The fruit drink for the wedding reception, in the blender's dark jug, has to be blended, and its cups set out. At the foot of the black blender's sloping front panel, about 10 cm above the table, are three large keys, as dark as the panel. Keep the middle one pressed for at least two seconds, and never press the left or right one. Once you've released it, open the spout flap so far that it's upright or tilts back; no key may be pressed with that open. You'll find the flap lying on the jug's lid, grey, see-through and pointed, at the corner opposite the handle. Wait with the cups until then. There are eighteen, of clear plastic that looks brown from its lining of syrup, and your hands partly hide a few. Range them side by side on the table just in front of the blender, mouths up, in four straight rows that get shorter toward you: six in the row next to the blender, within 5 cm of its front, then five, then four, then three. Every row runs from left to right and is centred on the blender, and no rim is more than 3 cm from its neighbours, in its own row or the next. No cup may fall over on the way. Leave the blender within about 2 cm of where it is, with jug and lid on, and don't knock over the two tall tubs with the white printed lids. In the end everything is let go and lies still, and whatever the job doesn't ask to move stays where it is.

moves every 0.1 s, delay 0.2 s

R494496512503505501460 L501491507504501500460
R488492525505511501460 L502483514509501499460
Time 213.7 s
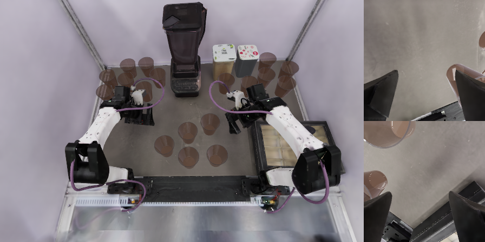C561 R549710355459587528578516561085 L443714365533587537594476474085

R475486543509516502460 L505465527517503498460
R464478559514519504460 L507447539525504497461
R452470573519522505460 L510426553534505495465
R446466580523523506474 L511414559539506493481
R443469581524524506500 L514410558541508491500
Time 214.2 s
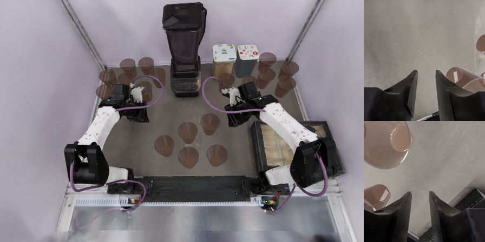C561 R542711362463587534583514554014 L443709369533584543593478472016

R443472579524525506500 L516409556540509491500
R444476576524525505500 L518407554540509490500
R443477573525525504500 L518402554541509489500
R444479568524522503500 L519399553541509488500
R447482562522521503500 L520400551540509488500
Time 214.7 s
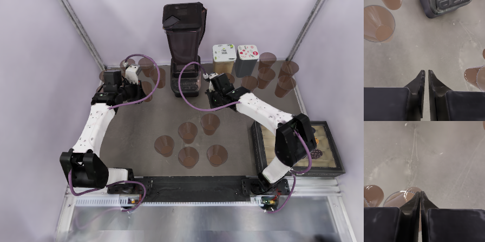C561 R519708384471577557592506538000 L448683387542558569590484459005

R454483554520518503500 L522401549538509487500
R460483548518516502500 L524401546537509486500
R467482540515513502500 L525404541535510485500
R471481535514510503500 L526407536534510485500
R478481527511508504500 L524417530530509487500
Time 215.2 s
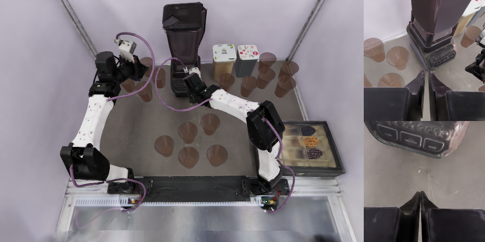C561 R499710400483567572597498524000 L454656404554523581584492447005

R483483521509505504500 L522425525526509488500
R488482516508504504500 L519436519522508491500
R492482513507504504500 L515445514519507492500
R494482511507504504500 L511459509514505495500
R494482512506504504500 L509468505511504496500
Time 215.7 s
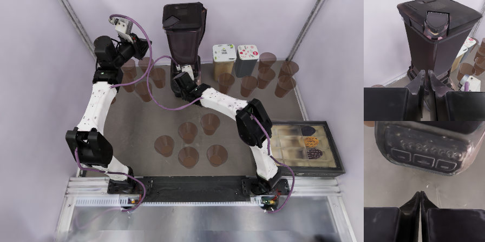C561 R493711405486563576598497521000 L460636417561495579579496439005

R494482512506503504500 L506475502509503497500
R494482511506503504500 L504478500508502498500
R496486509505503503500 L504480499507502498500
R497491506504502502500 L503480498507501498500
R498496503 L503480498507501498500
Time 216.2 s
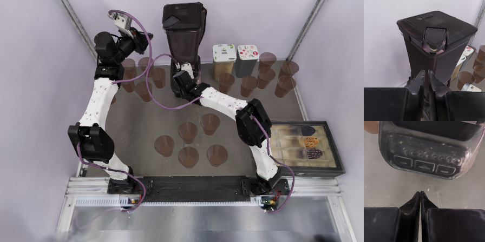C561 R492708407486560579598498519000 L462631419562490578578497437005

R499499501 L503480498507501499500
L502482499506501499500
L501487499504501499500
R501502499 L501495500
R501502499 L501502501
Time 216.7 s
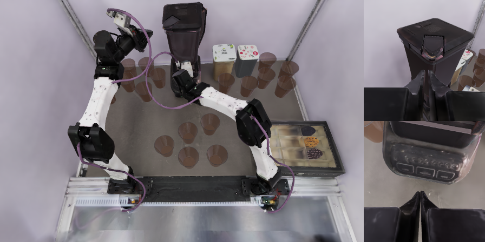C561 R491706408486557581599499517000 L463628419563486577577499437005

R501503499 L500505501
R501503499 L500504501
R501503499 L500503500
R501502499 L500503500
R501502499 L500503500
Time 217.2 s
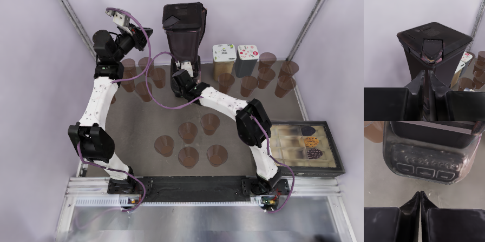C561 R491706408486557581599499517000 L463626419563484576577500436005

R501502499 L500502500
R501502499 L500503500
R501502499 L500503500
R501502499 L500502500
R500506505 L506505505500501500500
R499510510500499501500 L513506511500502500500
R498515516 L519510516500503500500
R497516519 L522509519501504500500
R499514522500499501500 L517504515502503500500
R500509523 L512496510503502500500
R497500520502499502500 L505489504505500500500
R496494516502499502500 L502485500505500499500
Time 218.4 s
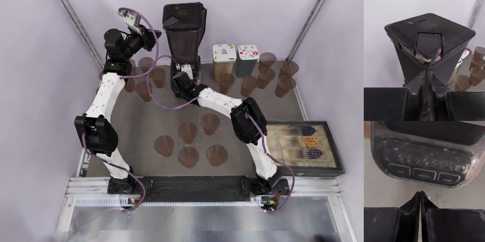C561 R491715412488560579599498516000 L470634425567488573574497432005

R495490512503499502500 L500487499505499500500
R495488509502499502500 L499488500505499500500
R497490507 L499488499505499500500
R497490507 L499488499505500500500
R498491506 L499489499504500500500
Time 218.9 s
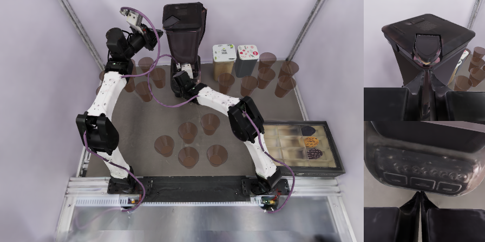C561 R491717415488560579599498516000 L471633426568488573573497432005

R499493505 L499490499503500500500
R499496506 L499495500
R500500505500498500500
R500504505 L500502501
R500507504 L499503501
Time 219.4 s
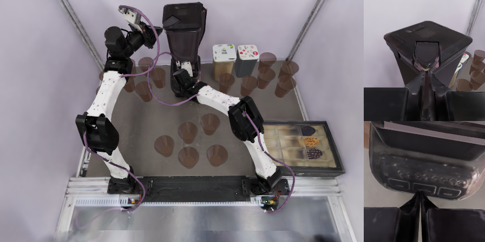C561 R490714417487558581599500516000 L471630425567485572573500432005

R500507505 L500503501
R499505506 L500503501
R499503506 L500503500
R500505507 L500502501
R501505506 L500502501
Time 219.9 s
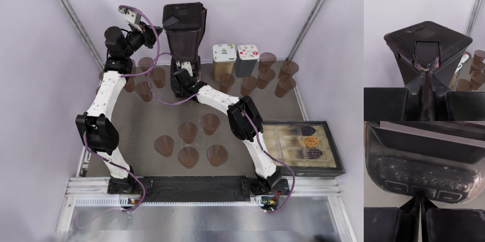C561 R490716418486559580599499517000 L471630425567485572573500432005

R502505506 L500502500
R502505506 L500502500
R502505506 L500502500
R502505506 L500502500
R502505506 L500502500
R502505506 L500502500
R503505506 L500502500
R503505506 L500502500
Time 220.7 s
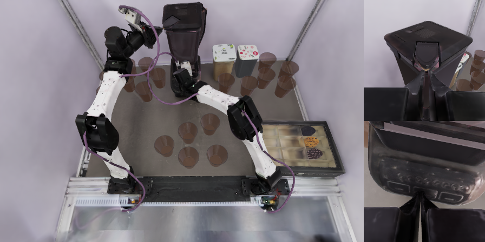C561 R490716418485559579598499519000 L471630425567485572573500432005

R503505505 L500502500
R503505506
R503505506
R503505506
R503505505 L501502503500499500500
R503505505 L502502505
R503506505 L503502506
R503505505 L504502507
R503506505 L503499505
R503505505 L501495503
R503506505 L500492501502498499500
R503505505 L499492501502498499500
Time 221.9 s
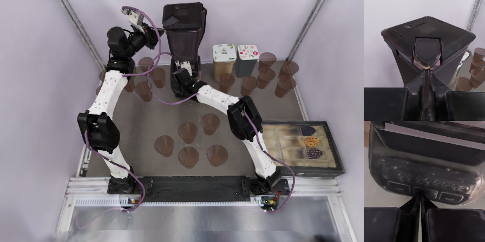C561 R490716418485559579598499519000 L472633427568487572573499431005

R503505505 L499492501502498499500
R503506505 L499492501
R503505505 L499494500
R503505506 L499497500
R503505505
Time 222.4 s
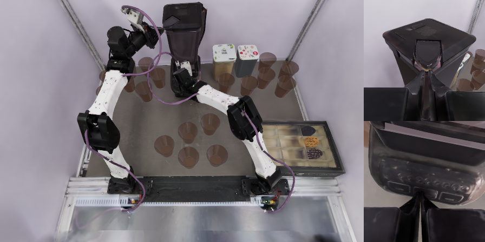C561 R490716418485559579598499519000 L472631427567486573574499432005

R503506505
R504506505
R504507504500503500500
R506500497500503499500 L502500502
R507493489499503499500 L504500503
R505482482500502499500 L505500504
R502470474501500499500 L505499505
R517463468502496498528 L503500504
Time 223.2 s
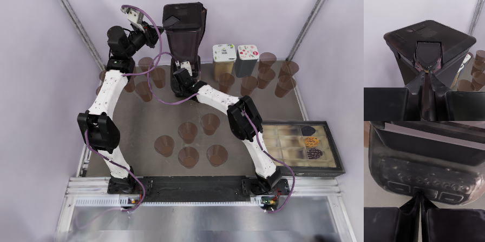C561 R490716418485559579598499519000 L473631427567485573574499433005

R534456465503492498528 L501501503
R556457471504487496524 L500499503499500500500
R567459482505484496500 L501497503
R575471504505485494500 L501493503
R573485515503486492500 L501492502
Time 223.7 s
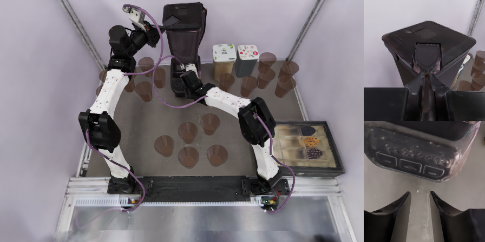C561 R501711409483561577597495525028 L474631428567485573574499432005

R555496523502487493500 L501492503497500501500
R540504523500487493500 L501494503497499501500
R524505521500489495500 L501496505496499501500
R513506523500491496500 L501498506496498501500
R504501519501494498500 L502498510496495501500
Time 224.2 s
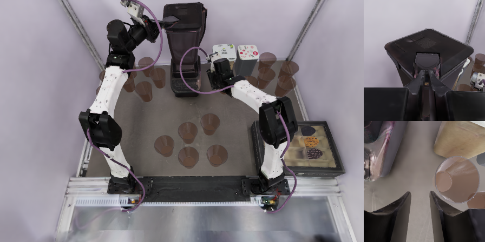C561 R530707419483561577594486532028 L474625428567484573574500432005

R499495513502497500500 L502498513497492501500
R496491505502498501500 L503500515497489501500
R494490501502498501500 L503503517496488501500
R494491500502498501500 L505505519496486501500
R495492499 L506506520496485502500
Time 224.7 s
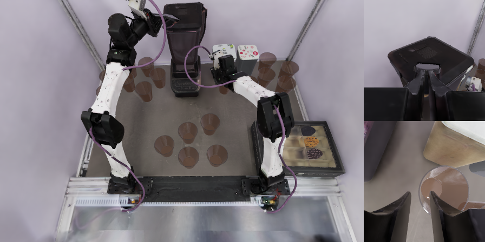C561 R535711426482562576592483535028 L476620430563483576577501436005

R495492499 L508504520498485501500
R494492499 L508499519500485500500
R495492499 L509496518503486498500
R495492499 L509495517505486497500
R496492499 L511500516505488497500
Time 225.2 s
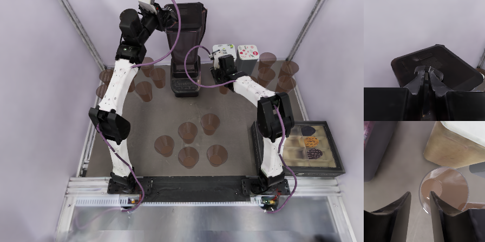C561 R534710426482562576592483535028 L481618435552482583585500447005

R497493499 L512501514505490497500
R499493500 L512502511504494498500
R500493500 L511502507503498499500
R500493500 L507500504
R500493500 L504499502
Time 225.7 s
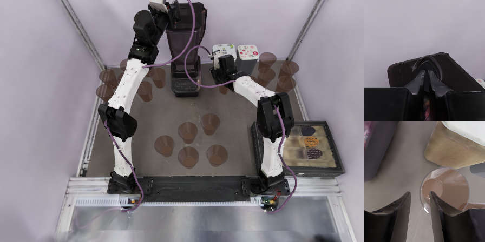C561 R534710426481562576592484536028 L487619441540477589591500458005

R500493500 L502499501
R500493500 L502499501
R500494500 L502499501
R500495500 L502499501
L502499501
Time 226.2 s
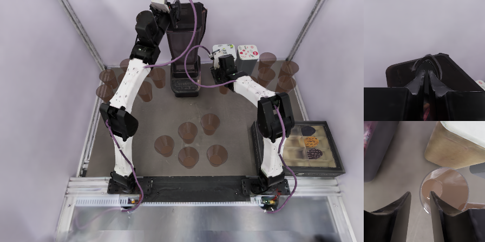C561 R534710426481562576592484536028 L487619441540477589591500459005

L502500501
R500502500
R500502500
R500502500
R500502500
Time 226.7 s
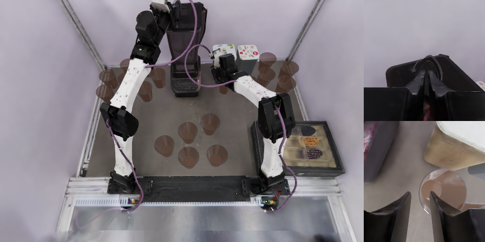C561 R534708426481561577592484536028 L488618442540476588591500459005

R500502500
R500502500
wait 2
R501511502497499499500 L498498494498503501500
R501519504495499499500 L496495488497506501500
R502528506493499498500 L491490480497510501500
R502540505491499497500 L487484472496513501500
R504552502488500496500 L477480462496516501500
R506556500487500496500 L467477455495518501500
R507547499489501497500 L462480450494519501500
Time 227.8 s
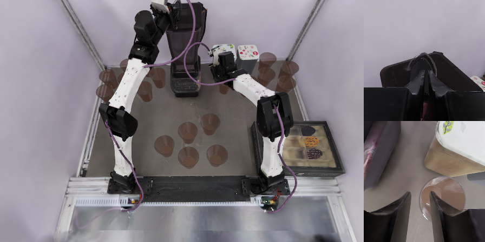C561 R533708429480560578592484537028 L488618439548478585587502452005

R508537499491501497500 L462485450493519502500
R507528497493501498500 L457497456491515503523
R506524497494501498500 L452508464489511504523
R506524497493501498500 L442532487485497505517
R506523497494501498500 L435549506482484506500
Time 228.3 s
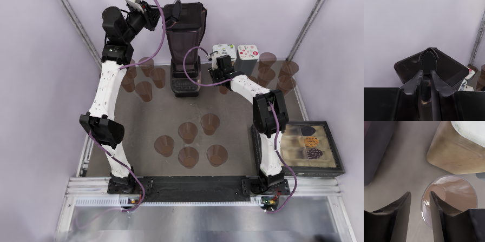C561 R533716430481564574591484538028 L475610427561479577579504439010

R506524496493501498500 L439565518479476505500
R507525495493501498500 L442572523478473505500
R507523495493500498472 L441574521478471504500
R505517496495500499472 L438571517480470504500
R503507496497500499482 L436570512480470502500
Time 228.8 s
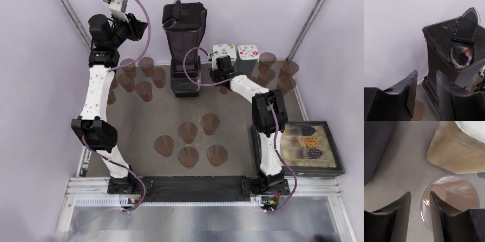C561 R533719430482566573591484538023 L453628430549499587587498451027

R501504496497500500495 L436572508480470501500
R501492497499501500495 L436572503480471500500
R501481498501501501495 L436573500480471498500
R498468486504502502495 L437577497480472496500
R495454474508503504495 L437580495480472494500
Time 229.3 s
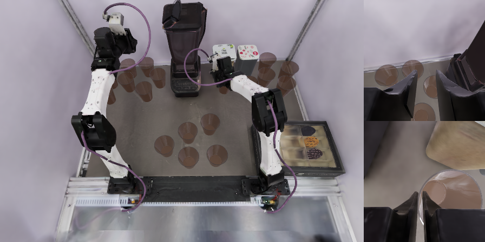C561 R534721429482568571591484538006 L434653436519521596598494482027

R485456450508504505495 L438586494479472492500
R476458433508505506495 L438587495479472491500
R456467433507505505495 L442583494480474490500
R443479439506504505495 L445579492482475490500
R436489457504504504495 L451571490483478491500
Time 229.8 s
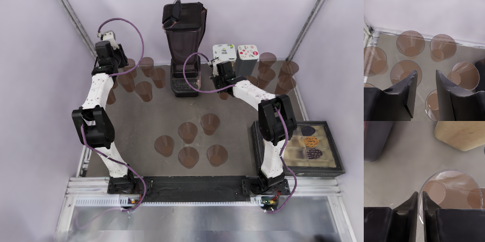C561 R532715413482569570591486538006 L414679437493541591598489513027

R436497468502504503495 L457564488485480491500
R442497483503504503495 L464553489487484492500
R446499494503504503495 L469543489489486493500
R458504500503504502495 L476530490492489495500
R468508500502504501495 L481519491495492497500
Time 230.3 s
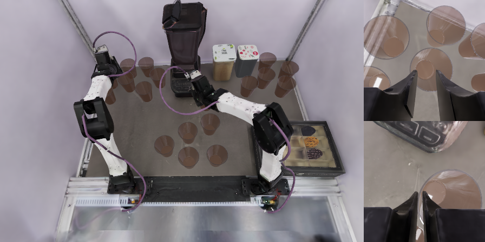C561 R507712397476567570590488543006 L401701437480556581593485534027

R482507500502504500495 L487508493497494498500
R489504500502503500495 L489503493498495498500
R495498501503504500495 L490502494498495498500
R497493503503504501495 L490502494498495498500
R497491503504504501495 L490502494498495498500
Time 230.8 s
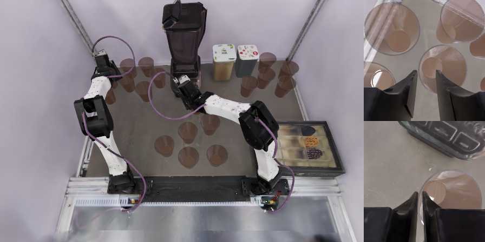C561 R494719395475569568589488544006 L397708436477561576591484540027

R497491502503503502495 L490502493498495498500
R498492502503503501495 L491502494498495499500
R497492502503503501495 L493502495499497499500
R497492502503503501495 L497500497
R498493501503502501495 L500499499
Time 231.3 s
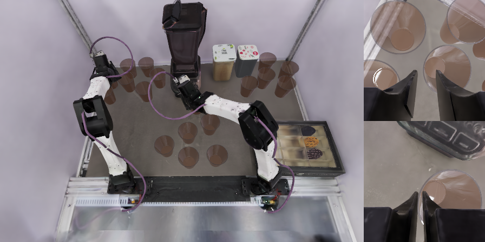C561 R494718396476568569590488543006 L395709435475562574589484543027

R499496501
R501497501
R501498502
R500498501
R500498501
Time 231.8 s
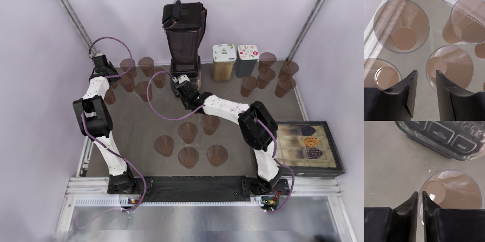C561 R494717396478567571590487541006 L394709435475562574588484544027

hold
hold
hold
hold
hold
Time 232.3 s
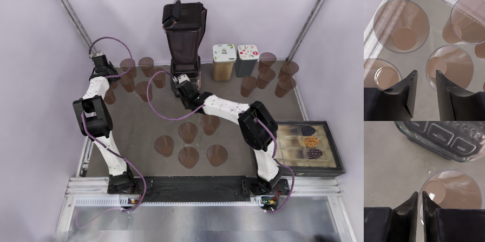C561 R493717396477566571591488540006 L394709435475562574588484544027

R501501498
R500502497 L502508503497500500500
R499504496 L503516506495500500500
R499505496 L503524509494500500500
R499504497499500499495 L504531511494500499500
R499504497 L504536509493500499500
R499505497 L504535507493500499500
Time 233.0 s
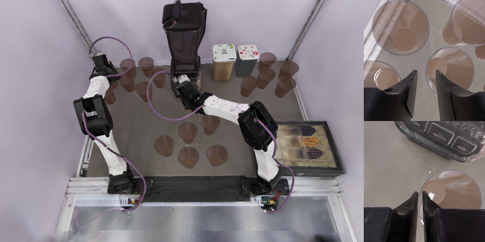C561 R493717396477566571591488540006 L394710436475563573588484544027

R499505497 L504525507495500500500
R499505497 L504517507496500500500
R499505497 L503510506
R499505497 L503506506
R499505498 L504506504
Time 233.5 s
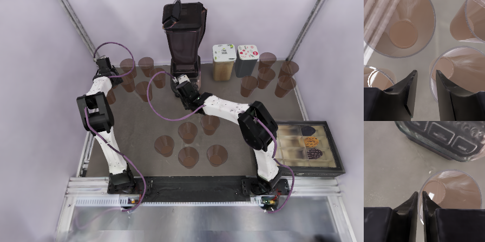C561 R493717396477566571591488541006 L393720437476568569588486545027

R500506498498500499495 L504508503
R500507498 L504508502
R501508499 L504508502
R501508499498500498517 L504507502498500500473
R501508499498500498517 L503505501499499500473
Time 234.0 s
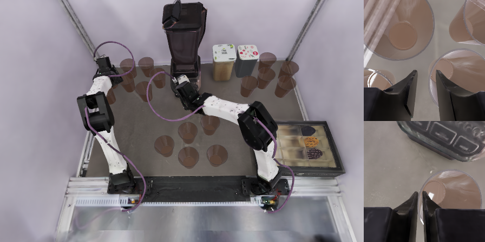C561 R493717396477566571591488541006 L393720438476569569588486545027

R501508499498500498515 L500501500499499500483
R501508499 L499502497499499500494
R500496498500500500500 L499492496499500500494
R498484498502500502500 L500482494500500500494
R493465495504497507500 L502464484
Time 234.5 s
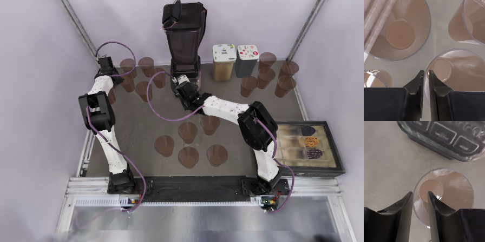C561 R493717396477566571591488541021 L395722439475569568588487546006

R488446493506493511500 L504446476499500500494
R510448481502486515506 L506422468
R533455470498479517506 L508400465503502501494
R556476460493477514505 L517393467509507502494
R569489463491479511500 L526399466511513502494
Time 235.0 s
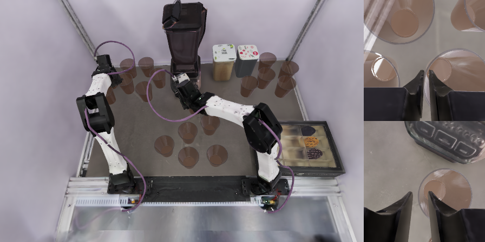C561 R493710392469564570589494545025 L396714432476574563588489547006

R559496466492482509500 L550430465510524502494
R548501463492482507500 L569460466507532502494
R534501466494484505500 L585488467503537502494
R528500469495487504500 L590498472501539502494
R520499477497491503500 L589495481504538501494
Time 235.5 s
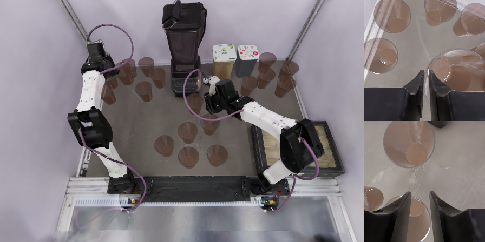C561 R521708381455567559583508555027 L409685421486566574595487530006

R514498484498494503500 L586488486506537501494
R506497489499495502500 L581488489509532500494
R502497492499495502500 L578490492512527500494
R499497492499495502500 L568502492512519498494
R499497492499495502500 L559511492512512497494
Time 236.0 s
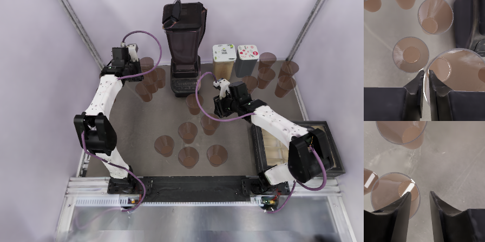C561 R528709376452568556581511557027 L442688415516568572599488489006

R500497493500495502500 L548520491511507497494
R500497493500495501500 L541525490511502497494
R500497494500496501500 L531526491509500497494
R499497496500497501500 L526526491507500496494
R499499498 L515521496506500496494
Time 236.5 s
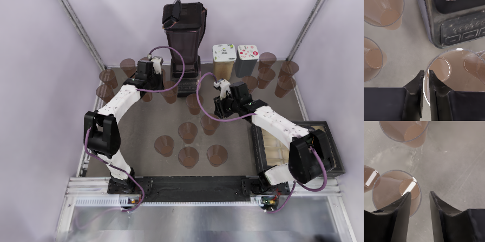C561 R528709376450568554580512559027 L463701409527567569596489472006

L508522499504501497494
L501519500502500498494
L500518499500500499494
L500512499
L500506499
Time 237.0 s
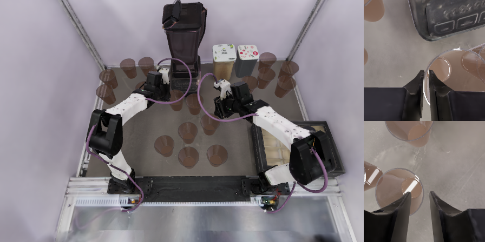C561 R528708374448567553578513561027 L470714404529567568595489470006

L500503500
hold
L500502499
L500503499
hold
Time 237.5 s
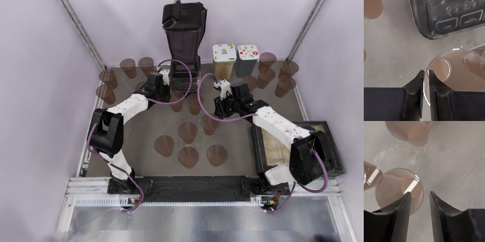C561 R528708374448567553578513561027 L470716404528568568595490471006

L501498501
L501496502
L500496502
L500497500
L499498499
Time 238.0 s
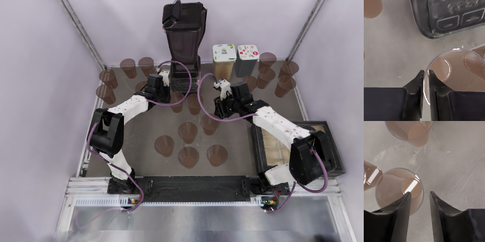C561 R528708374448567553578513561027 L470717404529567568595489471006

L499498499
L499498499
R500509501498501499500 L498501498
R499518502496501498500 L496504496498500501494
R497526502494501497500 L496506496
R495533502492501496500 L497506498
R494533501492501497500 L497506499498500501494
R494529501493501497500 L498507499
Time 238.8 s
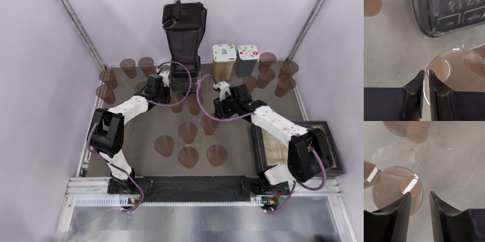C561 R528711374448569551578513561027 L470718404529567568595489471006

R494521501495500498500 L498505501
R493516501496500499500 L498506501
R493509501 L499507500498500501494
R494504502 L499508500
R494501503 L499508500498501501516
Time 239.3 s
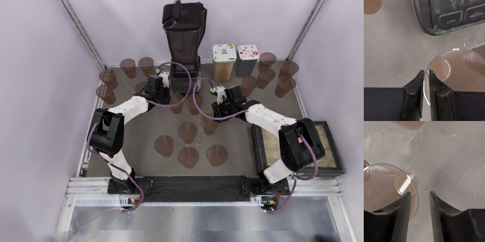C561 R529721374453577544580515559027 L470719403528568568595489471006

R494501503 L499508500498500501516
R494501503 L499508500498501501515
R494501503 L499508500
R495501502 L498496501500501500500
R497500502 L497485501503501499500
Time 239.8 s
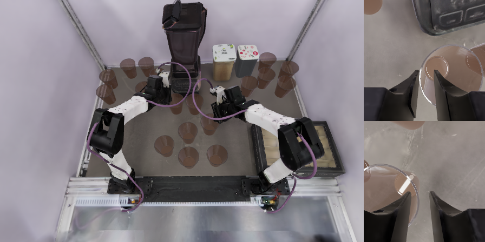C561 R528722374453577543580516558027 L470719403528568568595489471021

R499498502501500500473 L496470499506503498500
R499497502501500500473 L496456496508504497500
R500497501500500500482 L481452500506506498506
R500496500 L466458505501507500506
R500487501502500501500 L446475517494505503505
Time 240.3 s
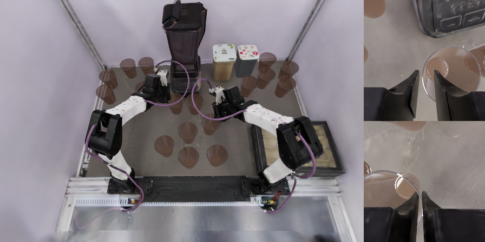C561 R527723374453577544580516558005 L468714404530565570595488471022

R501478502505501501500 L436488527490504505500
R497470509507502501496 L436499531490504505500
R493463515510503502496 L438511529488504505500
R489471520508502501496 L447515524490504503500
R488483521504501500496 L454509523494504502500
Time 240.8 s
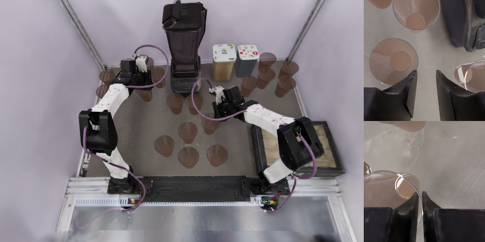C561 R527721375454576545580514558005 L444703416527566570596489474027

R491493517 L465505518497504501500
R494502511 L473502516499504501500
R498503504 L483501511499504500500
R499497503 L490500507499503500500
R499495503 L497499503499503500500
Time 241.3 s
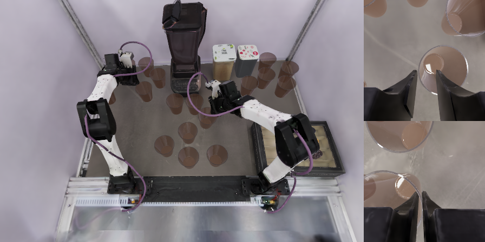C561 R523718380453574548580513558005 L425708426523571567597490477027

R499494503 L501498500499503500500
R499494503 L503497500500504500500
R499494503 L503497500500504500500
R499494503 L503497500500504500500
R499495503 L503497500500503500500
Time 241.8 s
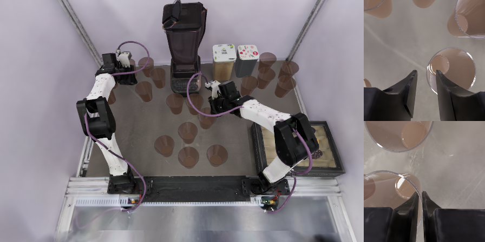C561 R523718380454574548581513558005 L422709427523571567597490478027

R500497501 L502497500
L501498500
hold
hold
hold
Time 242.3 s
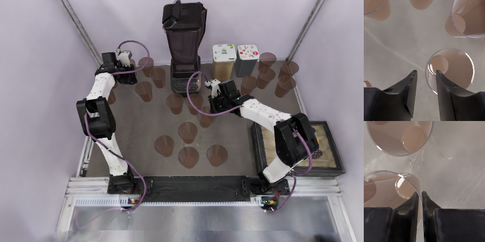C561 R522717381453573549581512558005 L423708427525571566596490475027

hold
hold
hold
R501506499497500499496 L501509501498499500500
R501511500496500499496 L502517501497499499500
R501513500496500498496 L503526500495499499500
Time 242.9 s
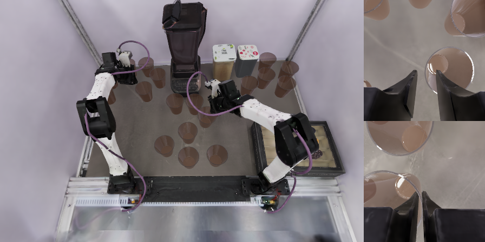C561 R522717381453574549581512558005 L423708427525571566596489475027

R500514501496500498496 L504531500494499499500
R500512500497500499496 L506530500494499499500
R500508501 L507530500494499499500
R500506502 L507523500496500499500
R499506502498500500496 L506517500
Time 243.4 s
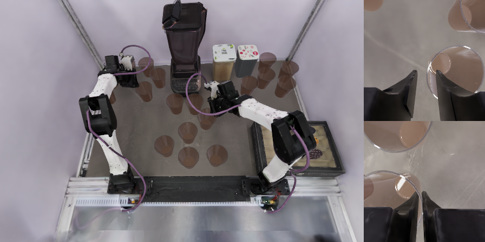C561 R523720380455576546581513558005 L423717427526575560596487475027

R499507502 L505508501
R499508502 L506504501500499500500
R499506501499500499518 L506504501
R500504502499500500518 L506504500
R500503502499500500516 L504504500
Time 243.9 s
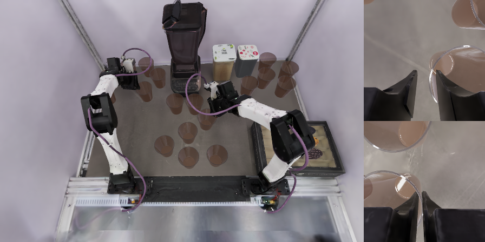C561 R523722380455577545581513557005 L423722426526577558596486476027

R500503502 L504504500
R500493502502499501500 L504504500
R501483503505499502500 L503504500
R504468505509500503500 L501504499499499500472
R507453507513500504500 L499503498499499500472
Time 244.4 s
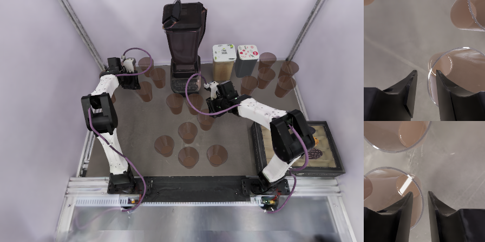C561 R523722381455577545581513557022 L424722427526577558596485476027

R502442503517500503506 L498502497499500500483
R497441499518500501506 L499501497499500500495
R476459484515496496505 L498491499501499501495
R458478471512493491500 L498481500503499501495
R444493458509490489500 L504469493507498502495
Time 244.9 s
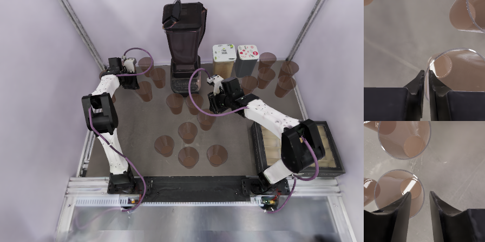C561 R522707381453568556581509558027 L424722427526577559596485477005

R443500454507491489500 L510457486510497502495
R449501458507493492500 L522460471510497503495
R454503462506495493500 L531462463510498502495
R462508466505497494500 L531472463509499502495
R466510469504498495500 L528483465506499501495
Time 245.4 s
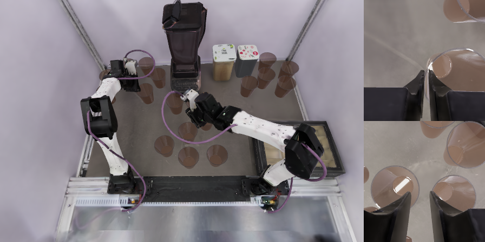C561 R499704362448567553568494573028 L429719420524577560597487478005

R475509475503499497500 L520491474504499501495
R480506480503500498500 L515495479503499500495
R486503488502500499500 L509493486503499500495
R489502492 L506489491503500500495
R493500498 L503484498505500500495
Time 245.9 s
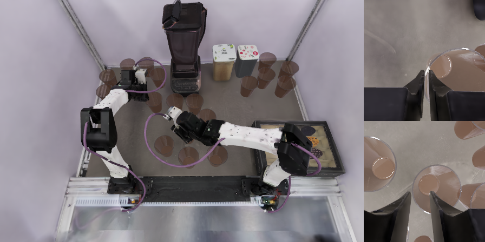C561 R486708347448569550561489579028 L441720405524577559596488476005

R497500501 L500482502505500500495
R498500504 L500482502505500500495
R499499504 L499482502505500500495
R499500504 L499483502505500500495
R499499504 L499483502505500500495
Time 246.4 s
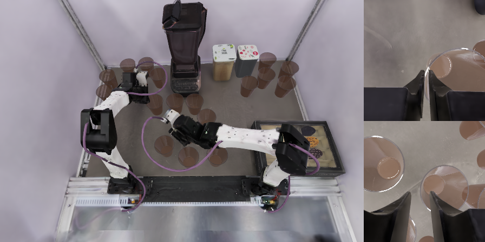C561 R484708345448569550561488579028 L441721403524578558597488477005

R499500503 L500484502505500500495
R498499503 L500489501503500500495
R498499502 L500497501
R498498501 L500503500
R498498500 L500504500
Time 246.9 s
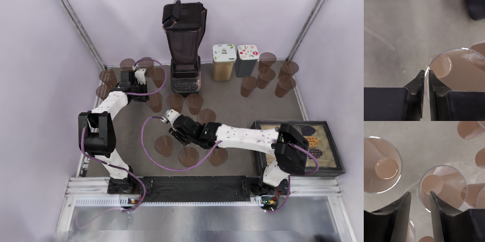C561 R485708346449569552562487578028 L441716404524575562597489476005

R498498500 L500504500
L500504500
L500504500
L500504500
L500504500
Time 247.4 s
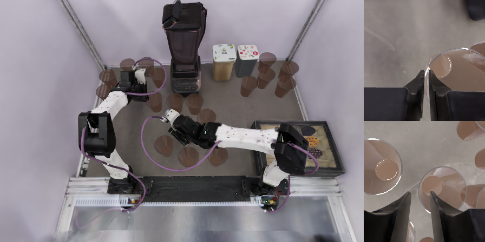C561 R484708346449568552562487577028 L441716404523574562597489476005

L500504500
L500503500
L500503500
hold
hold
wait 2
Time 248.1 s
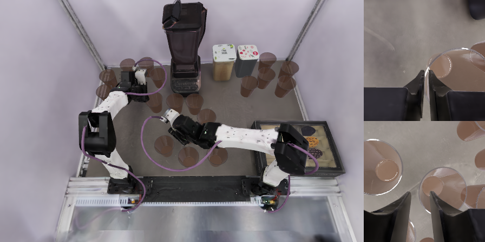C561 R484708346449568552562487578028 L441717404523575562597489477005

R499509501499498498500 L500502500
R498518503498498496500 L499506500499500500495
R498527504497498494500 L499508500498500500495
R500533504496498493500 L499510500
R501532503496498493500 L500508500498501500495
R503529504497498493500 L500505500
R503524504497498494500 L500503501
R504519504497498495500 L501502501
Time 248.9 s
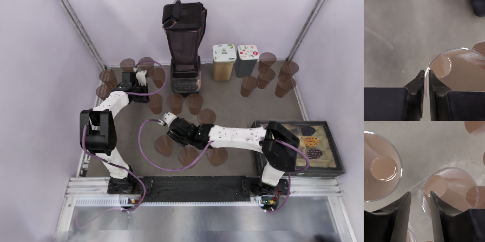C561 R483717346453573550561486578028 L441720404523577560597489477005

R503512503498498497500 L501502501499501500495
R502506503 L501503501
R501503502 L501502501500500500517
R502503501 L501500501500500500517
R502504501499497499500 L501498501501501500515
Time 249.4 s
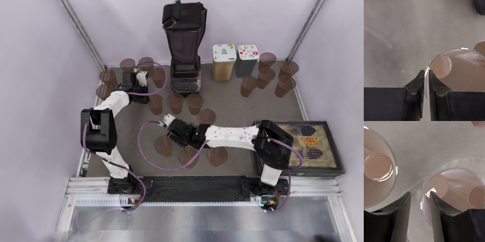C561 R483722347456576549561485578028 L441722403523578558597488477006

R502504501499497499500 L499498501
R503503501499498499472 L498486502504501500500
R503503500499499498472 L497474502507501500500
R503503498499499498482 L495456504512500499500
R504503497 L494438506517499499500
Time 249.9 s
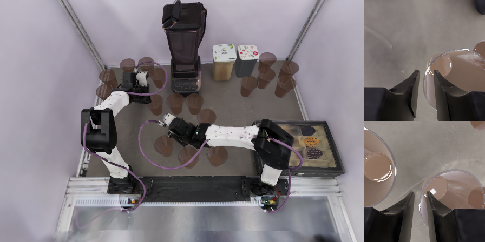C561 R483722348456576548560485579018 L441722403523578558597488477021

R505491497 L492438529518493498507
R505481496500499500495 L491448550516488496507
R502469511500502503495 L491472573510484496505
R498459527501504506495 L492495582505482495500
R493462545502508507495 L493510575501483496500
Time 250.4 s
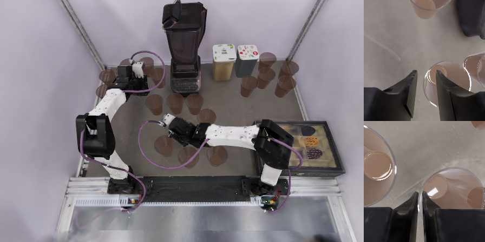C561 R484722348456576547559485580005 L441707409523568569597491478027

R491475555501509506495 L495511565500485496500
R493501545499508501495 L496500553502488497500
R497524532496505496495 L498492545503491497500
R502529513496503494495 L499490531503494498500
R502519503497501496495 L500493521502496499500
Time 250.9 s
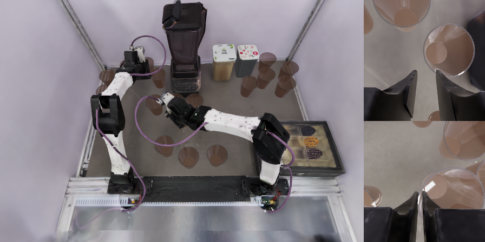C561 R479711366454571554568489573005 L440710440513565575599487494027

R501505500 L500497509
R500498500 L499497504
R500497500 L498497501
R500497500 L498495501
R500498500 L498495502
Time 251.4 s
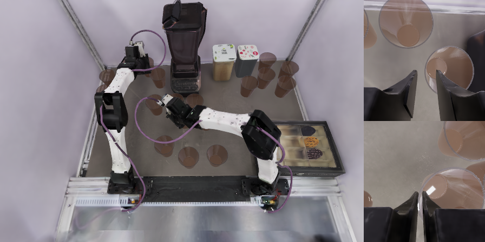C561 R480718369458574552568488572005 L440709447511563577599486497027

R500497500 L499495502
R501498500 L499495502
R501498500
hold
L499502499
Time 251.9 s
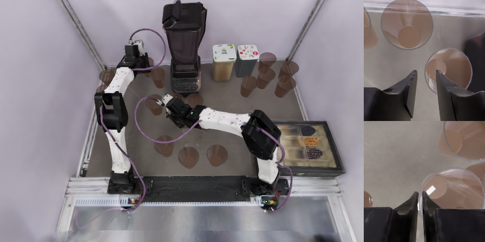C561 R480718369458574552568488572005 L440707447510562578599486498027

hold
hold
hold
hold
hold
hold
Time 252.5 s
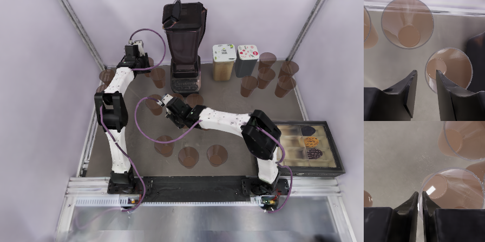C561 R480718369458575552568488572005 L439707447510563577599486499027

R500500499 L502509501499500500500
R500503497500500499496 L504518502497500500500
R500505497 L505527504495500500500
R500506497499500499496 L506532505494500500500
R500507497 L506529505495500500500
R500509497499500498496 L506523504496500500500
R500509497 L505513504
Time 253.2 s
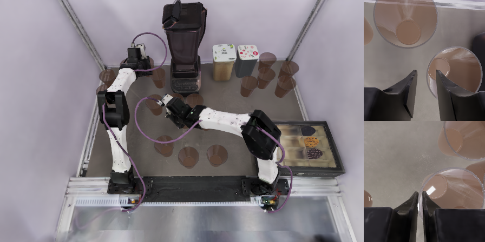C561 R480718368458575552568488572005 L440716448510567574599486500027

R500509497 L504507505
R500509497 L503501503
R500509497 L502497503
R501509497 L502495503
R501508498 L502495503
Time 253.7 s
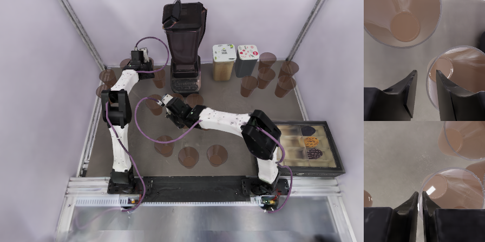C561 R480718368459575552568488572005 L441723448510570571599486500027

R502507499 L502495503
R502506499 L502495503
R502505499499501499518 L502495503501500500472
R501505499499501499518 L501496502500500500472
R502504499499501499516 L500498501500500500483
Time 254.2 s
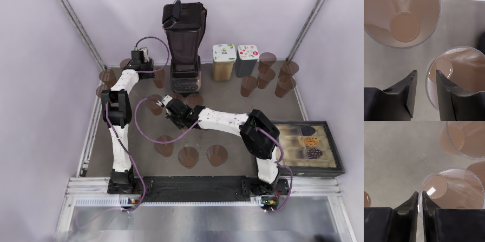C561 R480720368459576551568488572005 L441722448510569571599486500022

R502503499 L499502498498500500495
R500490499501501502500 L499496494498500500495
R499479498503501504500 L499486492498500500495
R498463497505502507500 L499465483
R497447496507502511500 L499443475499501500495
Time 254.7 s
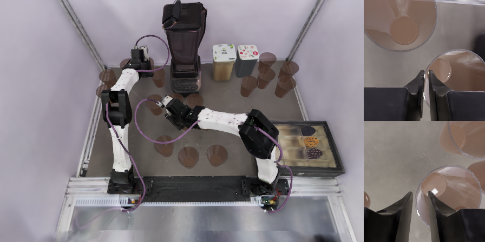C561 R480721368460576551568487572022 L442721449510569572599486500005

R507441481506503512506 L499417466502502500495
R518442467505504512506 L501392461506503500495
R537464447501504507500 L505385455512506499495
R551489433496504501500 L510391448515508499495
R559507429493504496500 L515426432512511500495
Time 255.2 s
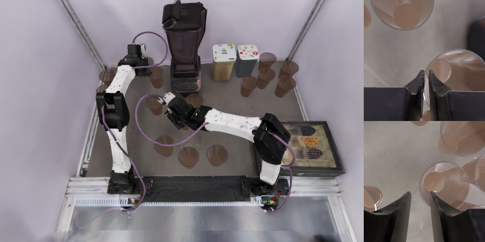C561 R481707363454569555570491570027 L441706440510572569599486500005

R561514429492504495500 L519462419507514501495
R558512434493504495500 L522491410503515502495
R556510437494504496500 L522499411502515502495
R548508447496504497500 L522492417506515501495
R544510454496504497500 L522484422510515500495
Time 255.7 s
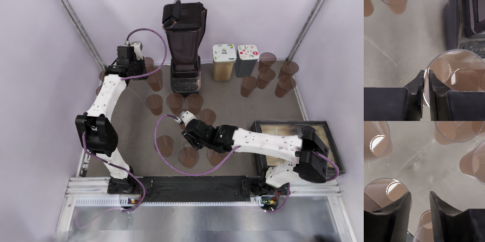C561 R499706339455573551570494571027 L446685415516566574599486491005

R536510464497503497500 L519497444513512499495
R530510471498502497500 L516514463514509498495
R522508480499501497500 L510536484511506498495
R516507486500500498500 L507549496507504499495
R513507494 L504548501505503500495
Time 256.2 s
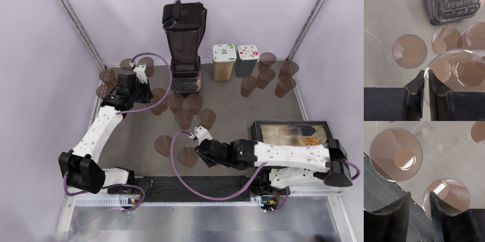C561 R511706320454575547569497572027 L454687384527561574596488475005

R511508497 L503544502505502500495
R510507500 L502540502503502500495
R509507500 L501540501500502501495
R509507500 L500531499499502501495
R509507500 L500523498499502501495
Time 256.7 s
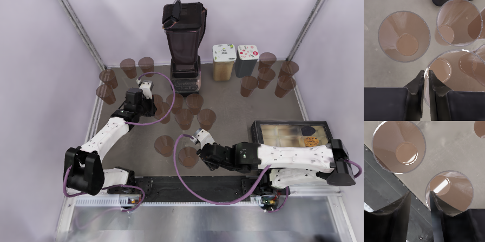C561 R512706317454576547569497572027 L454709381527564572596488475005

R508505500 L500512498
R505502500 L501506499
R502500500 L500504499
L500504498
L500505498
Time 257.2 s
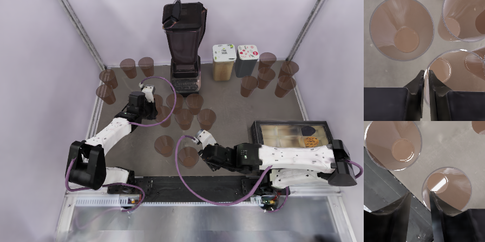C561 R515708317456576548570496572027 L454715381527566570596488475005

L501504498
hold
L501498500
L501498500
hold
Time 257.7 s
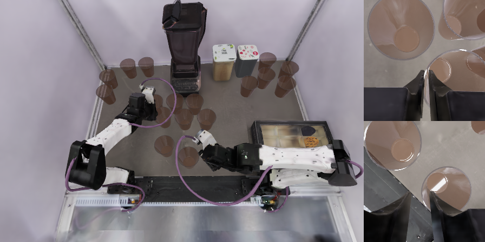C561 R515708317456576548570496572027 L454716381527566570596488474005

hold
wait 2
R501510500499499496500 L501504499499499501495
R502520500498499492500 L502509499497499501495
R503528501497499489500 L501511499496499501495
R503531501497499487500 L500513500496499502495
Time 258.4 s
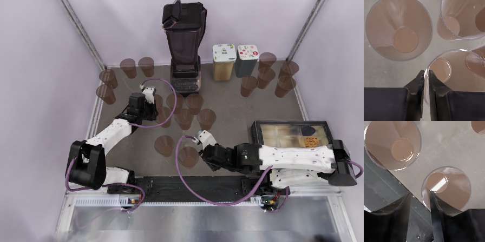C561 R515708317456576548570495572027 L455716380528565570595488472005

R502528502497499489500 L499513500496499502495
R501525503497499490500 L499510501497499501495
R500520504497499493500 L499508501497499501495
R498515503498499495500 L499507501
R496508502498498498500 L499507501
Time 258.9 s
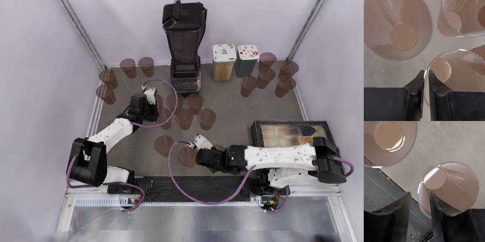C561 R517718317469583546568486572027 L455719380528568568595488472005

R495504500 L499506501
R495502500 L499506501498499501517
R495502500 L500506501498499501517
R495502500 L500505501498499501516
R495502500 L499505501
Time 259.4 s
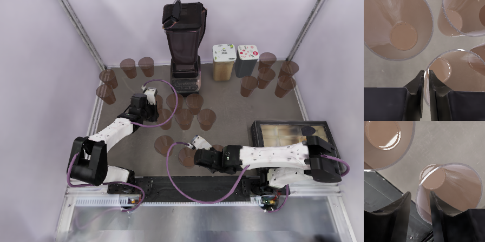C561 R518722318474585545568483571027 L455720380528569567595488472013

R496502500 L498492502503499500500
R497501500 L497479502506499499500
R498500499499499500472 L496460505513500497500
R499499499500500500472 L495442507520501496500
R501499499500500499482 L494441527522503498506
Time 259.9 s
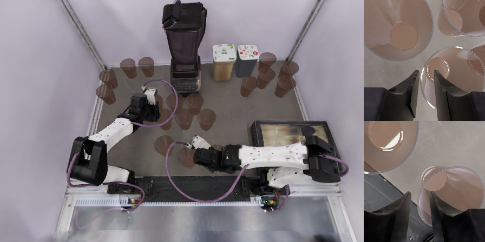C561 R517722318473586544567484573023 L455719380528567568595488472022

R503499500 L492450547521503500506
R504489499500500501500 L490472572515502504505
R504479498500499503500 L491483588511502506500
R501464507501500508496 L492489594510503508500
R497449517503501514496 L492490594510503508500
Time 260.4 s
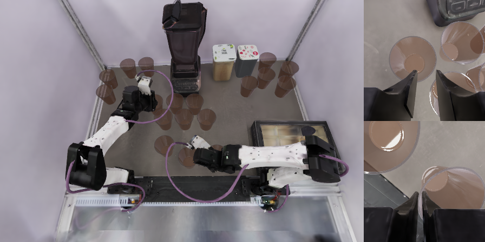C561 R517722318473586544567484573005 L453704390531552580595493468027

R482454541503509513496 L491490593510503508500
R469466559502516510496 L490490592510504508500
R457483560500519503496 L488493590510504508500
R449494552499519501496 L487497586509503508500
R447497538499514501496 L487501574508503508500
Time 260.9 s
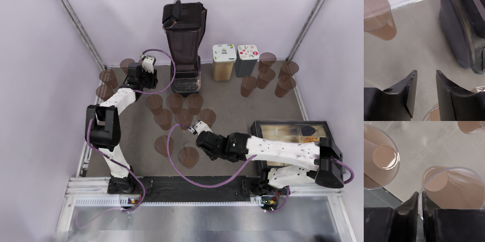C561 R514711330470582548576491564005 L451706429528548583594505465028

R448493533501512504496 L488503565506502507500
R461497527502509503496 L488503550504502506500
R475504522502507501496 L488501542503501504500
R488505516502506500496 L489499529502500503500
R492501513503505501496 L491498520502500501500
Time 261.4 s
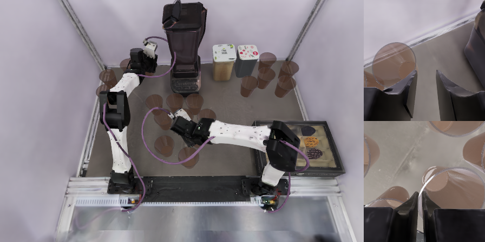C561 R495716342478586547582490556005 L448707457527541587592517463028

R492493511504505503496 L492499510
R491488511505505504496 L493499506
R492486510505504504496 L493499504
R493487510504504504496 L493498504
R493487510504504504496 L493499504
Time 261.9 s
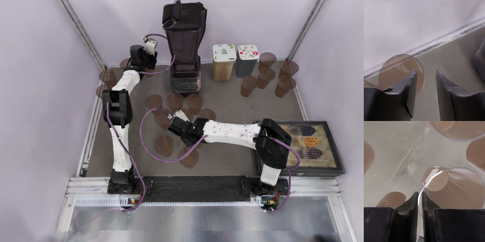C561 R495721344482587546583488555005 L447707462527539588591519463028

R493487510504504504496 L493499504
R494488508504504503496 L493500503
R496492506503503502496 L495501501
R499496503 L499502499
L502502499
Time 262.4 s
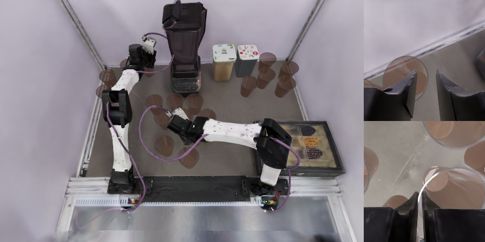C561 R493718346480585549584489553005 L445706464527539588591519464028

L502500500
L502500500
L502500500
L502500500
L502499500
L502499500
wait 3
R500504497499500499496 L501510503497500500500
R499508495499500498496 L500520505495500501500
R499510495499500497496 L500528508494500501500
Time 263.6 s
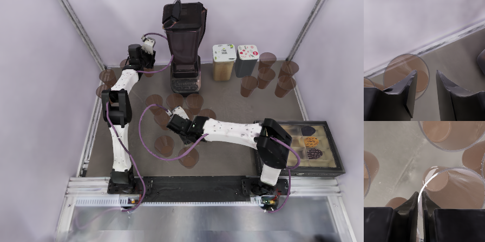C561 R493717346480584550585489551005 L445707464527540588591519464028

R499511496498500497496 L500535506492500501500
R500508498 L499533506493500501500
R500505498 L499527506494500501500
R500503498 L500517505496500500500
R500502498 L500510504
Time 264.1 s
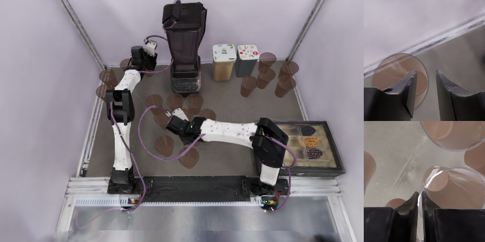C561 R493720346483586549585488551005 L445717467527545585591517463028

R500502498 L500504502
R500502498 L499501501
R500503498500500499496
R500503498
R500504498
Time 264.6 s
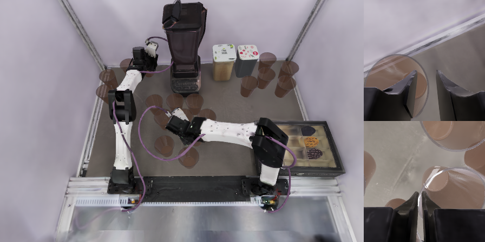C561 R493721346483586549585488551005 L445720469526547584591517462028

R500504498499500498496 L499502499
R500503499500500498518
R500503499500500498518
R500500499500500499516 L499500500500499500472
R501498500 L499499500501499500472
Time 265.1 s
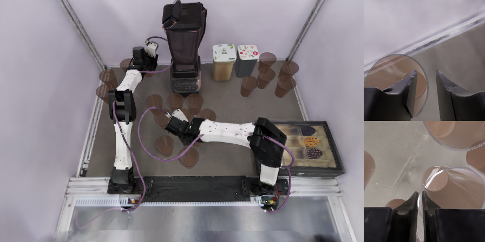C561 R492722346484586548585487551005 L445720469527547584591516462028

R499486500502500503500 L499499500500499500483
R498474499503500506500 L499500499500499500492
R494456498505499511500 L499489500502500500492
R491439497507498516500 L500477500503500500492
R505434512508497518506 L500458490505502500492
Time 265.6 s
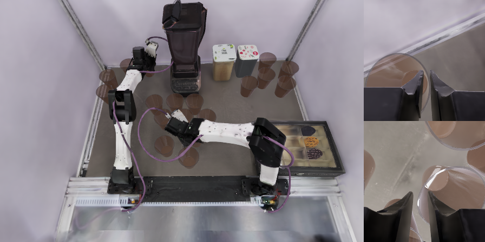C561 R492722345484586548585487551021 L445720469527547584591517462009

R522439526508498517506 L501438480508503500492
R544459541506499513505 L501425457507506500492
R561480551503500508500 L501411442508508500492
R567496550501499504500 L501406433510510500492
R564499549501498503500 L500411430511511500492
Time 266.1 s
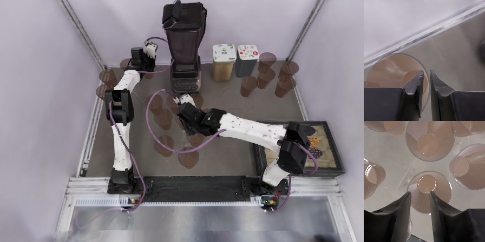C561 R499701354470576557588499547027 L445716460528550582590515459009

R560496547502497504500 L497430425509513500492
R559492548503497506500 L494449422508514500492
R559490550504498507500 L492470417506515501492
R559490552505499507500 L491483414505517501492
R559489556507502508500 L496490411504517501492
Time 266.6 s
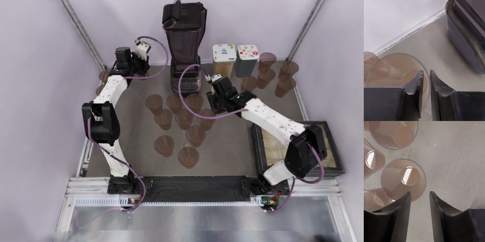C561 R525701375476576560593500537027 L445690435538544581585517451009

R557488562509505508500 L501492410504517500492
R558490566512509509500 L508497407502517500492
R560492567514512509500 L512501406501517500492
R560495564515515509500 L514500411503516500492
R560496563515517509500 L515500417505515501492
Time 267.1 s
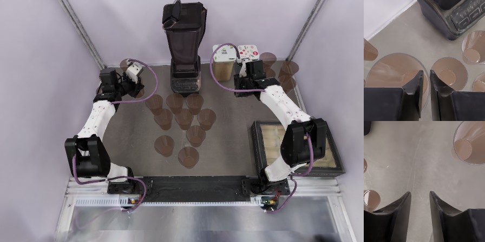C561 R557701399484573567598505517027 L442687398551542575576519437009

R553497556515517508500 L512514442507511501492
R547498550515517508500 L508529464508508501492
R536498539513513506500 L504548484504504501492
R530498532511511505500 L501553496502502501492
R521495524509507503500 L500545501502501500492
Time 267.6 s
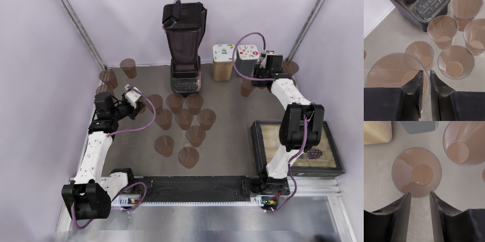C561 R580707417498566575599511493027 L446689373560537571567524430009

R515494518507504502500 L500539503502501500492
R509491513507502501500 L500535501500501500492
R505489511506500501500 L500533499499501500492
R504489510506500501500 L500526497498501500492
R504490509506500501500 L500521496498501500492
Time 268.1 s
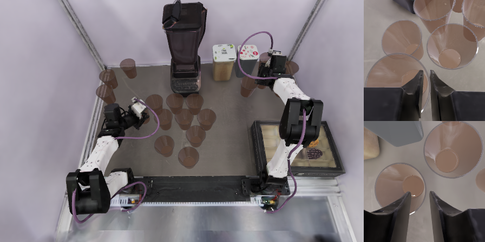C561 R586710421503564577598514485027 L446708372561541568567520428009

R503490509505500501500 L500513496
R504491508505500501500 L500508497
R503492507504499500500 L500505497
R501494505504499500500 L500505497
R498496503 L500505497
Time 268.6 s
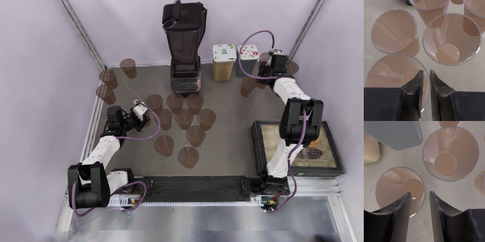C561 R587709423503562578598515484027 L446714371561543567567518428009

R498498502 L500505497
R498500500 L500505497
R497501499 L500503498
R497502498
R498502498
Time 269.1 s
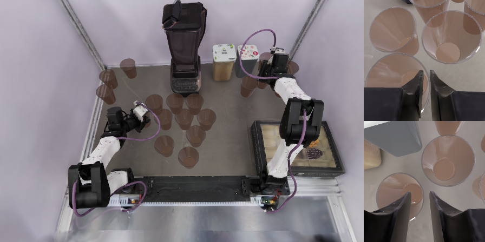C561 R588707424504560580598515484027 L446715371561543567567518428009

R498502498
R498502498
R498502498
R499502498
R499502498
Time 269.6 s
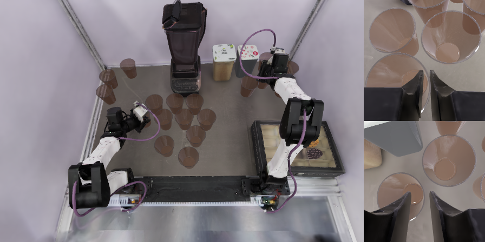C561 R588707424503560580598516484027 L446715371561543566566518427009

R500502498
R499510498497500501500 L499504500497500500492
R499519497495500501500 L498508501495500500492
R498528499493500501500 L498509502495500500492
R497535500491500501500 L499507502496500500492
R497537501491500501500 L500502503
R498532502492500501500 L500499503499500500492
R498521503495500501500 L500498503
R498512504497500501500 L500498503
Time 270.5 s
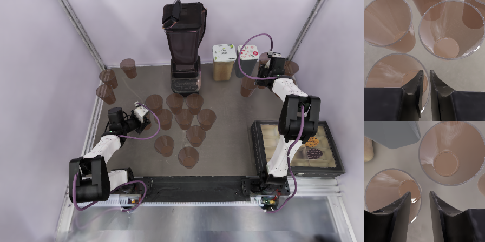C561 R588717424503566576597515483027 L446720370561546564566514426009

R498503504 L500499503499500500492
R498499505 L500500503
R498497505 L500500502498500500514
R498497505 L499500502498500500514
R498497505 L499500501497500500513
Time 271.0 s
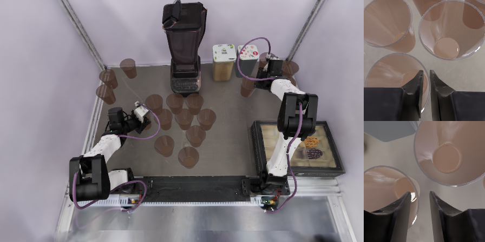C561 R588722424502569573597515483027 L446720371562546564566514426009

R498497505 L499498501
R498498504 L500486500503499500500
L501474500507499500500
R500502498498501500472 L499461499511496501500
R500502497498501500472 L497454498513493501500
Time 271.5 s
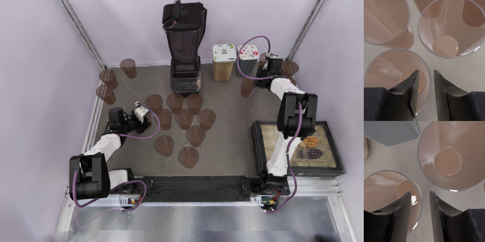C561 R587721425502567574597515484027 L446720370562547563566513426022

R500501497498501500483 L503464489506489503506
R501503496498501500495 L508477481498485504506
R501489498501500499495 L517493473489484504505
R501476500504500499495 L518502470485482503500
R482467492506493498495 L517507469484481503500
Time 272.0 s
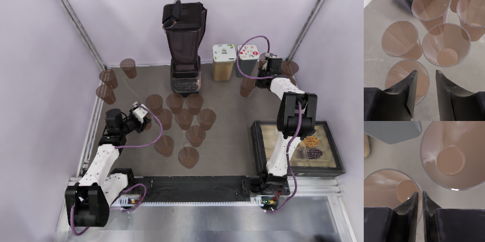C561 R586721425501568573597516484006 L449706366558539572568526431027

R463458486509487498495 L515508468484480503500
R440460474509480497495 L515506467486481502500
R425469464508476497495 L515502467488481501500
R423484460506477498495 L515501466489483500500
R427496461504479498495 L516500466491484499500
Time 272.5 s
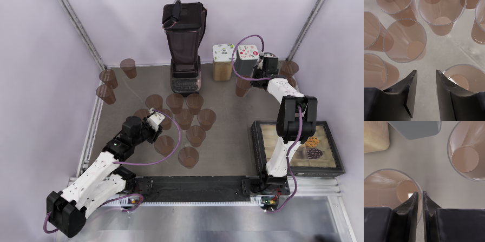C561 R575714421493566575599516495006 L463707351552553567571517431028

R440502466503485498495 L515499469492486499500
R449502471503490498495 L514499472494488499500
R461500478504495499495 L511498478496490499500
R469499482504498499495 L509498483497492499500
R482497488504500499495 L506496490499494499500
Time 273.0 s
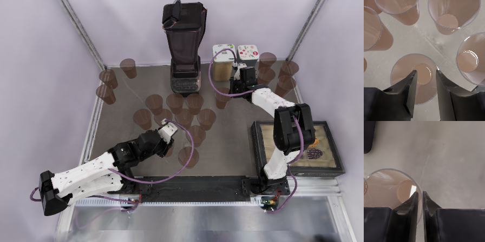C561 R546717406475568569597515520006 L474709334552561560570509430028

R490495492504501500495 L505493494501496498500
R499493496505502500495 L503491500502496498500
R503492498505503500495 L501490503503495498500
R505492498505503500495 L500490505503495498500
R504491499505503500495 L499491505503495498500
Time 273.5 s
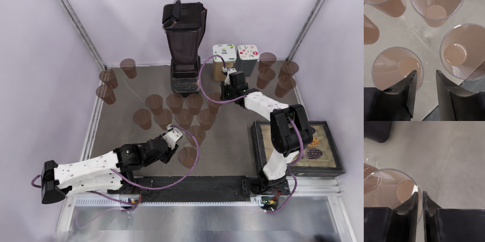C561 R538719402472569567596514525006 L477711329550565557570508429028

R504490499505503500495 L499492506503495498500
R504490499505502500495 L499492506503495498500
R504491500504502500495 L499492505502496498500
R503492501503501500495 L500494504502497499500
R502497502 L500496502
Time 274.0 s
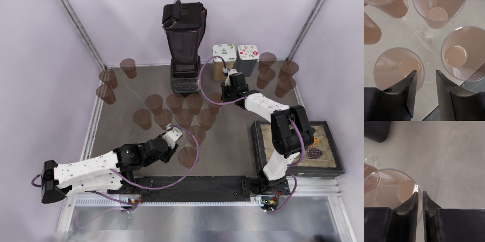C561 R538718401474568569596514524006 L477710329550564559572508431028

R501502500
R501504499
R501504499
R501503499
R500503499
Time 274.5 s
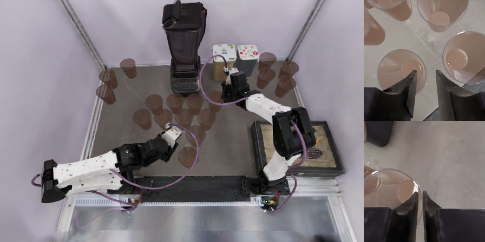C561 R539716402474566571596513523006 L477708330549563561573509433028

R500503499
R500502499
R500502499
R500502499
R499502499
R501506500 L501508501499501502500
R502510501498500500495 L502515502498502505500
R502513501497500499495 L501522503496502508500
R500514501497500499495 L501526503496502509500
R500515501496500499495 L500526504496502509500
R500513501497500499495 L500523504497502508500
R500510501 L500521504497501506500
R500508501 L499521504497501507500
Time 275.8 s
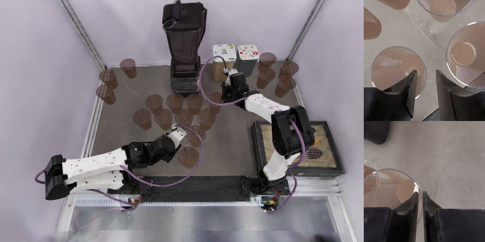C561 R539718401474567570596513523006 L477716331541571557572514432028

R500508501 L499519503498501506500
R500509501498500500495 L499515502498501504500
R500510501498500500517 L499509501
R500510501498500500517 L499506501
R500509501498499500515 L499505501
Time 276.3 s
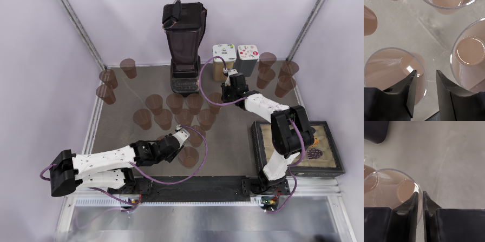C561 R539719401475568569596513523006 L476722332534577555571517432028

R500507502 L499505501
R501497502501499500500 L499505501
R503485503504499501500 L499505500
R505467503509499502500 L498506499
R507451504513499502500 L497505498
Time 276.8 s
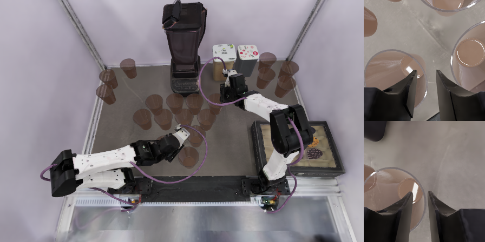C561 R539720401475569568597513523022 L477722332535576555571517432028

R520444512515499499506 L498503499500501501472
R531445520515500496506 L499500500500500501472
R550465533510503491505 L499499500500500500482
R561479544506506487500 L499499500500500500495
R566488550503507486500 L502490499501502497495
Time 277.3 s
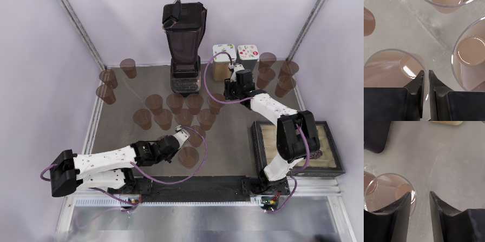C561 R546710404477561576597510521027 L476723332535577554570517431006

R567500549499508485500 L505481499503504493495
R563506543496507485500 L514471507505509489495
R561503540496508486500 L522464515507513487495
R553498536498507487500 L526475525505514492495
R548495533499506489500 L530483530504514495495
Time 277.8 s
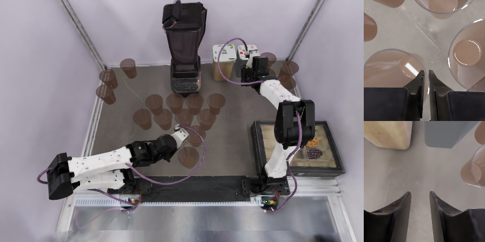C561 R569709423494561579599497510027 L477719332542573554568514428006

R539495526499505490500 L529491529502511498495
R532495523499504492500 L524495524500508500495
R523493516500503494500 L517495516500505500495
R516492513500502496500 L514492511500502499495
R511491507500502497500 L511490507501501497495
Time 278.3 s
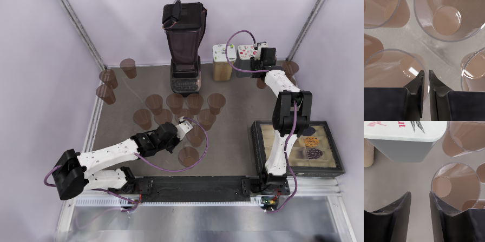C561 R584710435506562578599488502027 L481720342545574550562515423006

R508491505500501497500 L510490505502501497495
R507492503500501497500 L510489505502501496495
R506493502 L510488505502501496495
R506492503 L509489505502500497495
R506492503 L509489505502500497495
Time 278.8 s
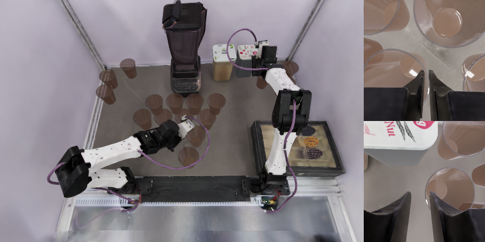C561 R586710437507562578599487501027 L482721343544575549561515422006

R505493503 L508490505502500497495
R504496501 L506492503
R503500499 L503496501
R501502499
hold
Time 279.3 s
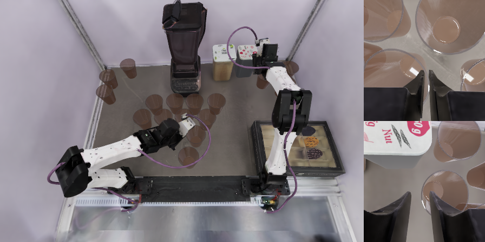C561 R587708438509561579599484500027 L484718344546573550561515422006

hold
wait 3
R502508502499499501500 L502506500498500501495
R504517503497499501500 L503511500497500503495
R505525504496499501500 L502513500497500504495
R505529505495499501500 L501512499497500504495
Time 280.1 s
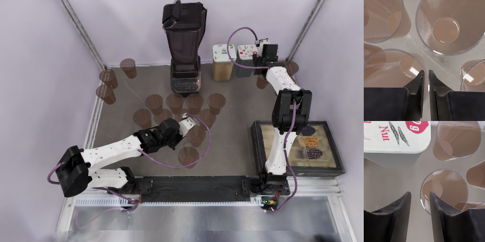C561 R588709438510562578599484500027 L485718344546574550561515422006

R503527505496499501500 L500507499
R501522506497498501500 L500504500
R500515505 L500504500
R500508505499499501500 L500504500499500501495
R499502505 L500505499
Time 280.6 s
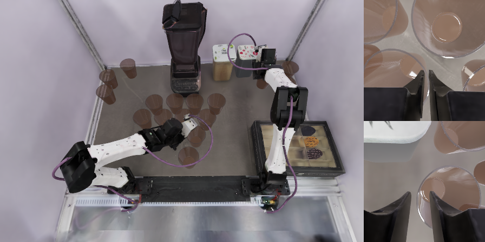C561 R590720439511568573599484500027 L485722344543577548560515422006

R498497505 L499506499
R498497502 L499504499499500501517
R497499501 L499503499499500501517
R498499500 L499503499499500501515
R497499500 L499503499
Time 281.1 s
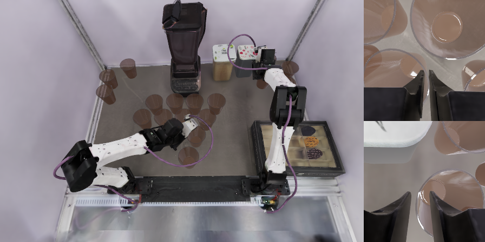C561 R591722440511568572599484501027 L485723344542577547560515421013

R498499500 L499490498501499497500
R498499500 L500478497503499493500
R498499500500499501472 L502461494507500488500
R499498500500499501472 L504447492509501484500
R499497499500499501482 L494448501509501485506
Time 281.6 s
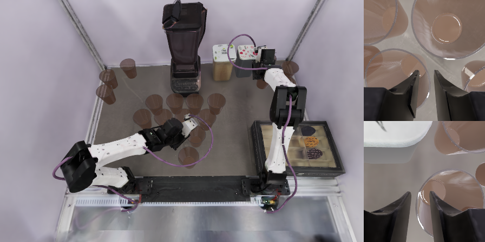C561 R591722440511568572599484501027 L485722345543577548560515422021

R500497499500500501495 L483455512507500488506
R499484501502499500495 L462475534504495494505
R498471503505498500495 L448491550501491500500
R488458492509493500495 L438502559499487503500
R477446481512489499495 L437506559498486504500
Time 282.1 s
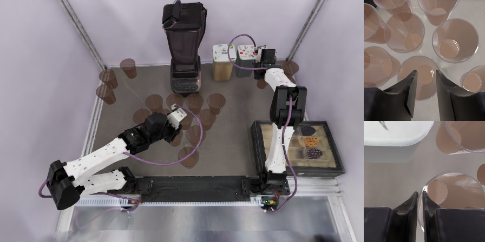C561 R591722440509569572599485502006 L480701351555558560567512427027

R463449457512483499495 L436507558497485504500
R452454443512480499495 L436506558498483503500
R443468435511477500495 L434504558498481503500
R439483432508477500495 L433504558499479503500
R439492432505477501495 L431504556499477503500
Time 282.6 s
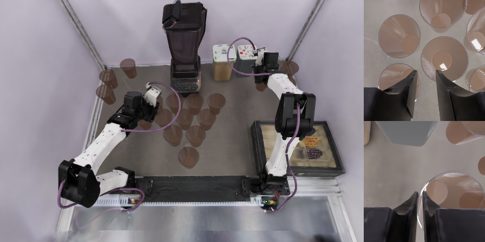C561 R583713425499566575598485514006 L452703376532563571585513449027

R442496431504479501495 L428505555498475503500
R442495432504479501495 L425506552497473503500
R441496432505480501495 L423507551497471503500
R441496437505481501495 L425508548496471502500
R442499441504482501495 L428509545496472501500
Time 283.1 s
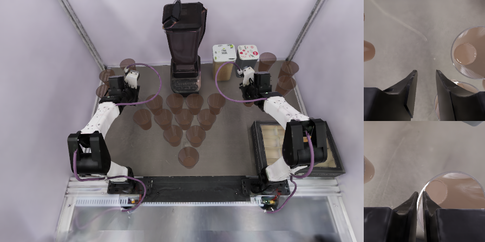C561 R561711396479565573591486539006 L425706399506567574596515478027

R449503450503484501495 L436508539496475501500
R456508455502487501495 L443510531495477500500
R468515465500491500495 L454509521494481500500
R475519472500494500495 L463508517495484499500
R486518483499498500495 L473507509496489499500
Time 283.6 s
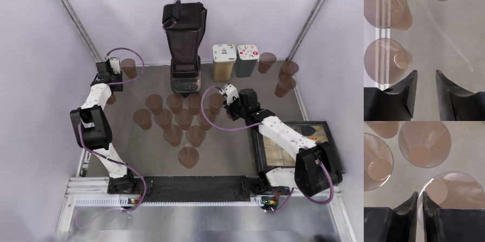C561 R539711375459563566577486562006 L400707419483568572598517507027

R494517489499500500495 L480506505497492499500
R500511495 L488507498496495499500
R501509497 L492506495497496499500
R502509497 L494507493497496499500
R501508497 L494507492496496499500
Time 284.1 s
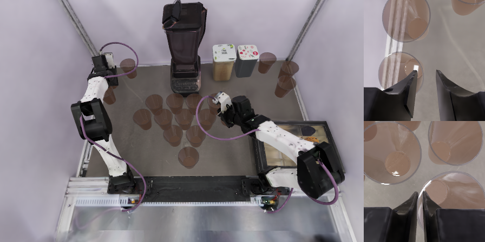C561 R534714369455564562573487567006 L393708426477568570597518515027

R502509497 L494507492496496499500
R502509497 L494507492497497499500
R502507498 L495506493497497499500
R501503499 L496505495498498499500
L498505496
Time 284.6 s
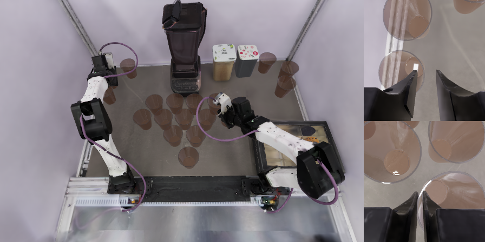C561 R535716369456565562574487566006 L392708425476569568597518517027

L500504498
L501503499
L501503499
L501502499
L501503499
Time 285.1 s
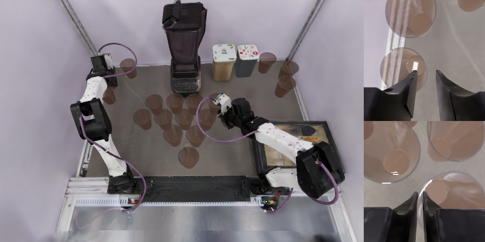C561 R535717369456564563575487565006 L391708424475570567597517518027

L501503499
L501502499
L501502499
L501502499
L501502500
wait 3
R499506500498500499495 L498509501498500500500
R498512501496500498495 L495517501496501500500
R498514501496500497495 L493526501495501499500
R499516501495500497495 L492528501495501499500
R500512502496500498495 L492524501496500500500
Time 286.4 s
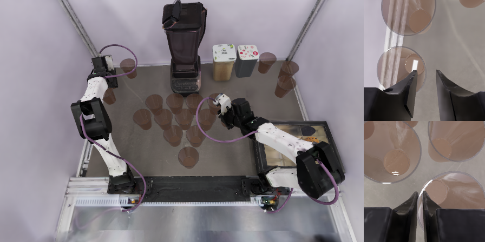C561 R534717369456564563575487565006 L391711424475571566597517518027

R500508503497501498495 L494521503496501500500
R500506503 L496515504
R500504503 L496510505
R500503503 L496500505
R500502503 L496493506502502501500
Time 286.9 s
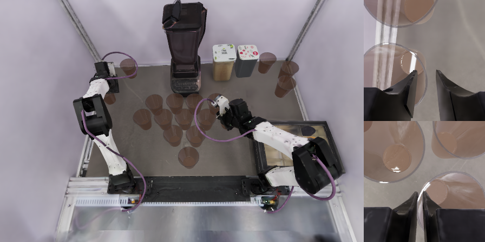C561 R534721368458568560574488566006 L389724423476578558597517518027

R500503503 L497492506503502501500
R500503503 L497493506502502501500
R499502504 L498493506502502501500
R499500504 L498493506502502501500
R499500504500500500517 L498492506502502501472
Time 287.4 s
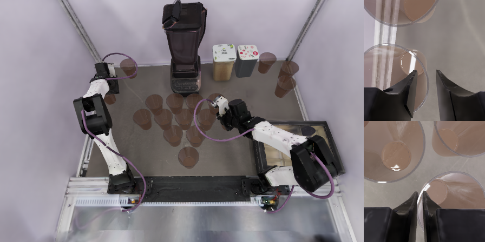C561 R535722368459569559574488566006 L389725423476578557597517518027

R499500503500500500517 L499492505502501501472
R499499503500500500515 L499492505502501501483
R499496503 L500493503501500500495
R498483503504501503500 L501482503503501501495
R497471502508501505500 L502470503505502501495
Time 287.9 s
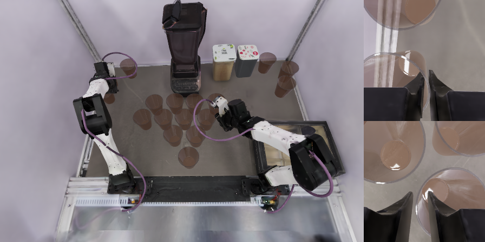C561 R535723368459570559574488566022 L388725423476578558597517517005

R495454500513500508500 L515459486506507501495
R493440498517499510500 L527447470506512501495
R509444507515503508506 L542439447505516500495
R527457516510508505506 L554437435505519500495
R551478532503515501505 L560447427502520499495
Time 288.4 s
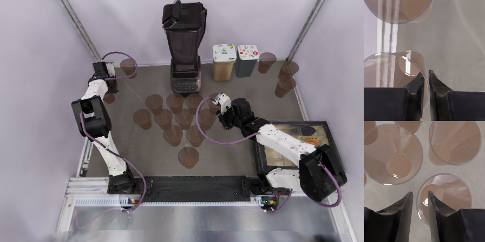C561 R533711368454559567575485565022 L390719419479577561598517512005

R567489544498520499500 L563461422498521498495
R573494550496522498500 L561470421496521498495
R572499550494521497500 L558474420495520498495
R571501548493521497500 L559478422496521499495
R572501547493521498500 L562481425498522499495
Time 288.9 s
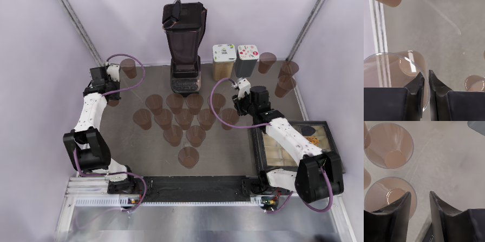C561 R555704383474556578590484541027 L410696394494572569598517491005

R574502547493523498500 L564493427498524499495
R576504546492524498500 L565502429498525498495
R574506544492525499500 L565509431497525498495
R572507541491525500500 L564510434498524499495
R564506536492523500500 L564510441501523498495
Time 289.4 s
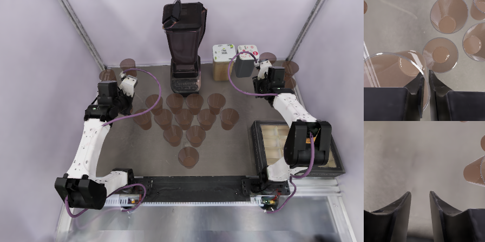C561 R583706404499564577598484514027 L434686370516569571591518463005

R557506531493521501500 L561510449503521496495
R545504524495517501500 L541529468503513496495
R538503520496514501500 L524545488504506496495
R527500514498510500500 L506559500502499498495
R520497511500507500500 L501561503500497499495
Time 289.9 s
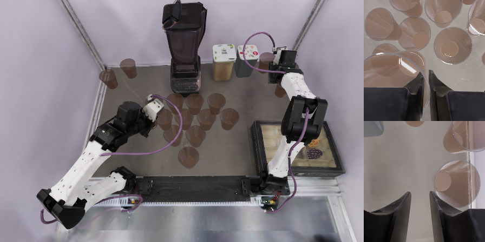C561 R605708421518569570598484490027 L459691349543565562571517432006

R513497504500504500500 L501549502499497500495
R509497501 L501541502498498500495
R508497500 L500529501498497501495
R507498499 L499524499497497501495
R507499499 L498515499498497501495
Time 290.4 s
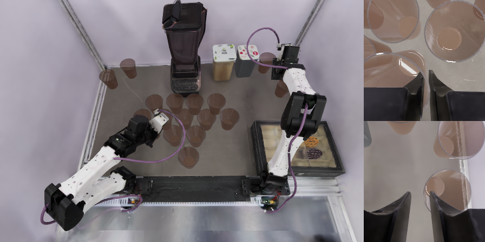C561 R610708425522569569598484484027 L459713347541571558570516431006

R506499499 L499509499
R504500499 L499506499
L499506499
L499506499
L499506499
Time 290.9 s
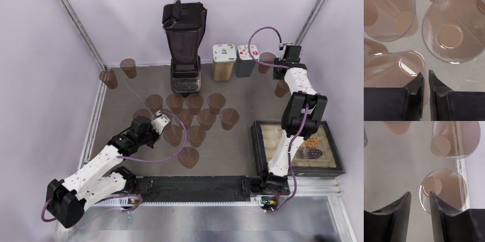C561 R611708425523569568597484483027 L459716347540572557570516430006

L499505498
L499503499
hold
hold
hold
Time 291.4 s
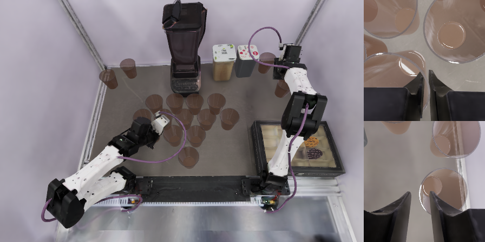C561 R611708425523569568597484483027 L458718347538573557572515432006

hold
hold
hold
hold
hold
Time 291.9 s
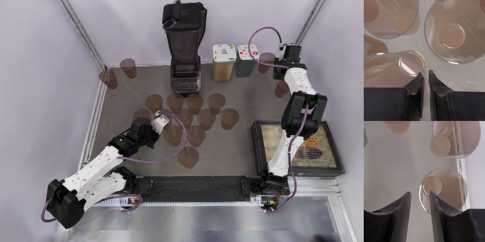C561 R612708425523569568597484483027 L458718347538572558573515433006

R501508501498500500500 L500504500499501501495
R503517501496500501500 L501508500497501502495
R505525501495500501500 L501512500495501503495
R505531499493500501500 L500515500494500504495
R506530498493500501500 L500512501495500504495
R507527498494500501500 L500508501497500503495
R506519498496500501500 L501505502498500502495
R505513498 L501505502
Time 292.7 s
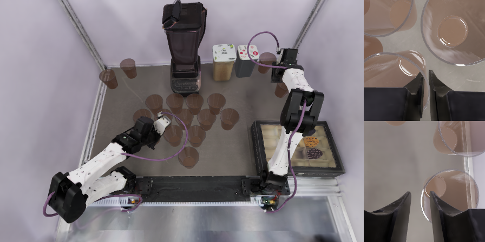C561 R612718426523574563597485483027 L458723347535577553572514432006

R504506499 L501505501497500502495
R502502499 L500505501
R502501499 L500504501
R502501499 L501502501
R502502499 L501502501499500501495
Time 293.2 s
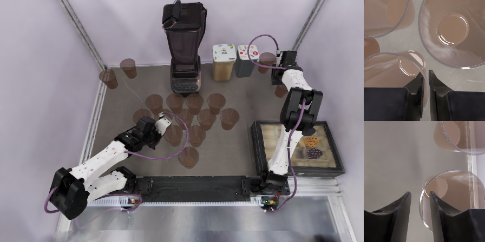C561 R613722425523576561597485483027 L458725346534579551571514431006

R502502499 L500503501
R502501499499499500472 L500503500498500501517
R500501499499499500472 L500502501498500501517
R499500499499498500482 L499502500498500501515
R498499500499498500495
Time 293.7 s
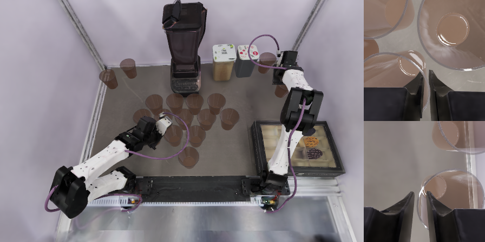C561 R614722425523576561597485482011 L458725347533580550571514431013

R498487500501498500495 L500492499502500498500
R498476501504498499495 L500483498504499496500
R484462488505494499495 L501470498509499493500
R472449475506490499495 L501461497512499490500
R454442454505485500495 L503457496514499489500
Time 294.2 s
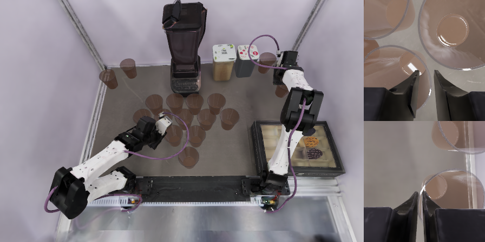C561 R614722425523576561597484483005 L458723347535578552572514432021

R442439442504482500495 L505455497515500488500
R433446435502481501495 L504453506516500487506
R431459431499480502495 L502450516518499487506
R434470427496482502495 L490459542515492490505
R437476425494483502495 L480466567513486493500
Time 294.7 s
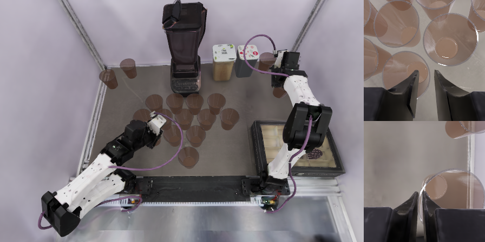C561 R600703408514572568599484497005 L460707347546558567574517434024

R439475426495483502495 L469478582509482497500
R440474428496483502495 L465486586507482499500
R438479432497482502495 L463486583507483499500
R435485436498481501495 L461483581507484499500
R431497439498480501495 L459478581509485499500
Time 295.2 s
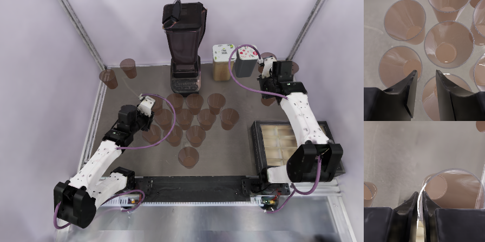C561 R577688385498571570597485518005 L448706369529556578588516456027

R430505442497480502495 L456481580507486499500
R432509444497481502495 L453487576505486500500
R434509447498482501495 L451490574504487500500
R431505450500482502495 L449491572503487500500
R428502452502481503495 L447493570503486501500
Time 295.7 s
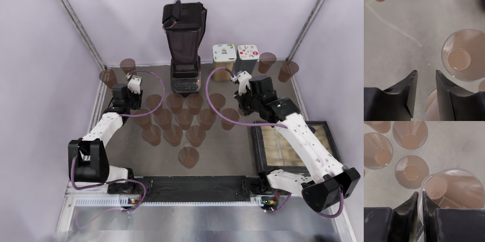C561 R549683366474569568587486547005 L432707395511556582596516476027

R438513462503484505495 L445494569502486501500
R448526473504487506495 L444496567501485501500
R471544488503495505495 L445497563500485500500
R486550498503499504495 L446500558499485500500
R495550502503502503495 L453501548498486500500
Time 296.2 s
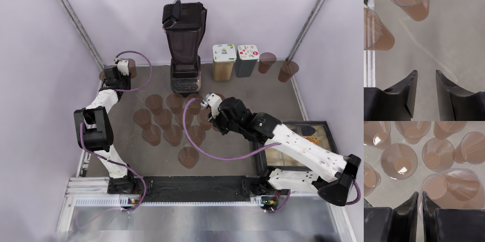C561 R521686347451567556567488573005 L413709422497556583598517493027

R498547503502503502495 L458501543498488499500
R500541502501503501495 L465500533498490499500
R501538501500503499495 L470498527499492499500
R503531500498503498495 L477497518500494500500
R505526498498503497495 L483495513501496500500
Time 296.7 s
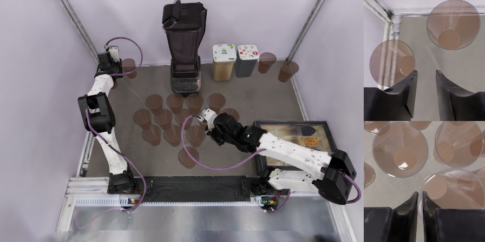C561 R520709344452570553565488575005 L396709446483555582598518508027

R504515499499503498495 L488496506500497500500
R503509500 L490496503
R503507500 L491496500
R503506500 L491497500
R504506499 L491498499
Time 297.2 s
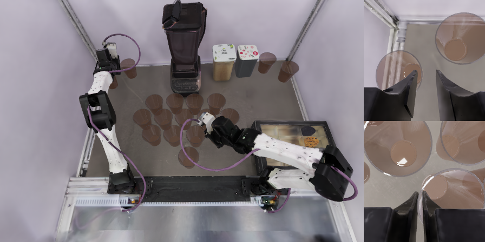C561 R520716344454572551565488575005 L393708451481554582598518510027

R504506499 L491497500
R504506499 L492498500
R502503499 L494499500
L497501499
hold
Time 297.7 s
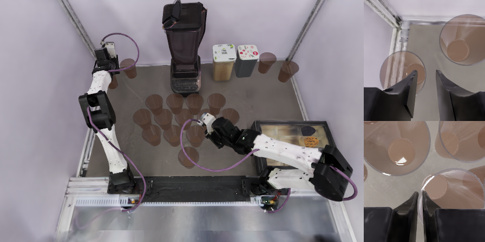C561 R521717344456573552566487574005 L391707451480554582598518512027

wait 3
R500504498499499499495 L499510502498500499500
R499508497498500498495 L497519503496501499500
R499510497497499497495 L496527504495500499500
R499512497497499497495 L495531504494500499500
R499510498497499497495 L494528503495500499500
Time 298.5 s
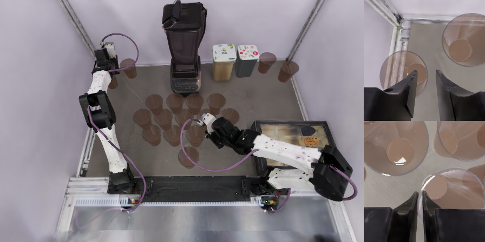C561 R521717344456573553567487573005 L390709451480555581598518513027

R499507499 L495522505496501499500
R499505499 L496514504
R499503499 L496507504
R499502499 L498502503
R499502499 L500498503
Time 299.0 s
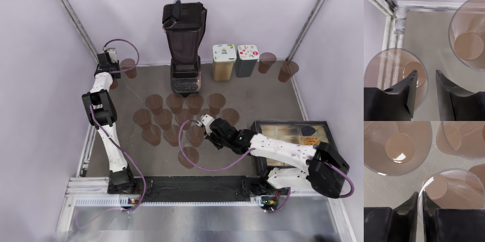C561 R521720344458575551567487573005 L388722452480561576598517513027

R499503499 L500496502
R499504498 L501497501
R499505498498499499495 L501498501
R500505498 L501498501
R499504499498499499517 L501498501
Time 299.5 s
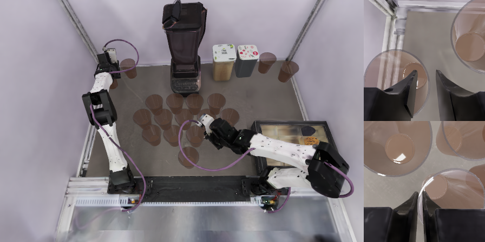C561 R521721344459575551567487573005 L387722453479561576598517513027

R499503499499499499517
R499502498499499499516 L501499500500501500473
R499501498 L500499500500500500473
R499489498502500503500 L500499499499500500483
R499477497504500506500 L500500498499500500493
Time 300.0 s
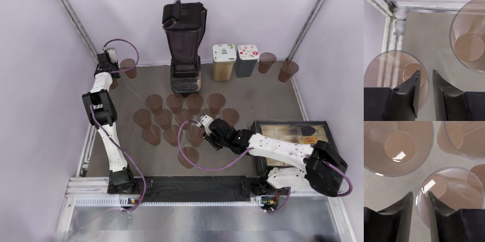C561 R521722344460576550566487574021 L387722453480561577598517512017

R495459496508500512500 L500488499501500501493
R493444495511499517500 L500475501503500501493
R501442505511502519506 L507458489505502501493
R509445516511504519506 L515440476507504501493
R527462540508511516505 L527432453506505500493
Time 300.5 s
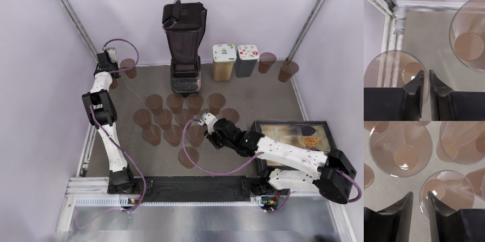C561 R519711343449566556567489574022 L388721453480562576598516512007

R539475558507516514500 L535422439507507500493
R549485570506520512500 L541422432507507500493
R551490572506521510500 L543432429505508499493
R552494571506521509500 L547446429503508499493
R553492572507522509500 L548458428500507498493
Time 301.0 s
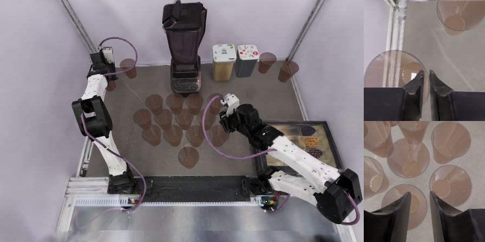C561 R535700362457552574586497552028 L395701433484560578599515508007

R555487574509523509500 L557472435500506498493
R555480577511524509500 L566480442501506497493
R555473579513525509500 L574493446500507497493
R557471580514526509500 L574503446499506496493
R560475579514527508500 L566508440498505497493
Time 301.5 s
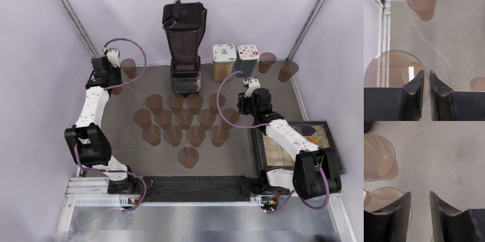C561 R560708387483552584598502518028 L416684410495556583599514497007

R564478577513529507500 L560510434497504497493
R566481576512530505500 L551508427497504497493
R567482574511531504500 L544507423498503498493
R568483573511531503500 L533509419498502498493
R569485570510531503500 L525512417497500499493
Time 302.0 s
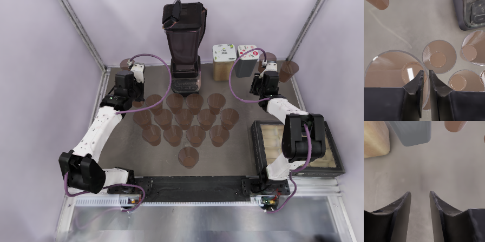C561 R582709414510546588598509484028 L445684387511557581598510480007

R568487566510530502500 L518512419498499499493
R566489563509530501500 L515512423498498499493
R558490555507526501500 L512513431499497499493
R551492548505523501500 L509513439499496499493
R540492536504517500500 L509513448500495499493
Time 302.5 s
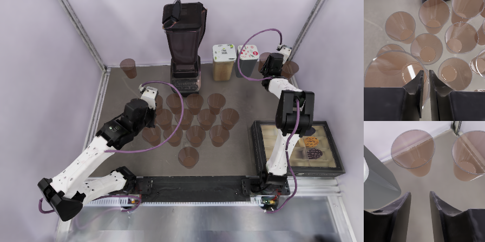C561 R604708442539538584587515453028 L461683355525555580594506466007

R533491529503514500500 L510511453501495497493
R524490519503509500500 L516518457501498495493
R517489514503506500500 L521524460502500493493
R512490506502504500500 L517542474502500494493
R510490503501503499500 L511556487503500496493
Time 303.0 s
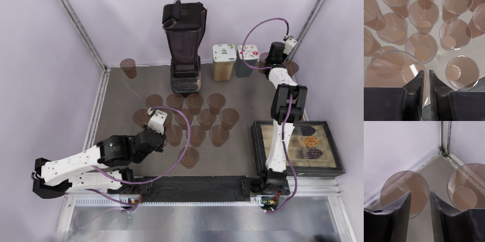C561 R615708457552533579578519440028 L473684332539554575589500454007

R509491501 L503561500503497498493
R509491501 L501557504503496499493
R508492501 L500544504503496500493
R508492501 L499539504503496502493
R508493500 L496531504503497503493
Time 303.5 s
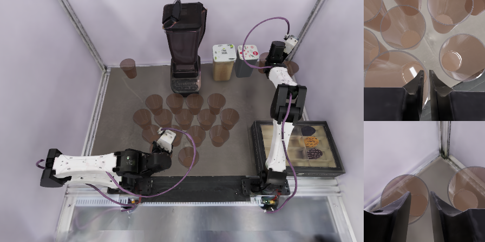C561 R616708458553532578577519440028 L476705325540557572586503450007

R506496499 L493526504503497504493
R503499499 L493516504504497503493
L494508504504497501493
R498500501 L495504504504497500493
R498500501 L494504504504497500493
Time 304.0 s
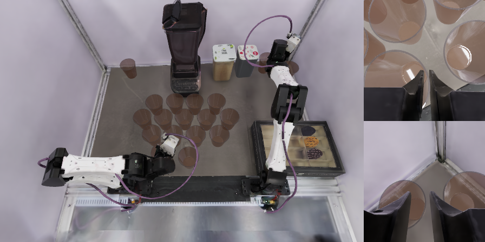C561 R618705459555531577576519438028 L475716325536560571586508450007

R498500501 L494504504504497500493
R498500501 L494504504504497500493
R498500501 L494504504503497500493
R498500501 L496501503502497499493
L499499502
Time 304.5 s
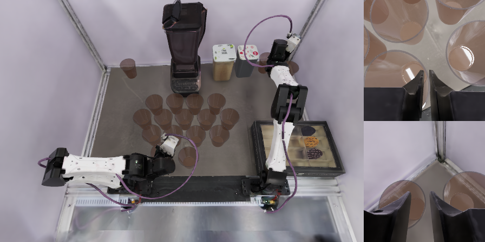C561 R618706459555532577576519438028 L475717325535559573587509451007

R498499501
hold
hold
hold
hold
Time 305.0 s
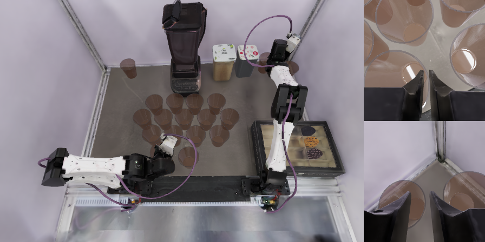C561 R618706459555532577576519438028 L474717326534557575588508454007

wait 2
R500510501498500501500 L499504497500500502493
R501520503496500501500 L498506495
R502528505494500501500 L498509496500500504493
R502534506493500502500 L497510499500500505493
R501533505493500502500 L496509501500499506493
R501529505494500501500 L497507501500499505493
R501519504496500501500 L498503501500500503493
R501512504 L498501501
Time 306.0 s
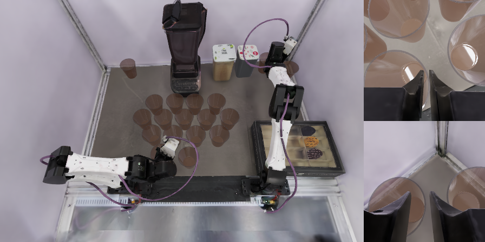C561 R619714461555535576576517437028 L474720325533558574587511452007

R501505502
hold
L499501501
hold
R500502499 L499503501500500502493
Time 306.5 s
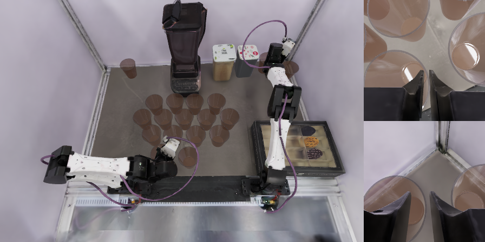C561 R619719463555538575576515437028 L474720325532559574587512452007

L499504500500500503493
L499504500500500503515
L499503501500500503515
R500500500501500500472 L498502500500500502514
R500499500501500500472 L497502500
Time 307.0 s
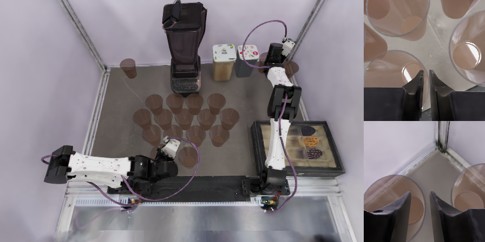C561 R619719463555539574576515436028 L474721325531560574587514452014

R500499499500500500482 L496492500500500500500
R500501498500500500490 L495483500500500498500
R499494496499500500491 L497467499500500492500
R499486494498500501491 L501453499500500487500
R498466494499499500491 L509441497500501482500
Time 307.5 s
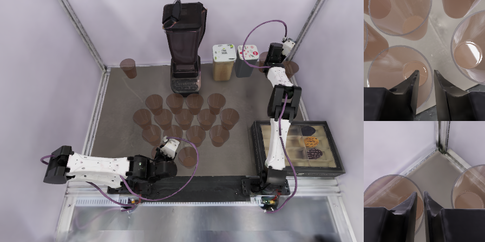C561 R619719463555538575576515437009 L473720325532559574587513452021

R497445495500498500491 L513438495500502481500
R497419492505495499492 L526447486499510485506
R496396490511491498492 L540455478498518489506
R495400476515487497493 L548478472498526499505
R496412464516484495493 L554496468499533506500
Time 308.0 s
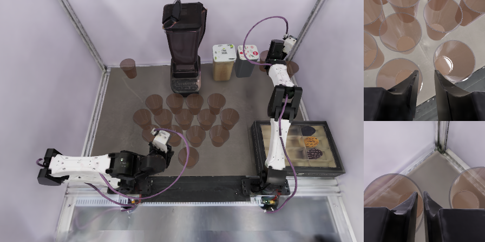C561 R618713462554541574577514437008 L477699324547550573586492450025

R490444446512482495493 L551508470500536510500
R484464441509479495493 L547511472501536511500
R468479436506476496493 L542509477501533509500
R456481434506474496493 L537506481502530507500
R443477439507474496493 L532503486502525505500
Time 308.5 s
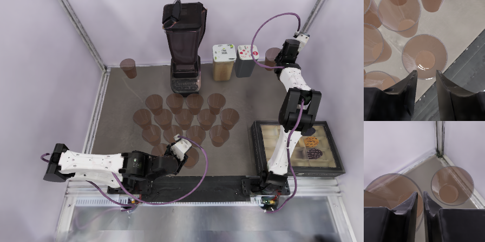C561 R617696443542536584585516450008 L491704315559559555566504425027

R435475444508475496493 L530501487502522503500
R428474454509476496493 L526497490501517501500
R420480459509476496493 L524495492500514500500
R420485464509477497493 L521491494499510498500
R424489466510479497493 L518490496499507496500
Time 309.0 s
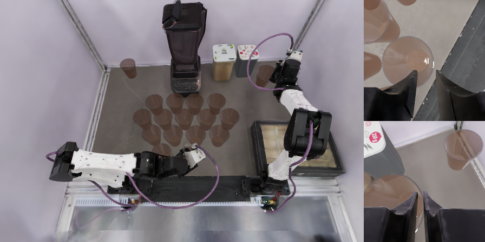C561 R598695418519536591595515474008 L497711312562567542545514412027

R438501469511484498493 L516488496499505495500
R448511471511488499493 L514487496499504495500
R465524477508492499493 L513488497498503495500
R478529483505495500493 L513488496498503495500
R491526491504498500493 L513488496498503495500
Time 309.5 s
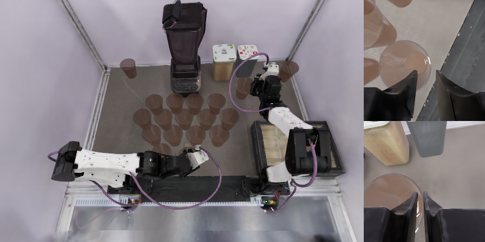C561 R573698406499532595599515496008 L498712312562568539541515410027

R497528495502500499493 L513488497498503495500
R499528495499500499493 L512489497498502495500
R500525494498500499493 L509491498499502496500
R501513494 L504496499
R500505496
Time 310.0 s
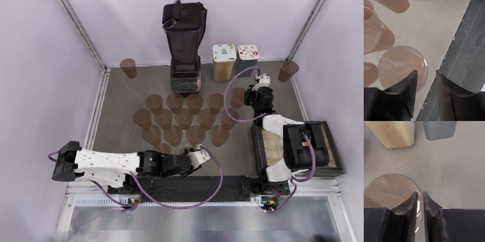C561 R568712402495535594599514500008 L501710311565566537539512409027

R499503495
R499503496
R499504495
R500504495
R500504495
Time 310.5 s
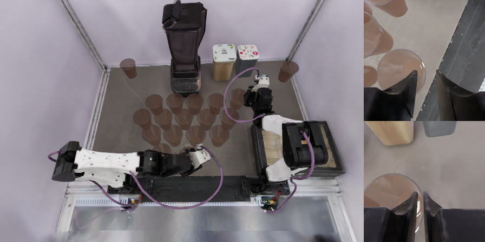C561 R568713402495535594599514500008 L502709311567565536538512408027

R501500498
R500497500
R500497501
hold
hold
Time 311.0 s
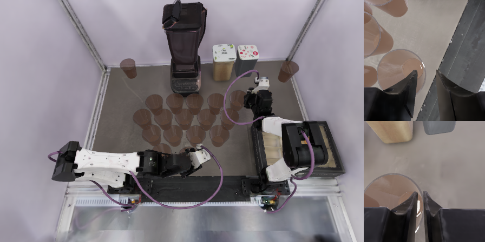C561 R568715400495534594599514500008 L502709311567565536538512408027

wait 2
R499505494496500500493 L499509502500500504500
R499510488493500500493 L499518504500500507500
R499509489493500500493 L500526505500500510500
R499506492495500500493 L500532505499500512500
R499503495497500500493 L500531503499501511500
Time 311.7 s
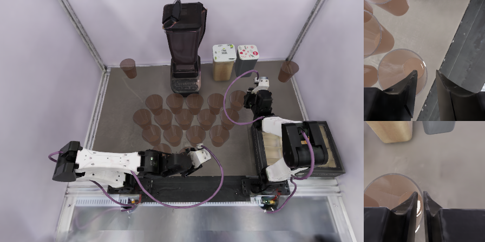C561 R568716400495536593599514500008 L502711312564567537539513409027

R499502497 L500529503499501510500
R500503497 L501522501499501507500
R500504497 L500517500499501506500
R500505497497500501493 L500511499499501503500
R500505497497500501493 L500507498
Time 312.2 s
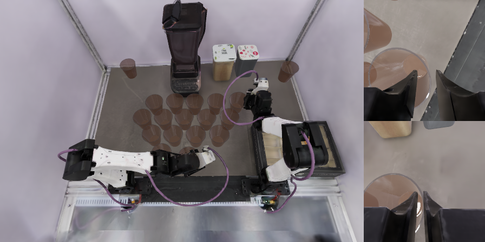C561 R568717399495538593599513500008 L501721314554575537538518409027

R500505497497500501515 L500505498
R500505497497500501515 L499505498
R499505497497500501513 L498506498
R499504498 L498506498
R500492498501499500500 L498506498
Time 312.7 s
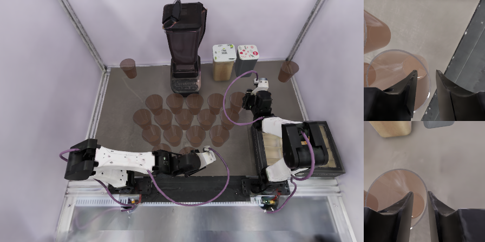C561 R568717399495538592599513500021 L502722314554575537538518409027

R502478499505499500500 L497506499
R506463501509499498506 L497504499499500502472
R510451502512499497506 L497503499499500502472
R529464520503502490505 L497501499500500502483
R547482538494505485500 L496501500
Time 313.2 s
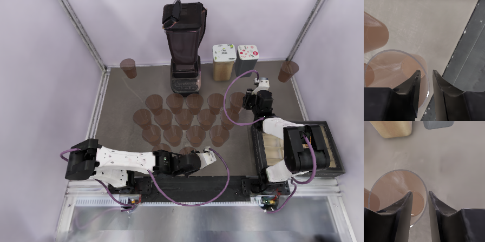C561 R568713398495536593599513500025 L502723314554576536537517409011

R558495557488507482500 L496492500500500499500
R561505563484508482500 L496483500500499496500
R561512560483507485500 L492475504499497493496
R562510558485506487500 L489469509499495490496
R564505556489505490500 L486480513498493493496
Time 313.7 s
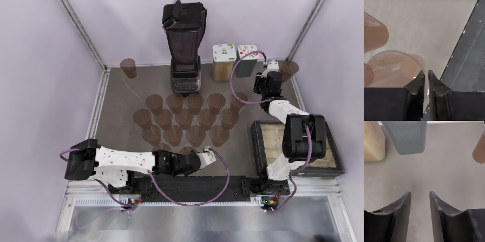C561 R585706416508541591600498492027 L501722313555575536537517409005

R565503554492505491500 L483497514498492498496
R558502548494503494500 L485510509498495503496
R552501543496502496500 L488514504498496505496
R542500534498500497500 L494508500498498504496
R536498528500500498500 L496504499499499502496
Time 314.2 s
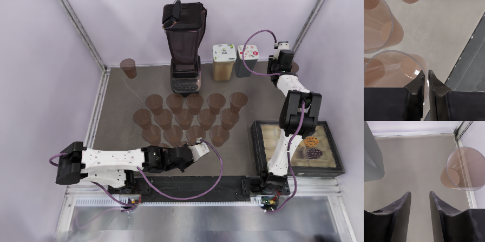C561 R609708439521548585598486483027 L498717319558571540544514411005

R525496521501499499500 L497502499
R518494518503499499500 L497500499
R510494512 L497500499
R505495508 L497500499
R503495507 L497500499
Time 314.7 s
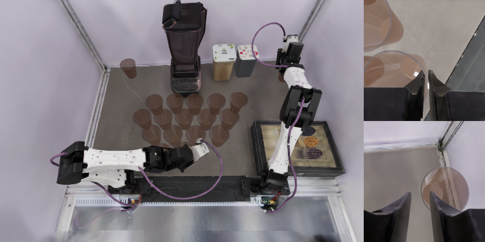C561 R621708448525548584597484480027 L497718319556573540544514411005

R503495506 L497500499
R504495506 L498499499
R504495506
R504495505
R503497503
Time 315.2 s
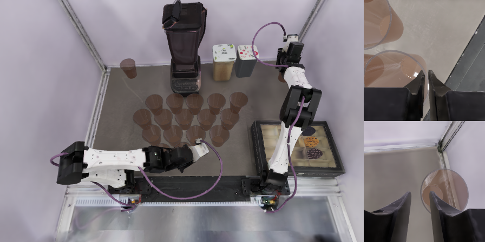C561 R621708448525547585597484481027 L496719318555574539544514412005

R501499502
hold
hold
hold
hold
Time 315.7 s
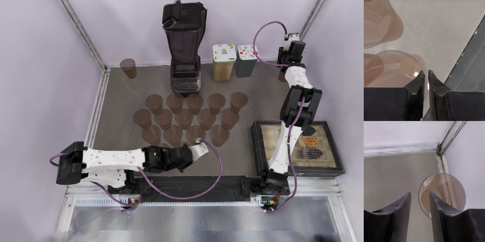C561 R622707450524546586597484482027 L496718318555573539545513412005

hold
R501509502498500501500 L503503501500500501496
R502519504495500501500 L505507502500500502496
R503527505494500502500 L504510502499500504496
R504534504493500502500 L504511501499500504496
R504534502493500502500 L505507501
R505529502494500502500 L506503501500500501496
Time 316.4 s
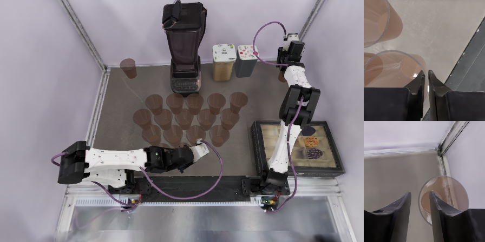C561 R622711452523548585597484482027 L496721318553575539545514412005

R506519502496500501500 L506501501
R505512502 L506500502
R504505500 L506498502
R502502499 L507497502
R501501498 L507498502
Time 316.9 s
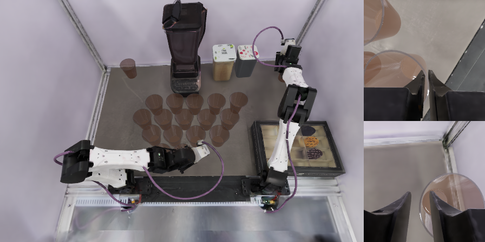C561 R624720454522553582597485483027 L496723318551577539544515412005

R501501498 L507498502
R501501498 L506499501
R501501498 L504500501500500500496
R501501498 L503500501500500500518
R501500499 L502500500500500500518
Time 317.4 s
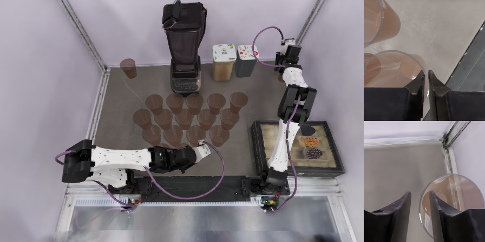C561 R624720454522553582597485483027 L496723318551577539544515412005

R501500499499500500472 L501500500500500500516
R501499499500500500472 L500499500
R500499499500500500482 L501488499500500496500
R499503498499500501494 L501476498501499492500
R498490500501500500494 L503459495501500485500
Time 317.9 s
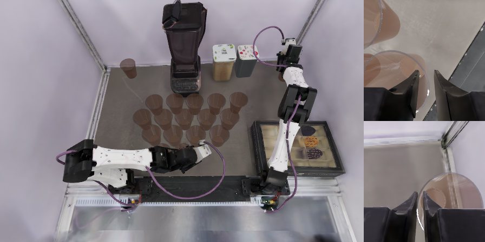C561 R624720454523553582597484483007 L497723318550577539544516412021

R498477501504500500494 L505445493502501480500
R488459493507497499494 L499443505502499479506
R478442484510493498494 L493449516502498480506
R462437464510490499494 L481469540501493486505
R449431452511487499494 L472485559500489490500
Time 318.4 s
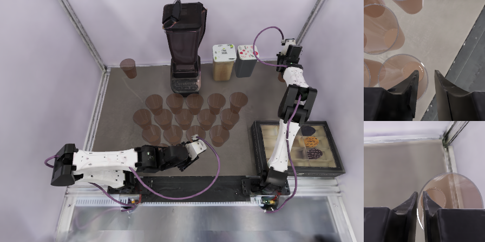C561 R624720452521554581598485484007 L499707319565564541547508412025

R443433444510485499494 L465498570500486494500
R437442442509484499494 L463505571501486495500
R436454440507484500494 L461507569501486495500
R437465437504485500494 L461504569502486494500
R440471435502486501494 L459504570503485494500
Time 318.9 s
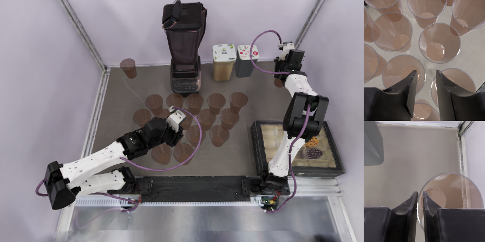C561 R610706432511553584599487495007 L486699343560555558569501427027

R441472433501486501494 L457504570503485494500
R441476430500486501494 L455501570504484494500
R442480428498487501494 L453496571505483494500
R442484428498487501494 L452490573507482494500
R444487429497488501494 L451485575509482494500
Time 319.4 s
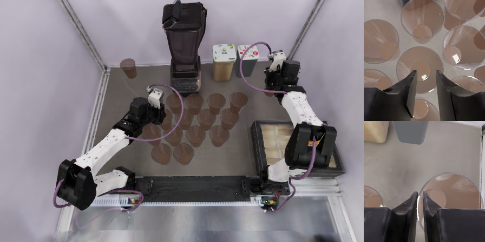C561 R588694407495551586599489512007 L465704372541554574588497453027

R445495430497489501494 L450487574508481494500
R447500432497490501494 L448490573507480494500
R448508434497491502494 L448492571507479494500
R451512436496493501494 L445493571507477494500
R453513440497495501494 L444494570506476495500
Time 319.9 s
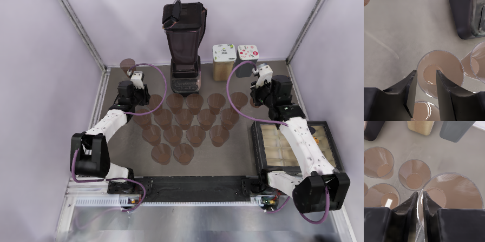C561 R562683379475547585593489534007 L441705402518551584598494483027

R454512443497496501494 L442495570506475495500
R458511449498497501494 L441496568505475496500
R462511453499498501494 L439498566505474496500
R464510457499499502494 L441499563504475497500
R464509459499499502494 L443502559503476497500
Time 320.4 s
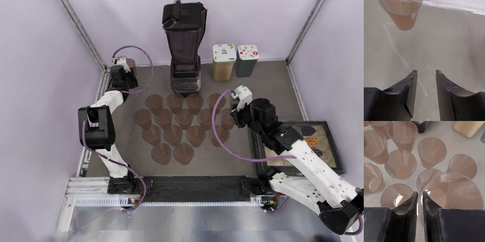C561 R538682355456546578584491553007 L419707430494547588599489513027

R461507458500498503494 L450504551501480498500
R457505457500497504494 L456506543500482498500
R448504452500493505494 L465505533500486498500
R441501451501491507494 L472504526500489499500
R452512466502494509494 L481502517500493499500
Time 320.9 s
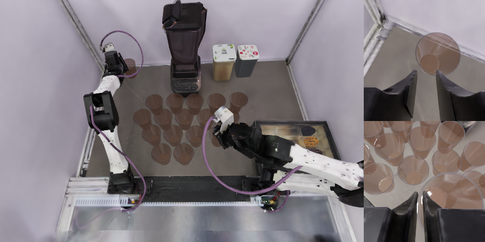C561 R518683333441545567573493569007 L400706455472541587592486536027

R466520481502497512494 L486500512500496499500
R485531498502503511494 L491501504
R496541504502505508494 L493501500
R499542504501505505494 L494503498
R500542504501505503494 L495503498
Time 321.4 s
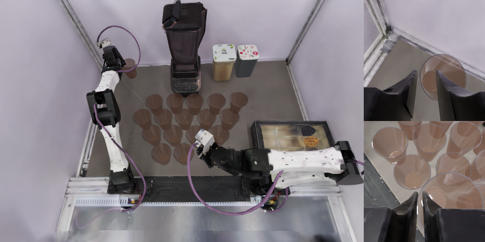C561 R503695320432545557562494578007 L395705463467539586590484542027

R501539504501504501494 L495503498
R502537504501504499494 L495503498
R504528504501504498494 L495503498
R505521504501504498494 L496502499
R506512504501504500494 L499502500
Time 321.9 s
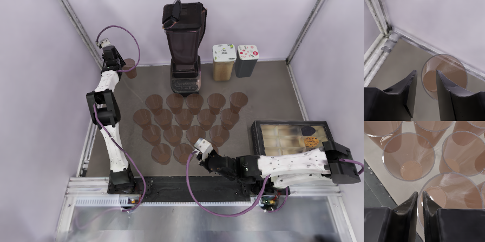C561 R504711320434548557562492578007 L395705462467540586589484542027

R506507504501504501494
R505505504501504501494
R505505504501504501494
R505504504501504501494
R505504504501504501494
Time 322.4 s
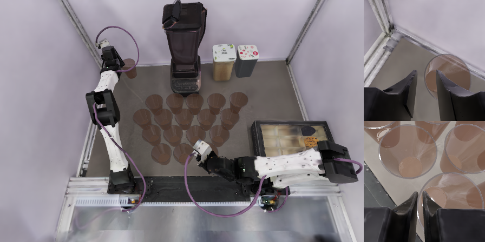C561 R504715320435550557561490578007 L394706462466541585589484543027

R505504504501504501494
R504503504501503501494
R502500503
R500499502
R500498501
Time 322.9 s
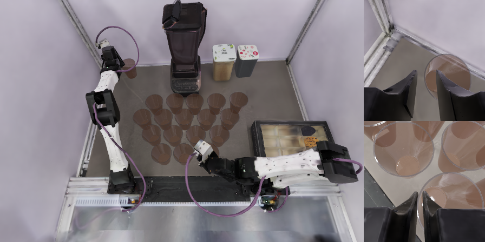C561 R505716320436550559563490577007 L394706462466541585589484543027

hold
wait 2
R502503497500501499494 L501509502498500500500
R503505494500501497494 L501519505496499500500
R503506494 L500527508494499500500
R502506494500499497494 L500533507493500499500
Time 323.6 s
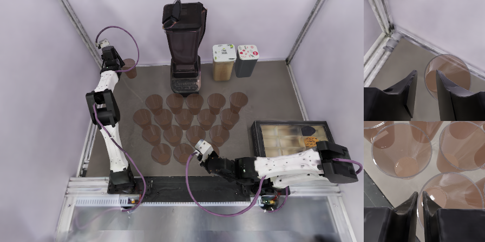C561 R506716321437549560564490576007 L393706462466540585589484543027

R502508496500499496494 L499533506493500499500
R502509496499499495494 L500528505494500499500
R502509496499499495494 L501517505497500499500
R502508496499498496494 L501510504
R502507496500498496494 L501504502
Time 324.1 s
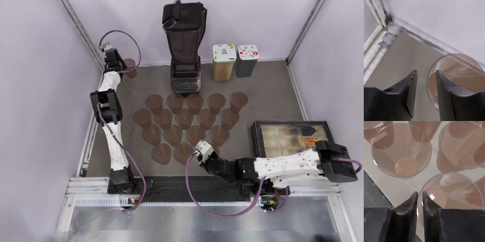C561 R506716321437548561566491575007 L393717466465546582588486545027

R502507496500498496494 L501499502
R502508497500498495494
R502508497500499495494
R502506498500499496516 L501501499
R501504498500499497516 L501502499
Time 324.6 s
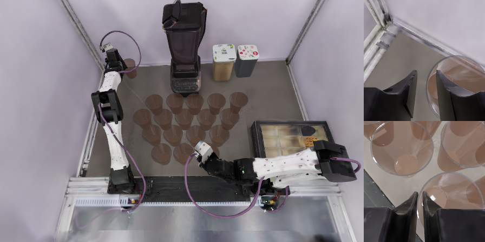C561 R506718320438550561565489575006 L392719467465546582588486545027

R501502499500499498515 L501502499
R502502499
R501491498500500502500 L501500500500500500472
R501479498500500507500 L501500500500500500472
R500465494500498511500 L501501499499500500483
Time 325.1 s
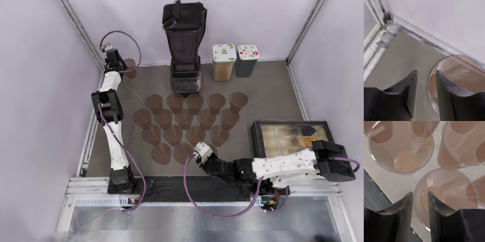C561 R506719320439551561565488575022 L392719467466547581588486545022

R499454492499497515500 L500503498498500501493
R512460507496500509540 L500489500501501501493
R525469523492503501540 L501476502503501501493
R540477538489508495540 L504458496508504502493
R549483542488510491524 L507441490512506503493
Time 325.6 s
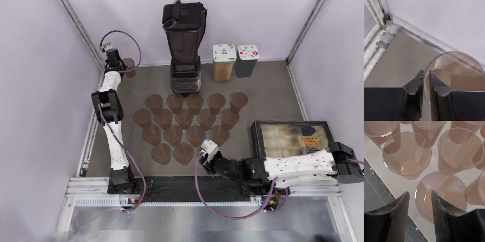C561 R508709318433544559564496576033 L393719467466547581588486545007

R554487535487508490519 L514442473513510504494
R556488530487507490509 L519440460515512505494
R556486524487506492500 L523445446515515506494
R555484520488506494500 L526452439515517506494
R554483516489505495500 L528462432513518505494
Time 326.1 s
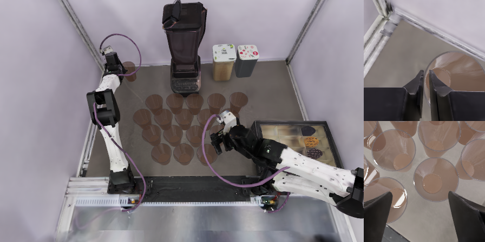C561 R530702341455557569584500555083 L396716455469547583590487541007

R554482514490505496500 L528469428511518505494
R553482514490505497500 L525475430510515504494
R552482514491506498500 L523481432508513504494
R547484514491506498500 L520486442507509503494
R542485514493505499500 L517494448506507503494
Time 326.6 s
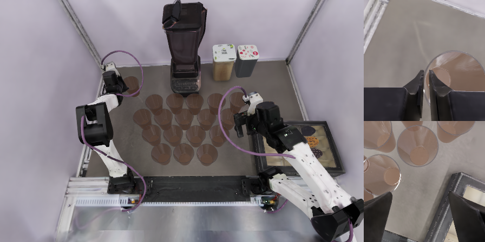C561 R557695352477567571595500532084 L406714425482546587596487526006

R535485512495504500500 L514498459505505502494
R530484512497503501500 L513502466504504502494
R519483510500501501500 L510499478504504502494
R511485510501500501500 L508496485504504502494
R502488506502497502500 L505491493505503502494
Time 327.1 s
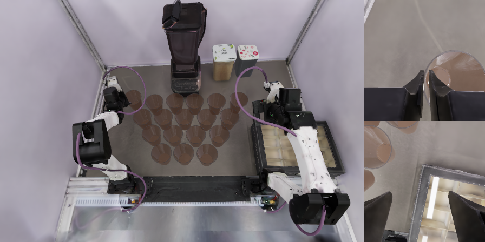C561 R575694357491575565599499515084 L410717406485547587597488523006

R498489504502496502500 L503489496505503502494
R496488503502496502500 L503488498505503502494
R495488503503495502500 L502489498505503502494
R495488504503495502500 L502489498505503502494
R495489503503495502500 L502489498505503502494
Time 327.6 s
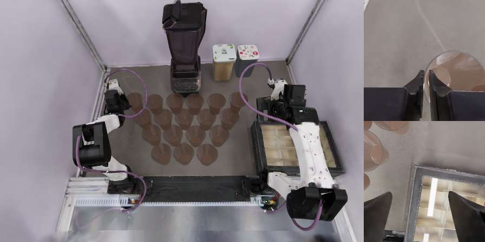C561 R579693359494576564599499511084 L412718403486547587597488522006

R495490503503496502500 L502489499505503501494
R497494502502497501500 L502492500504502501494
R498498501 L502497501
L502501500
L500503499
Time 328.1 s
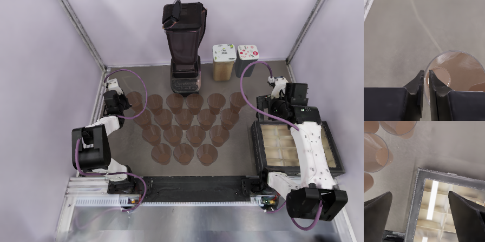C561 R578690360490574566599500515084 L412715403487543589597489519006

L500503499
L500503499
L500502500
L500502500
L499502500
L500502500
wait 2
L500505495498500499494
L501507491
L502508491497500499494
L502507493
L501502498
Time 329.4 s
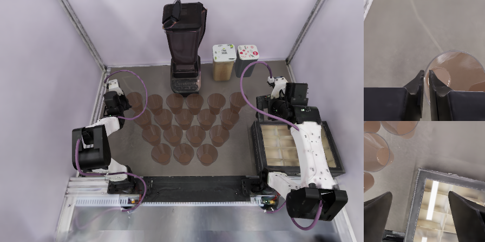C561 R578690360489574566599500516084 L412715402487543589598489519006

L501502498499500500494
L501503498
L501503498
L501504498498500499494
L500505498
L500505498498500499516
L500506498498500499516
L501506498498500499515
L502506498
L501495497500501500500
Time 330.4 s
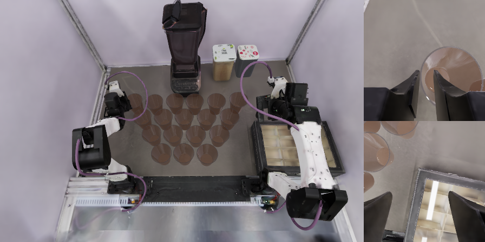C561 R578690360489574566599500516084 L413717401488545589598489519020

L499484496502501500500
L498471493504501501500
L498459490505502501500
L496463482499503502540
L494473476492504502540
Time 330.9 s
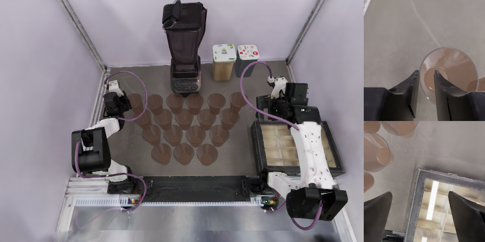C561 R578690360489574566599500516084 L413714400489543590598488518021

L491485472485505502540
L492491471481505502524
L493494468479505502519
L494494466478505502509
L493492464478505502500
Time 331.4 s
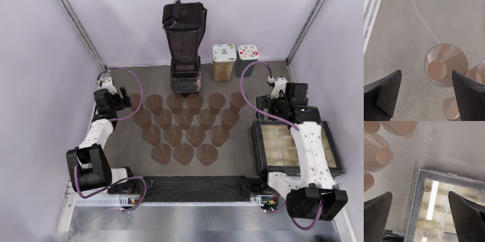C561 R578690360489574566599500516084 L411703393491548587599491515079

L491489463478505502500
L491488464479504502500
L492487465480504502500
L493487469483503502500
L493487473485503502500
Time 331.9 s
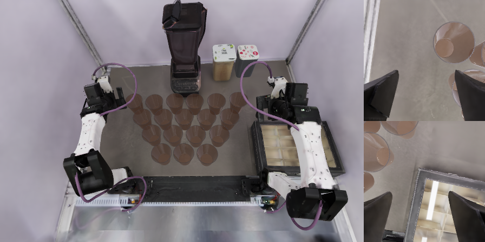C561 R578690360489574566599500516084 L408698384493565575599497512083

L493489479487502501500
L493490484490501501500
L494493490493501500500
L495495494495500500500
L496496496497500500500
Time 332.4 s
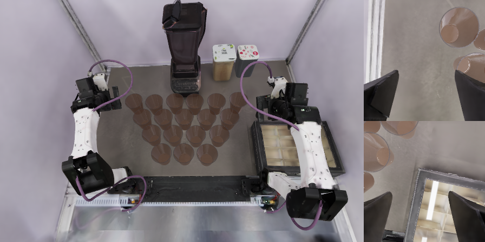C561 R578690360489574566599500516084 L405692378492573568599501510083

L497496497
L498496497
L498496497
L498496497
L498496497
L498497498
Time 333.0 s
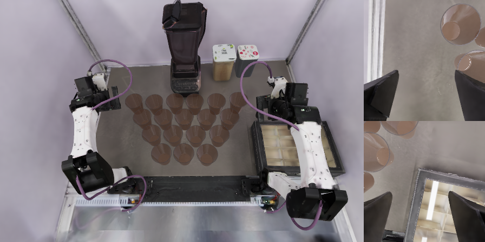C561 R578690360489574566599500516084 L405692378492575566599501510083

L498499498
hold
hold
hold
hold
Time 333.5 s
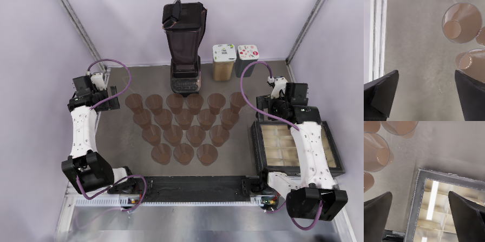C561 R578690360489574566599500516084 L404691377492576565599502510083

hold
hold
hold
hold
hold
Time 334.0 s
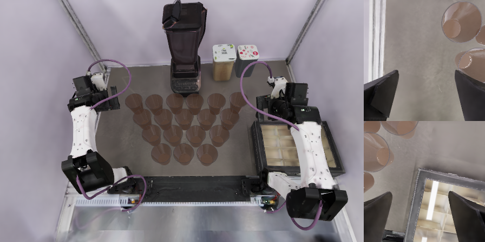C561 R578690360489574566599500516084 L404691377492576565599501510083

hold
hold
hold
hold
hold
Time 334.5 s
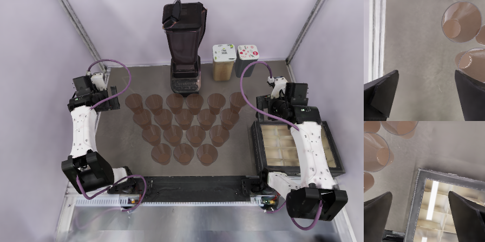C561 R578690360489574566599500516084 L404691377492576565599501510083

hold
hold
hold
hold
hold
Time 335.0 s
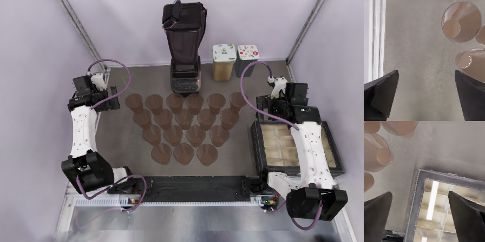C561 R578690360489574566599500516084 L404691377492576565599501510083

done
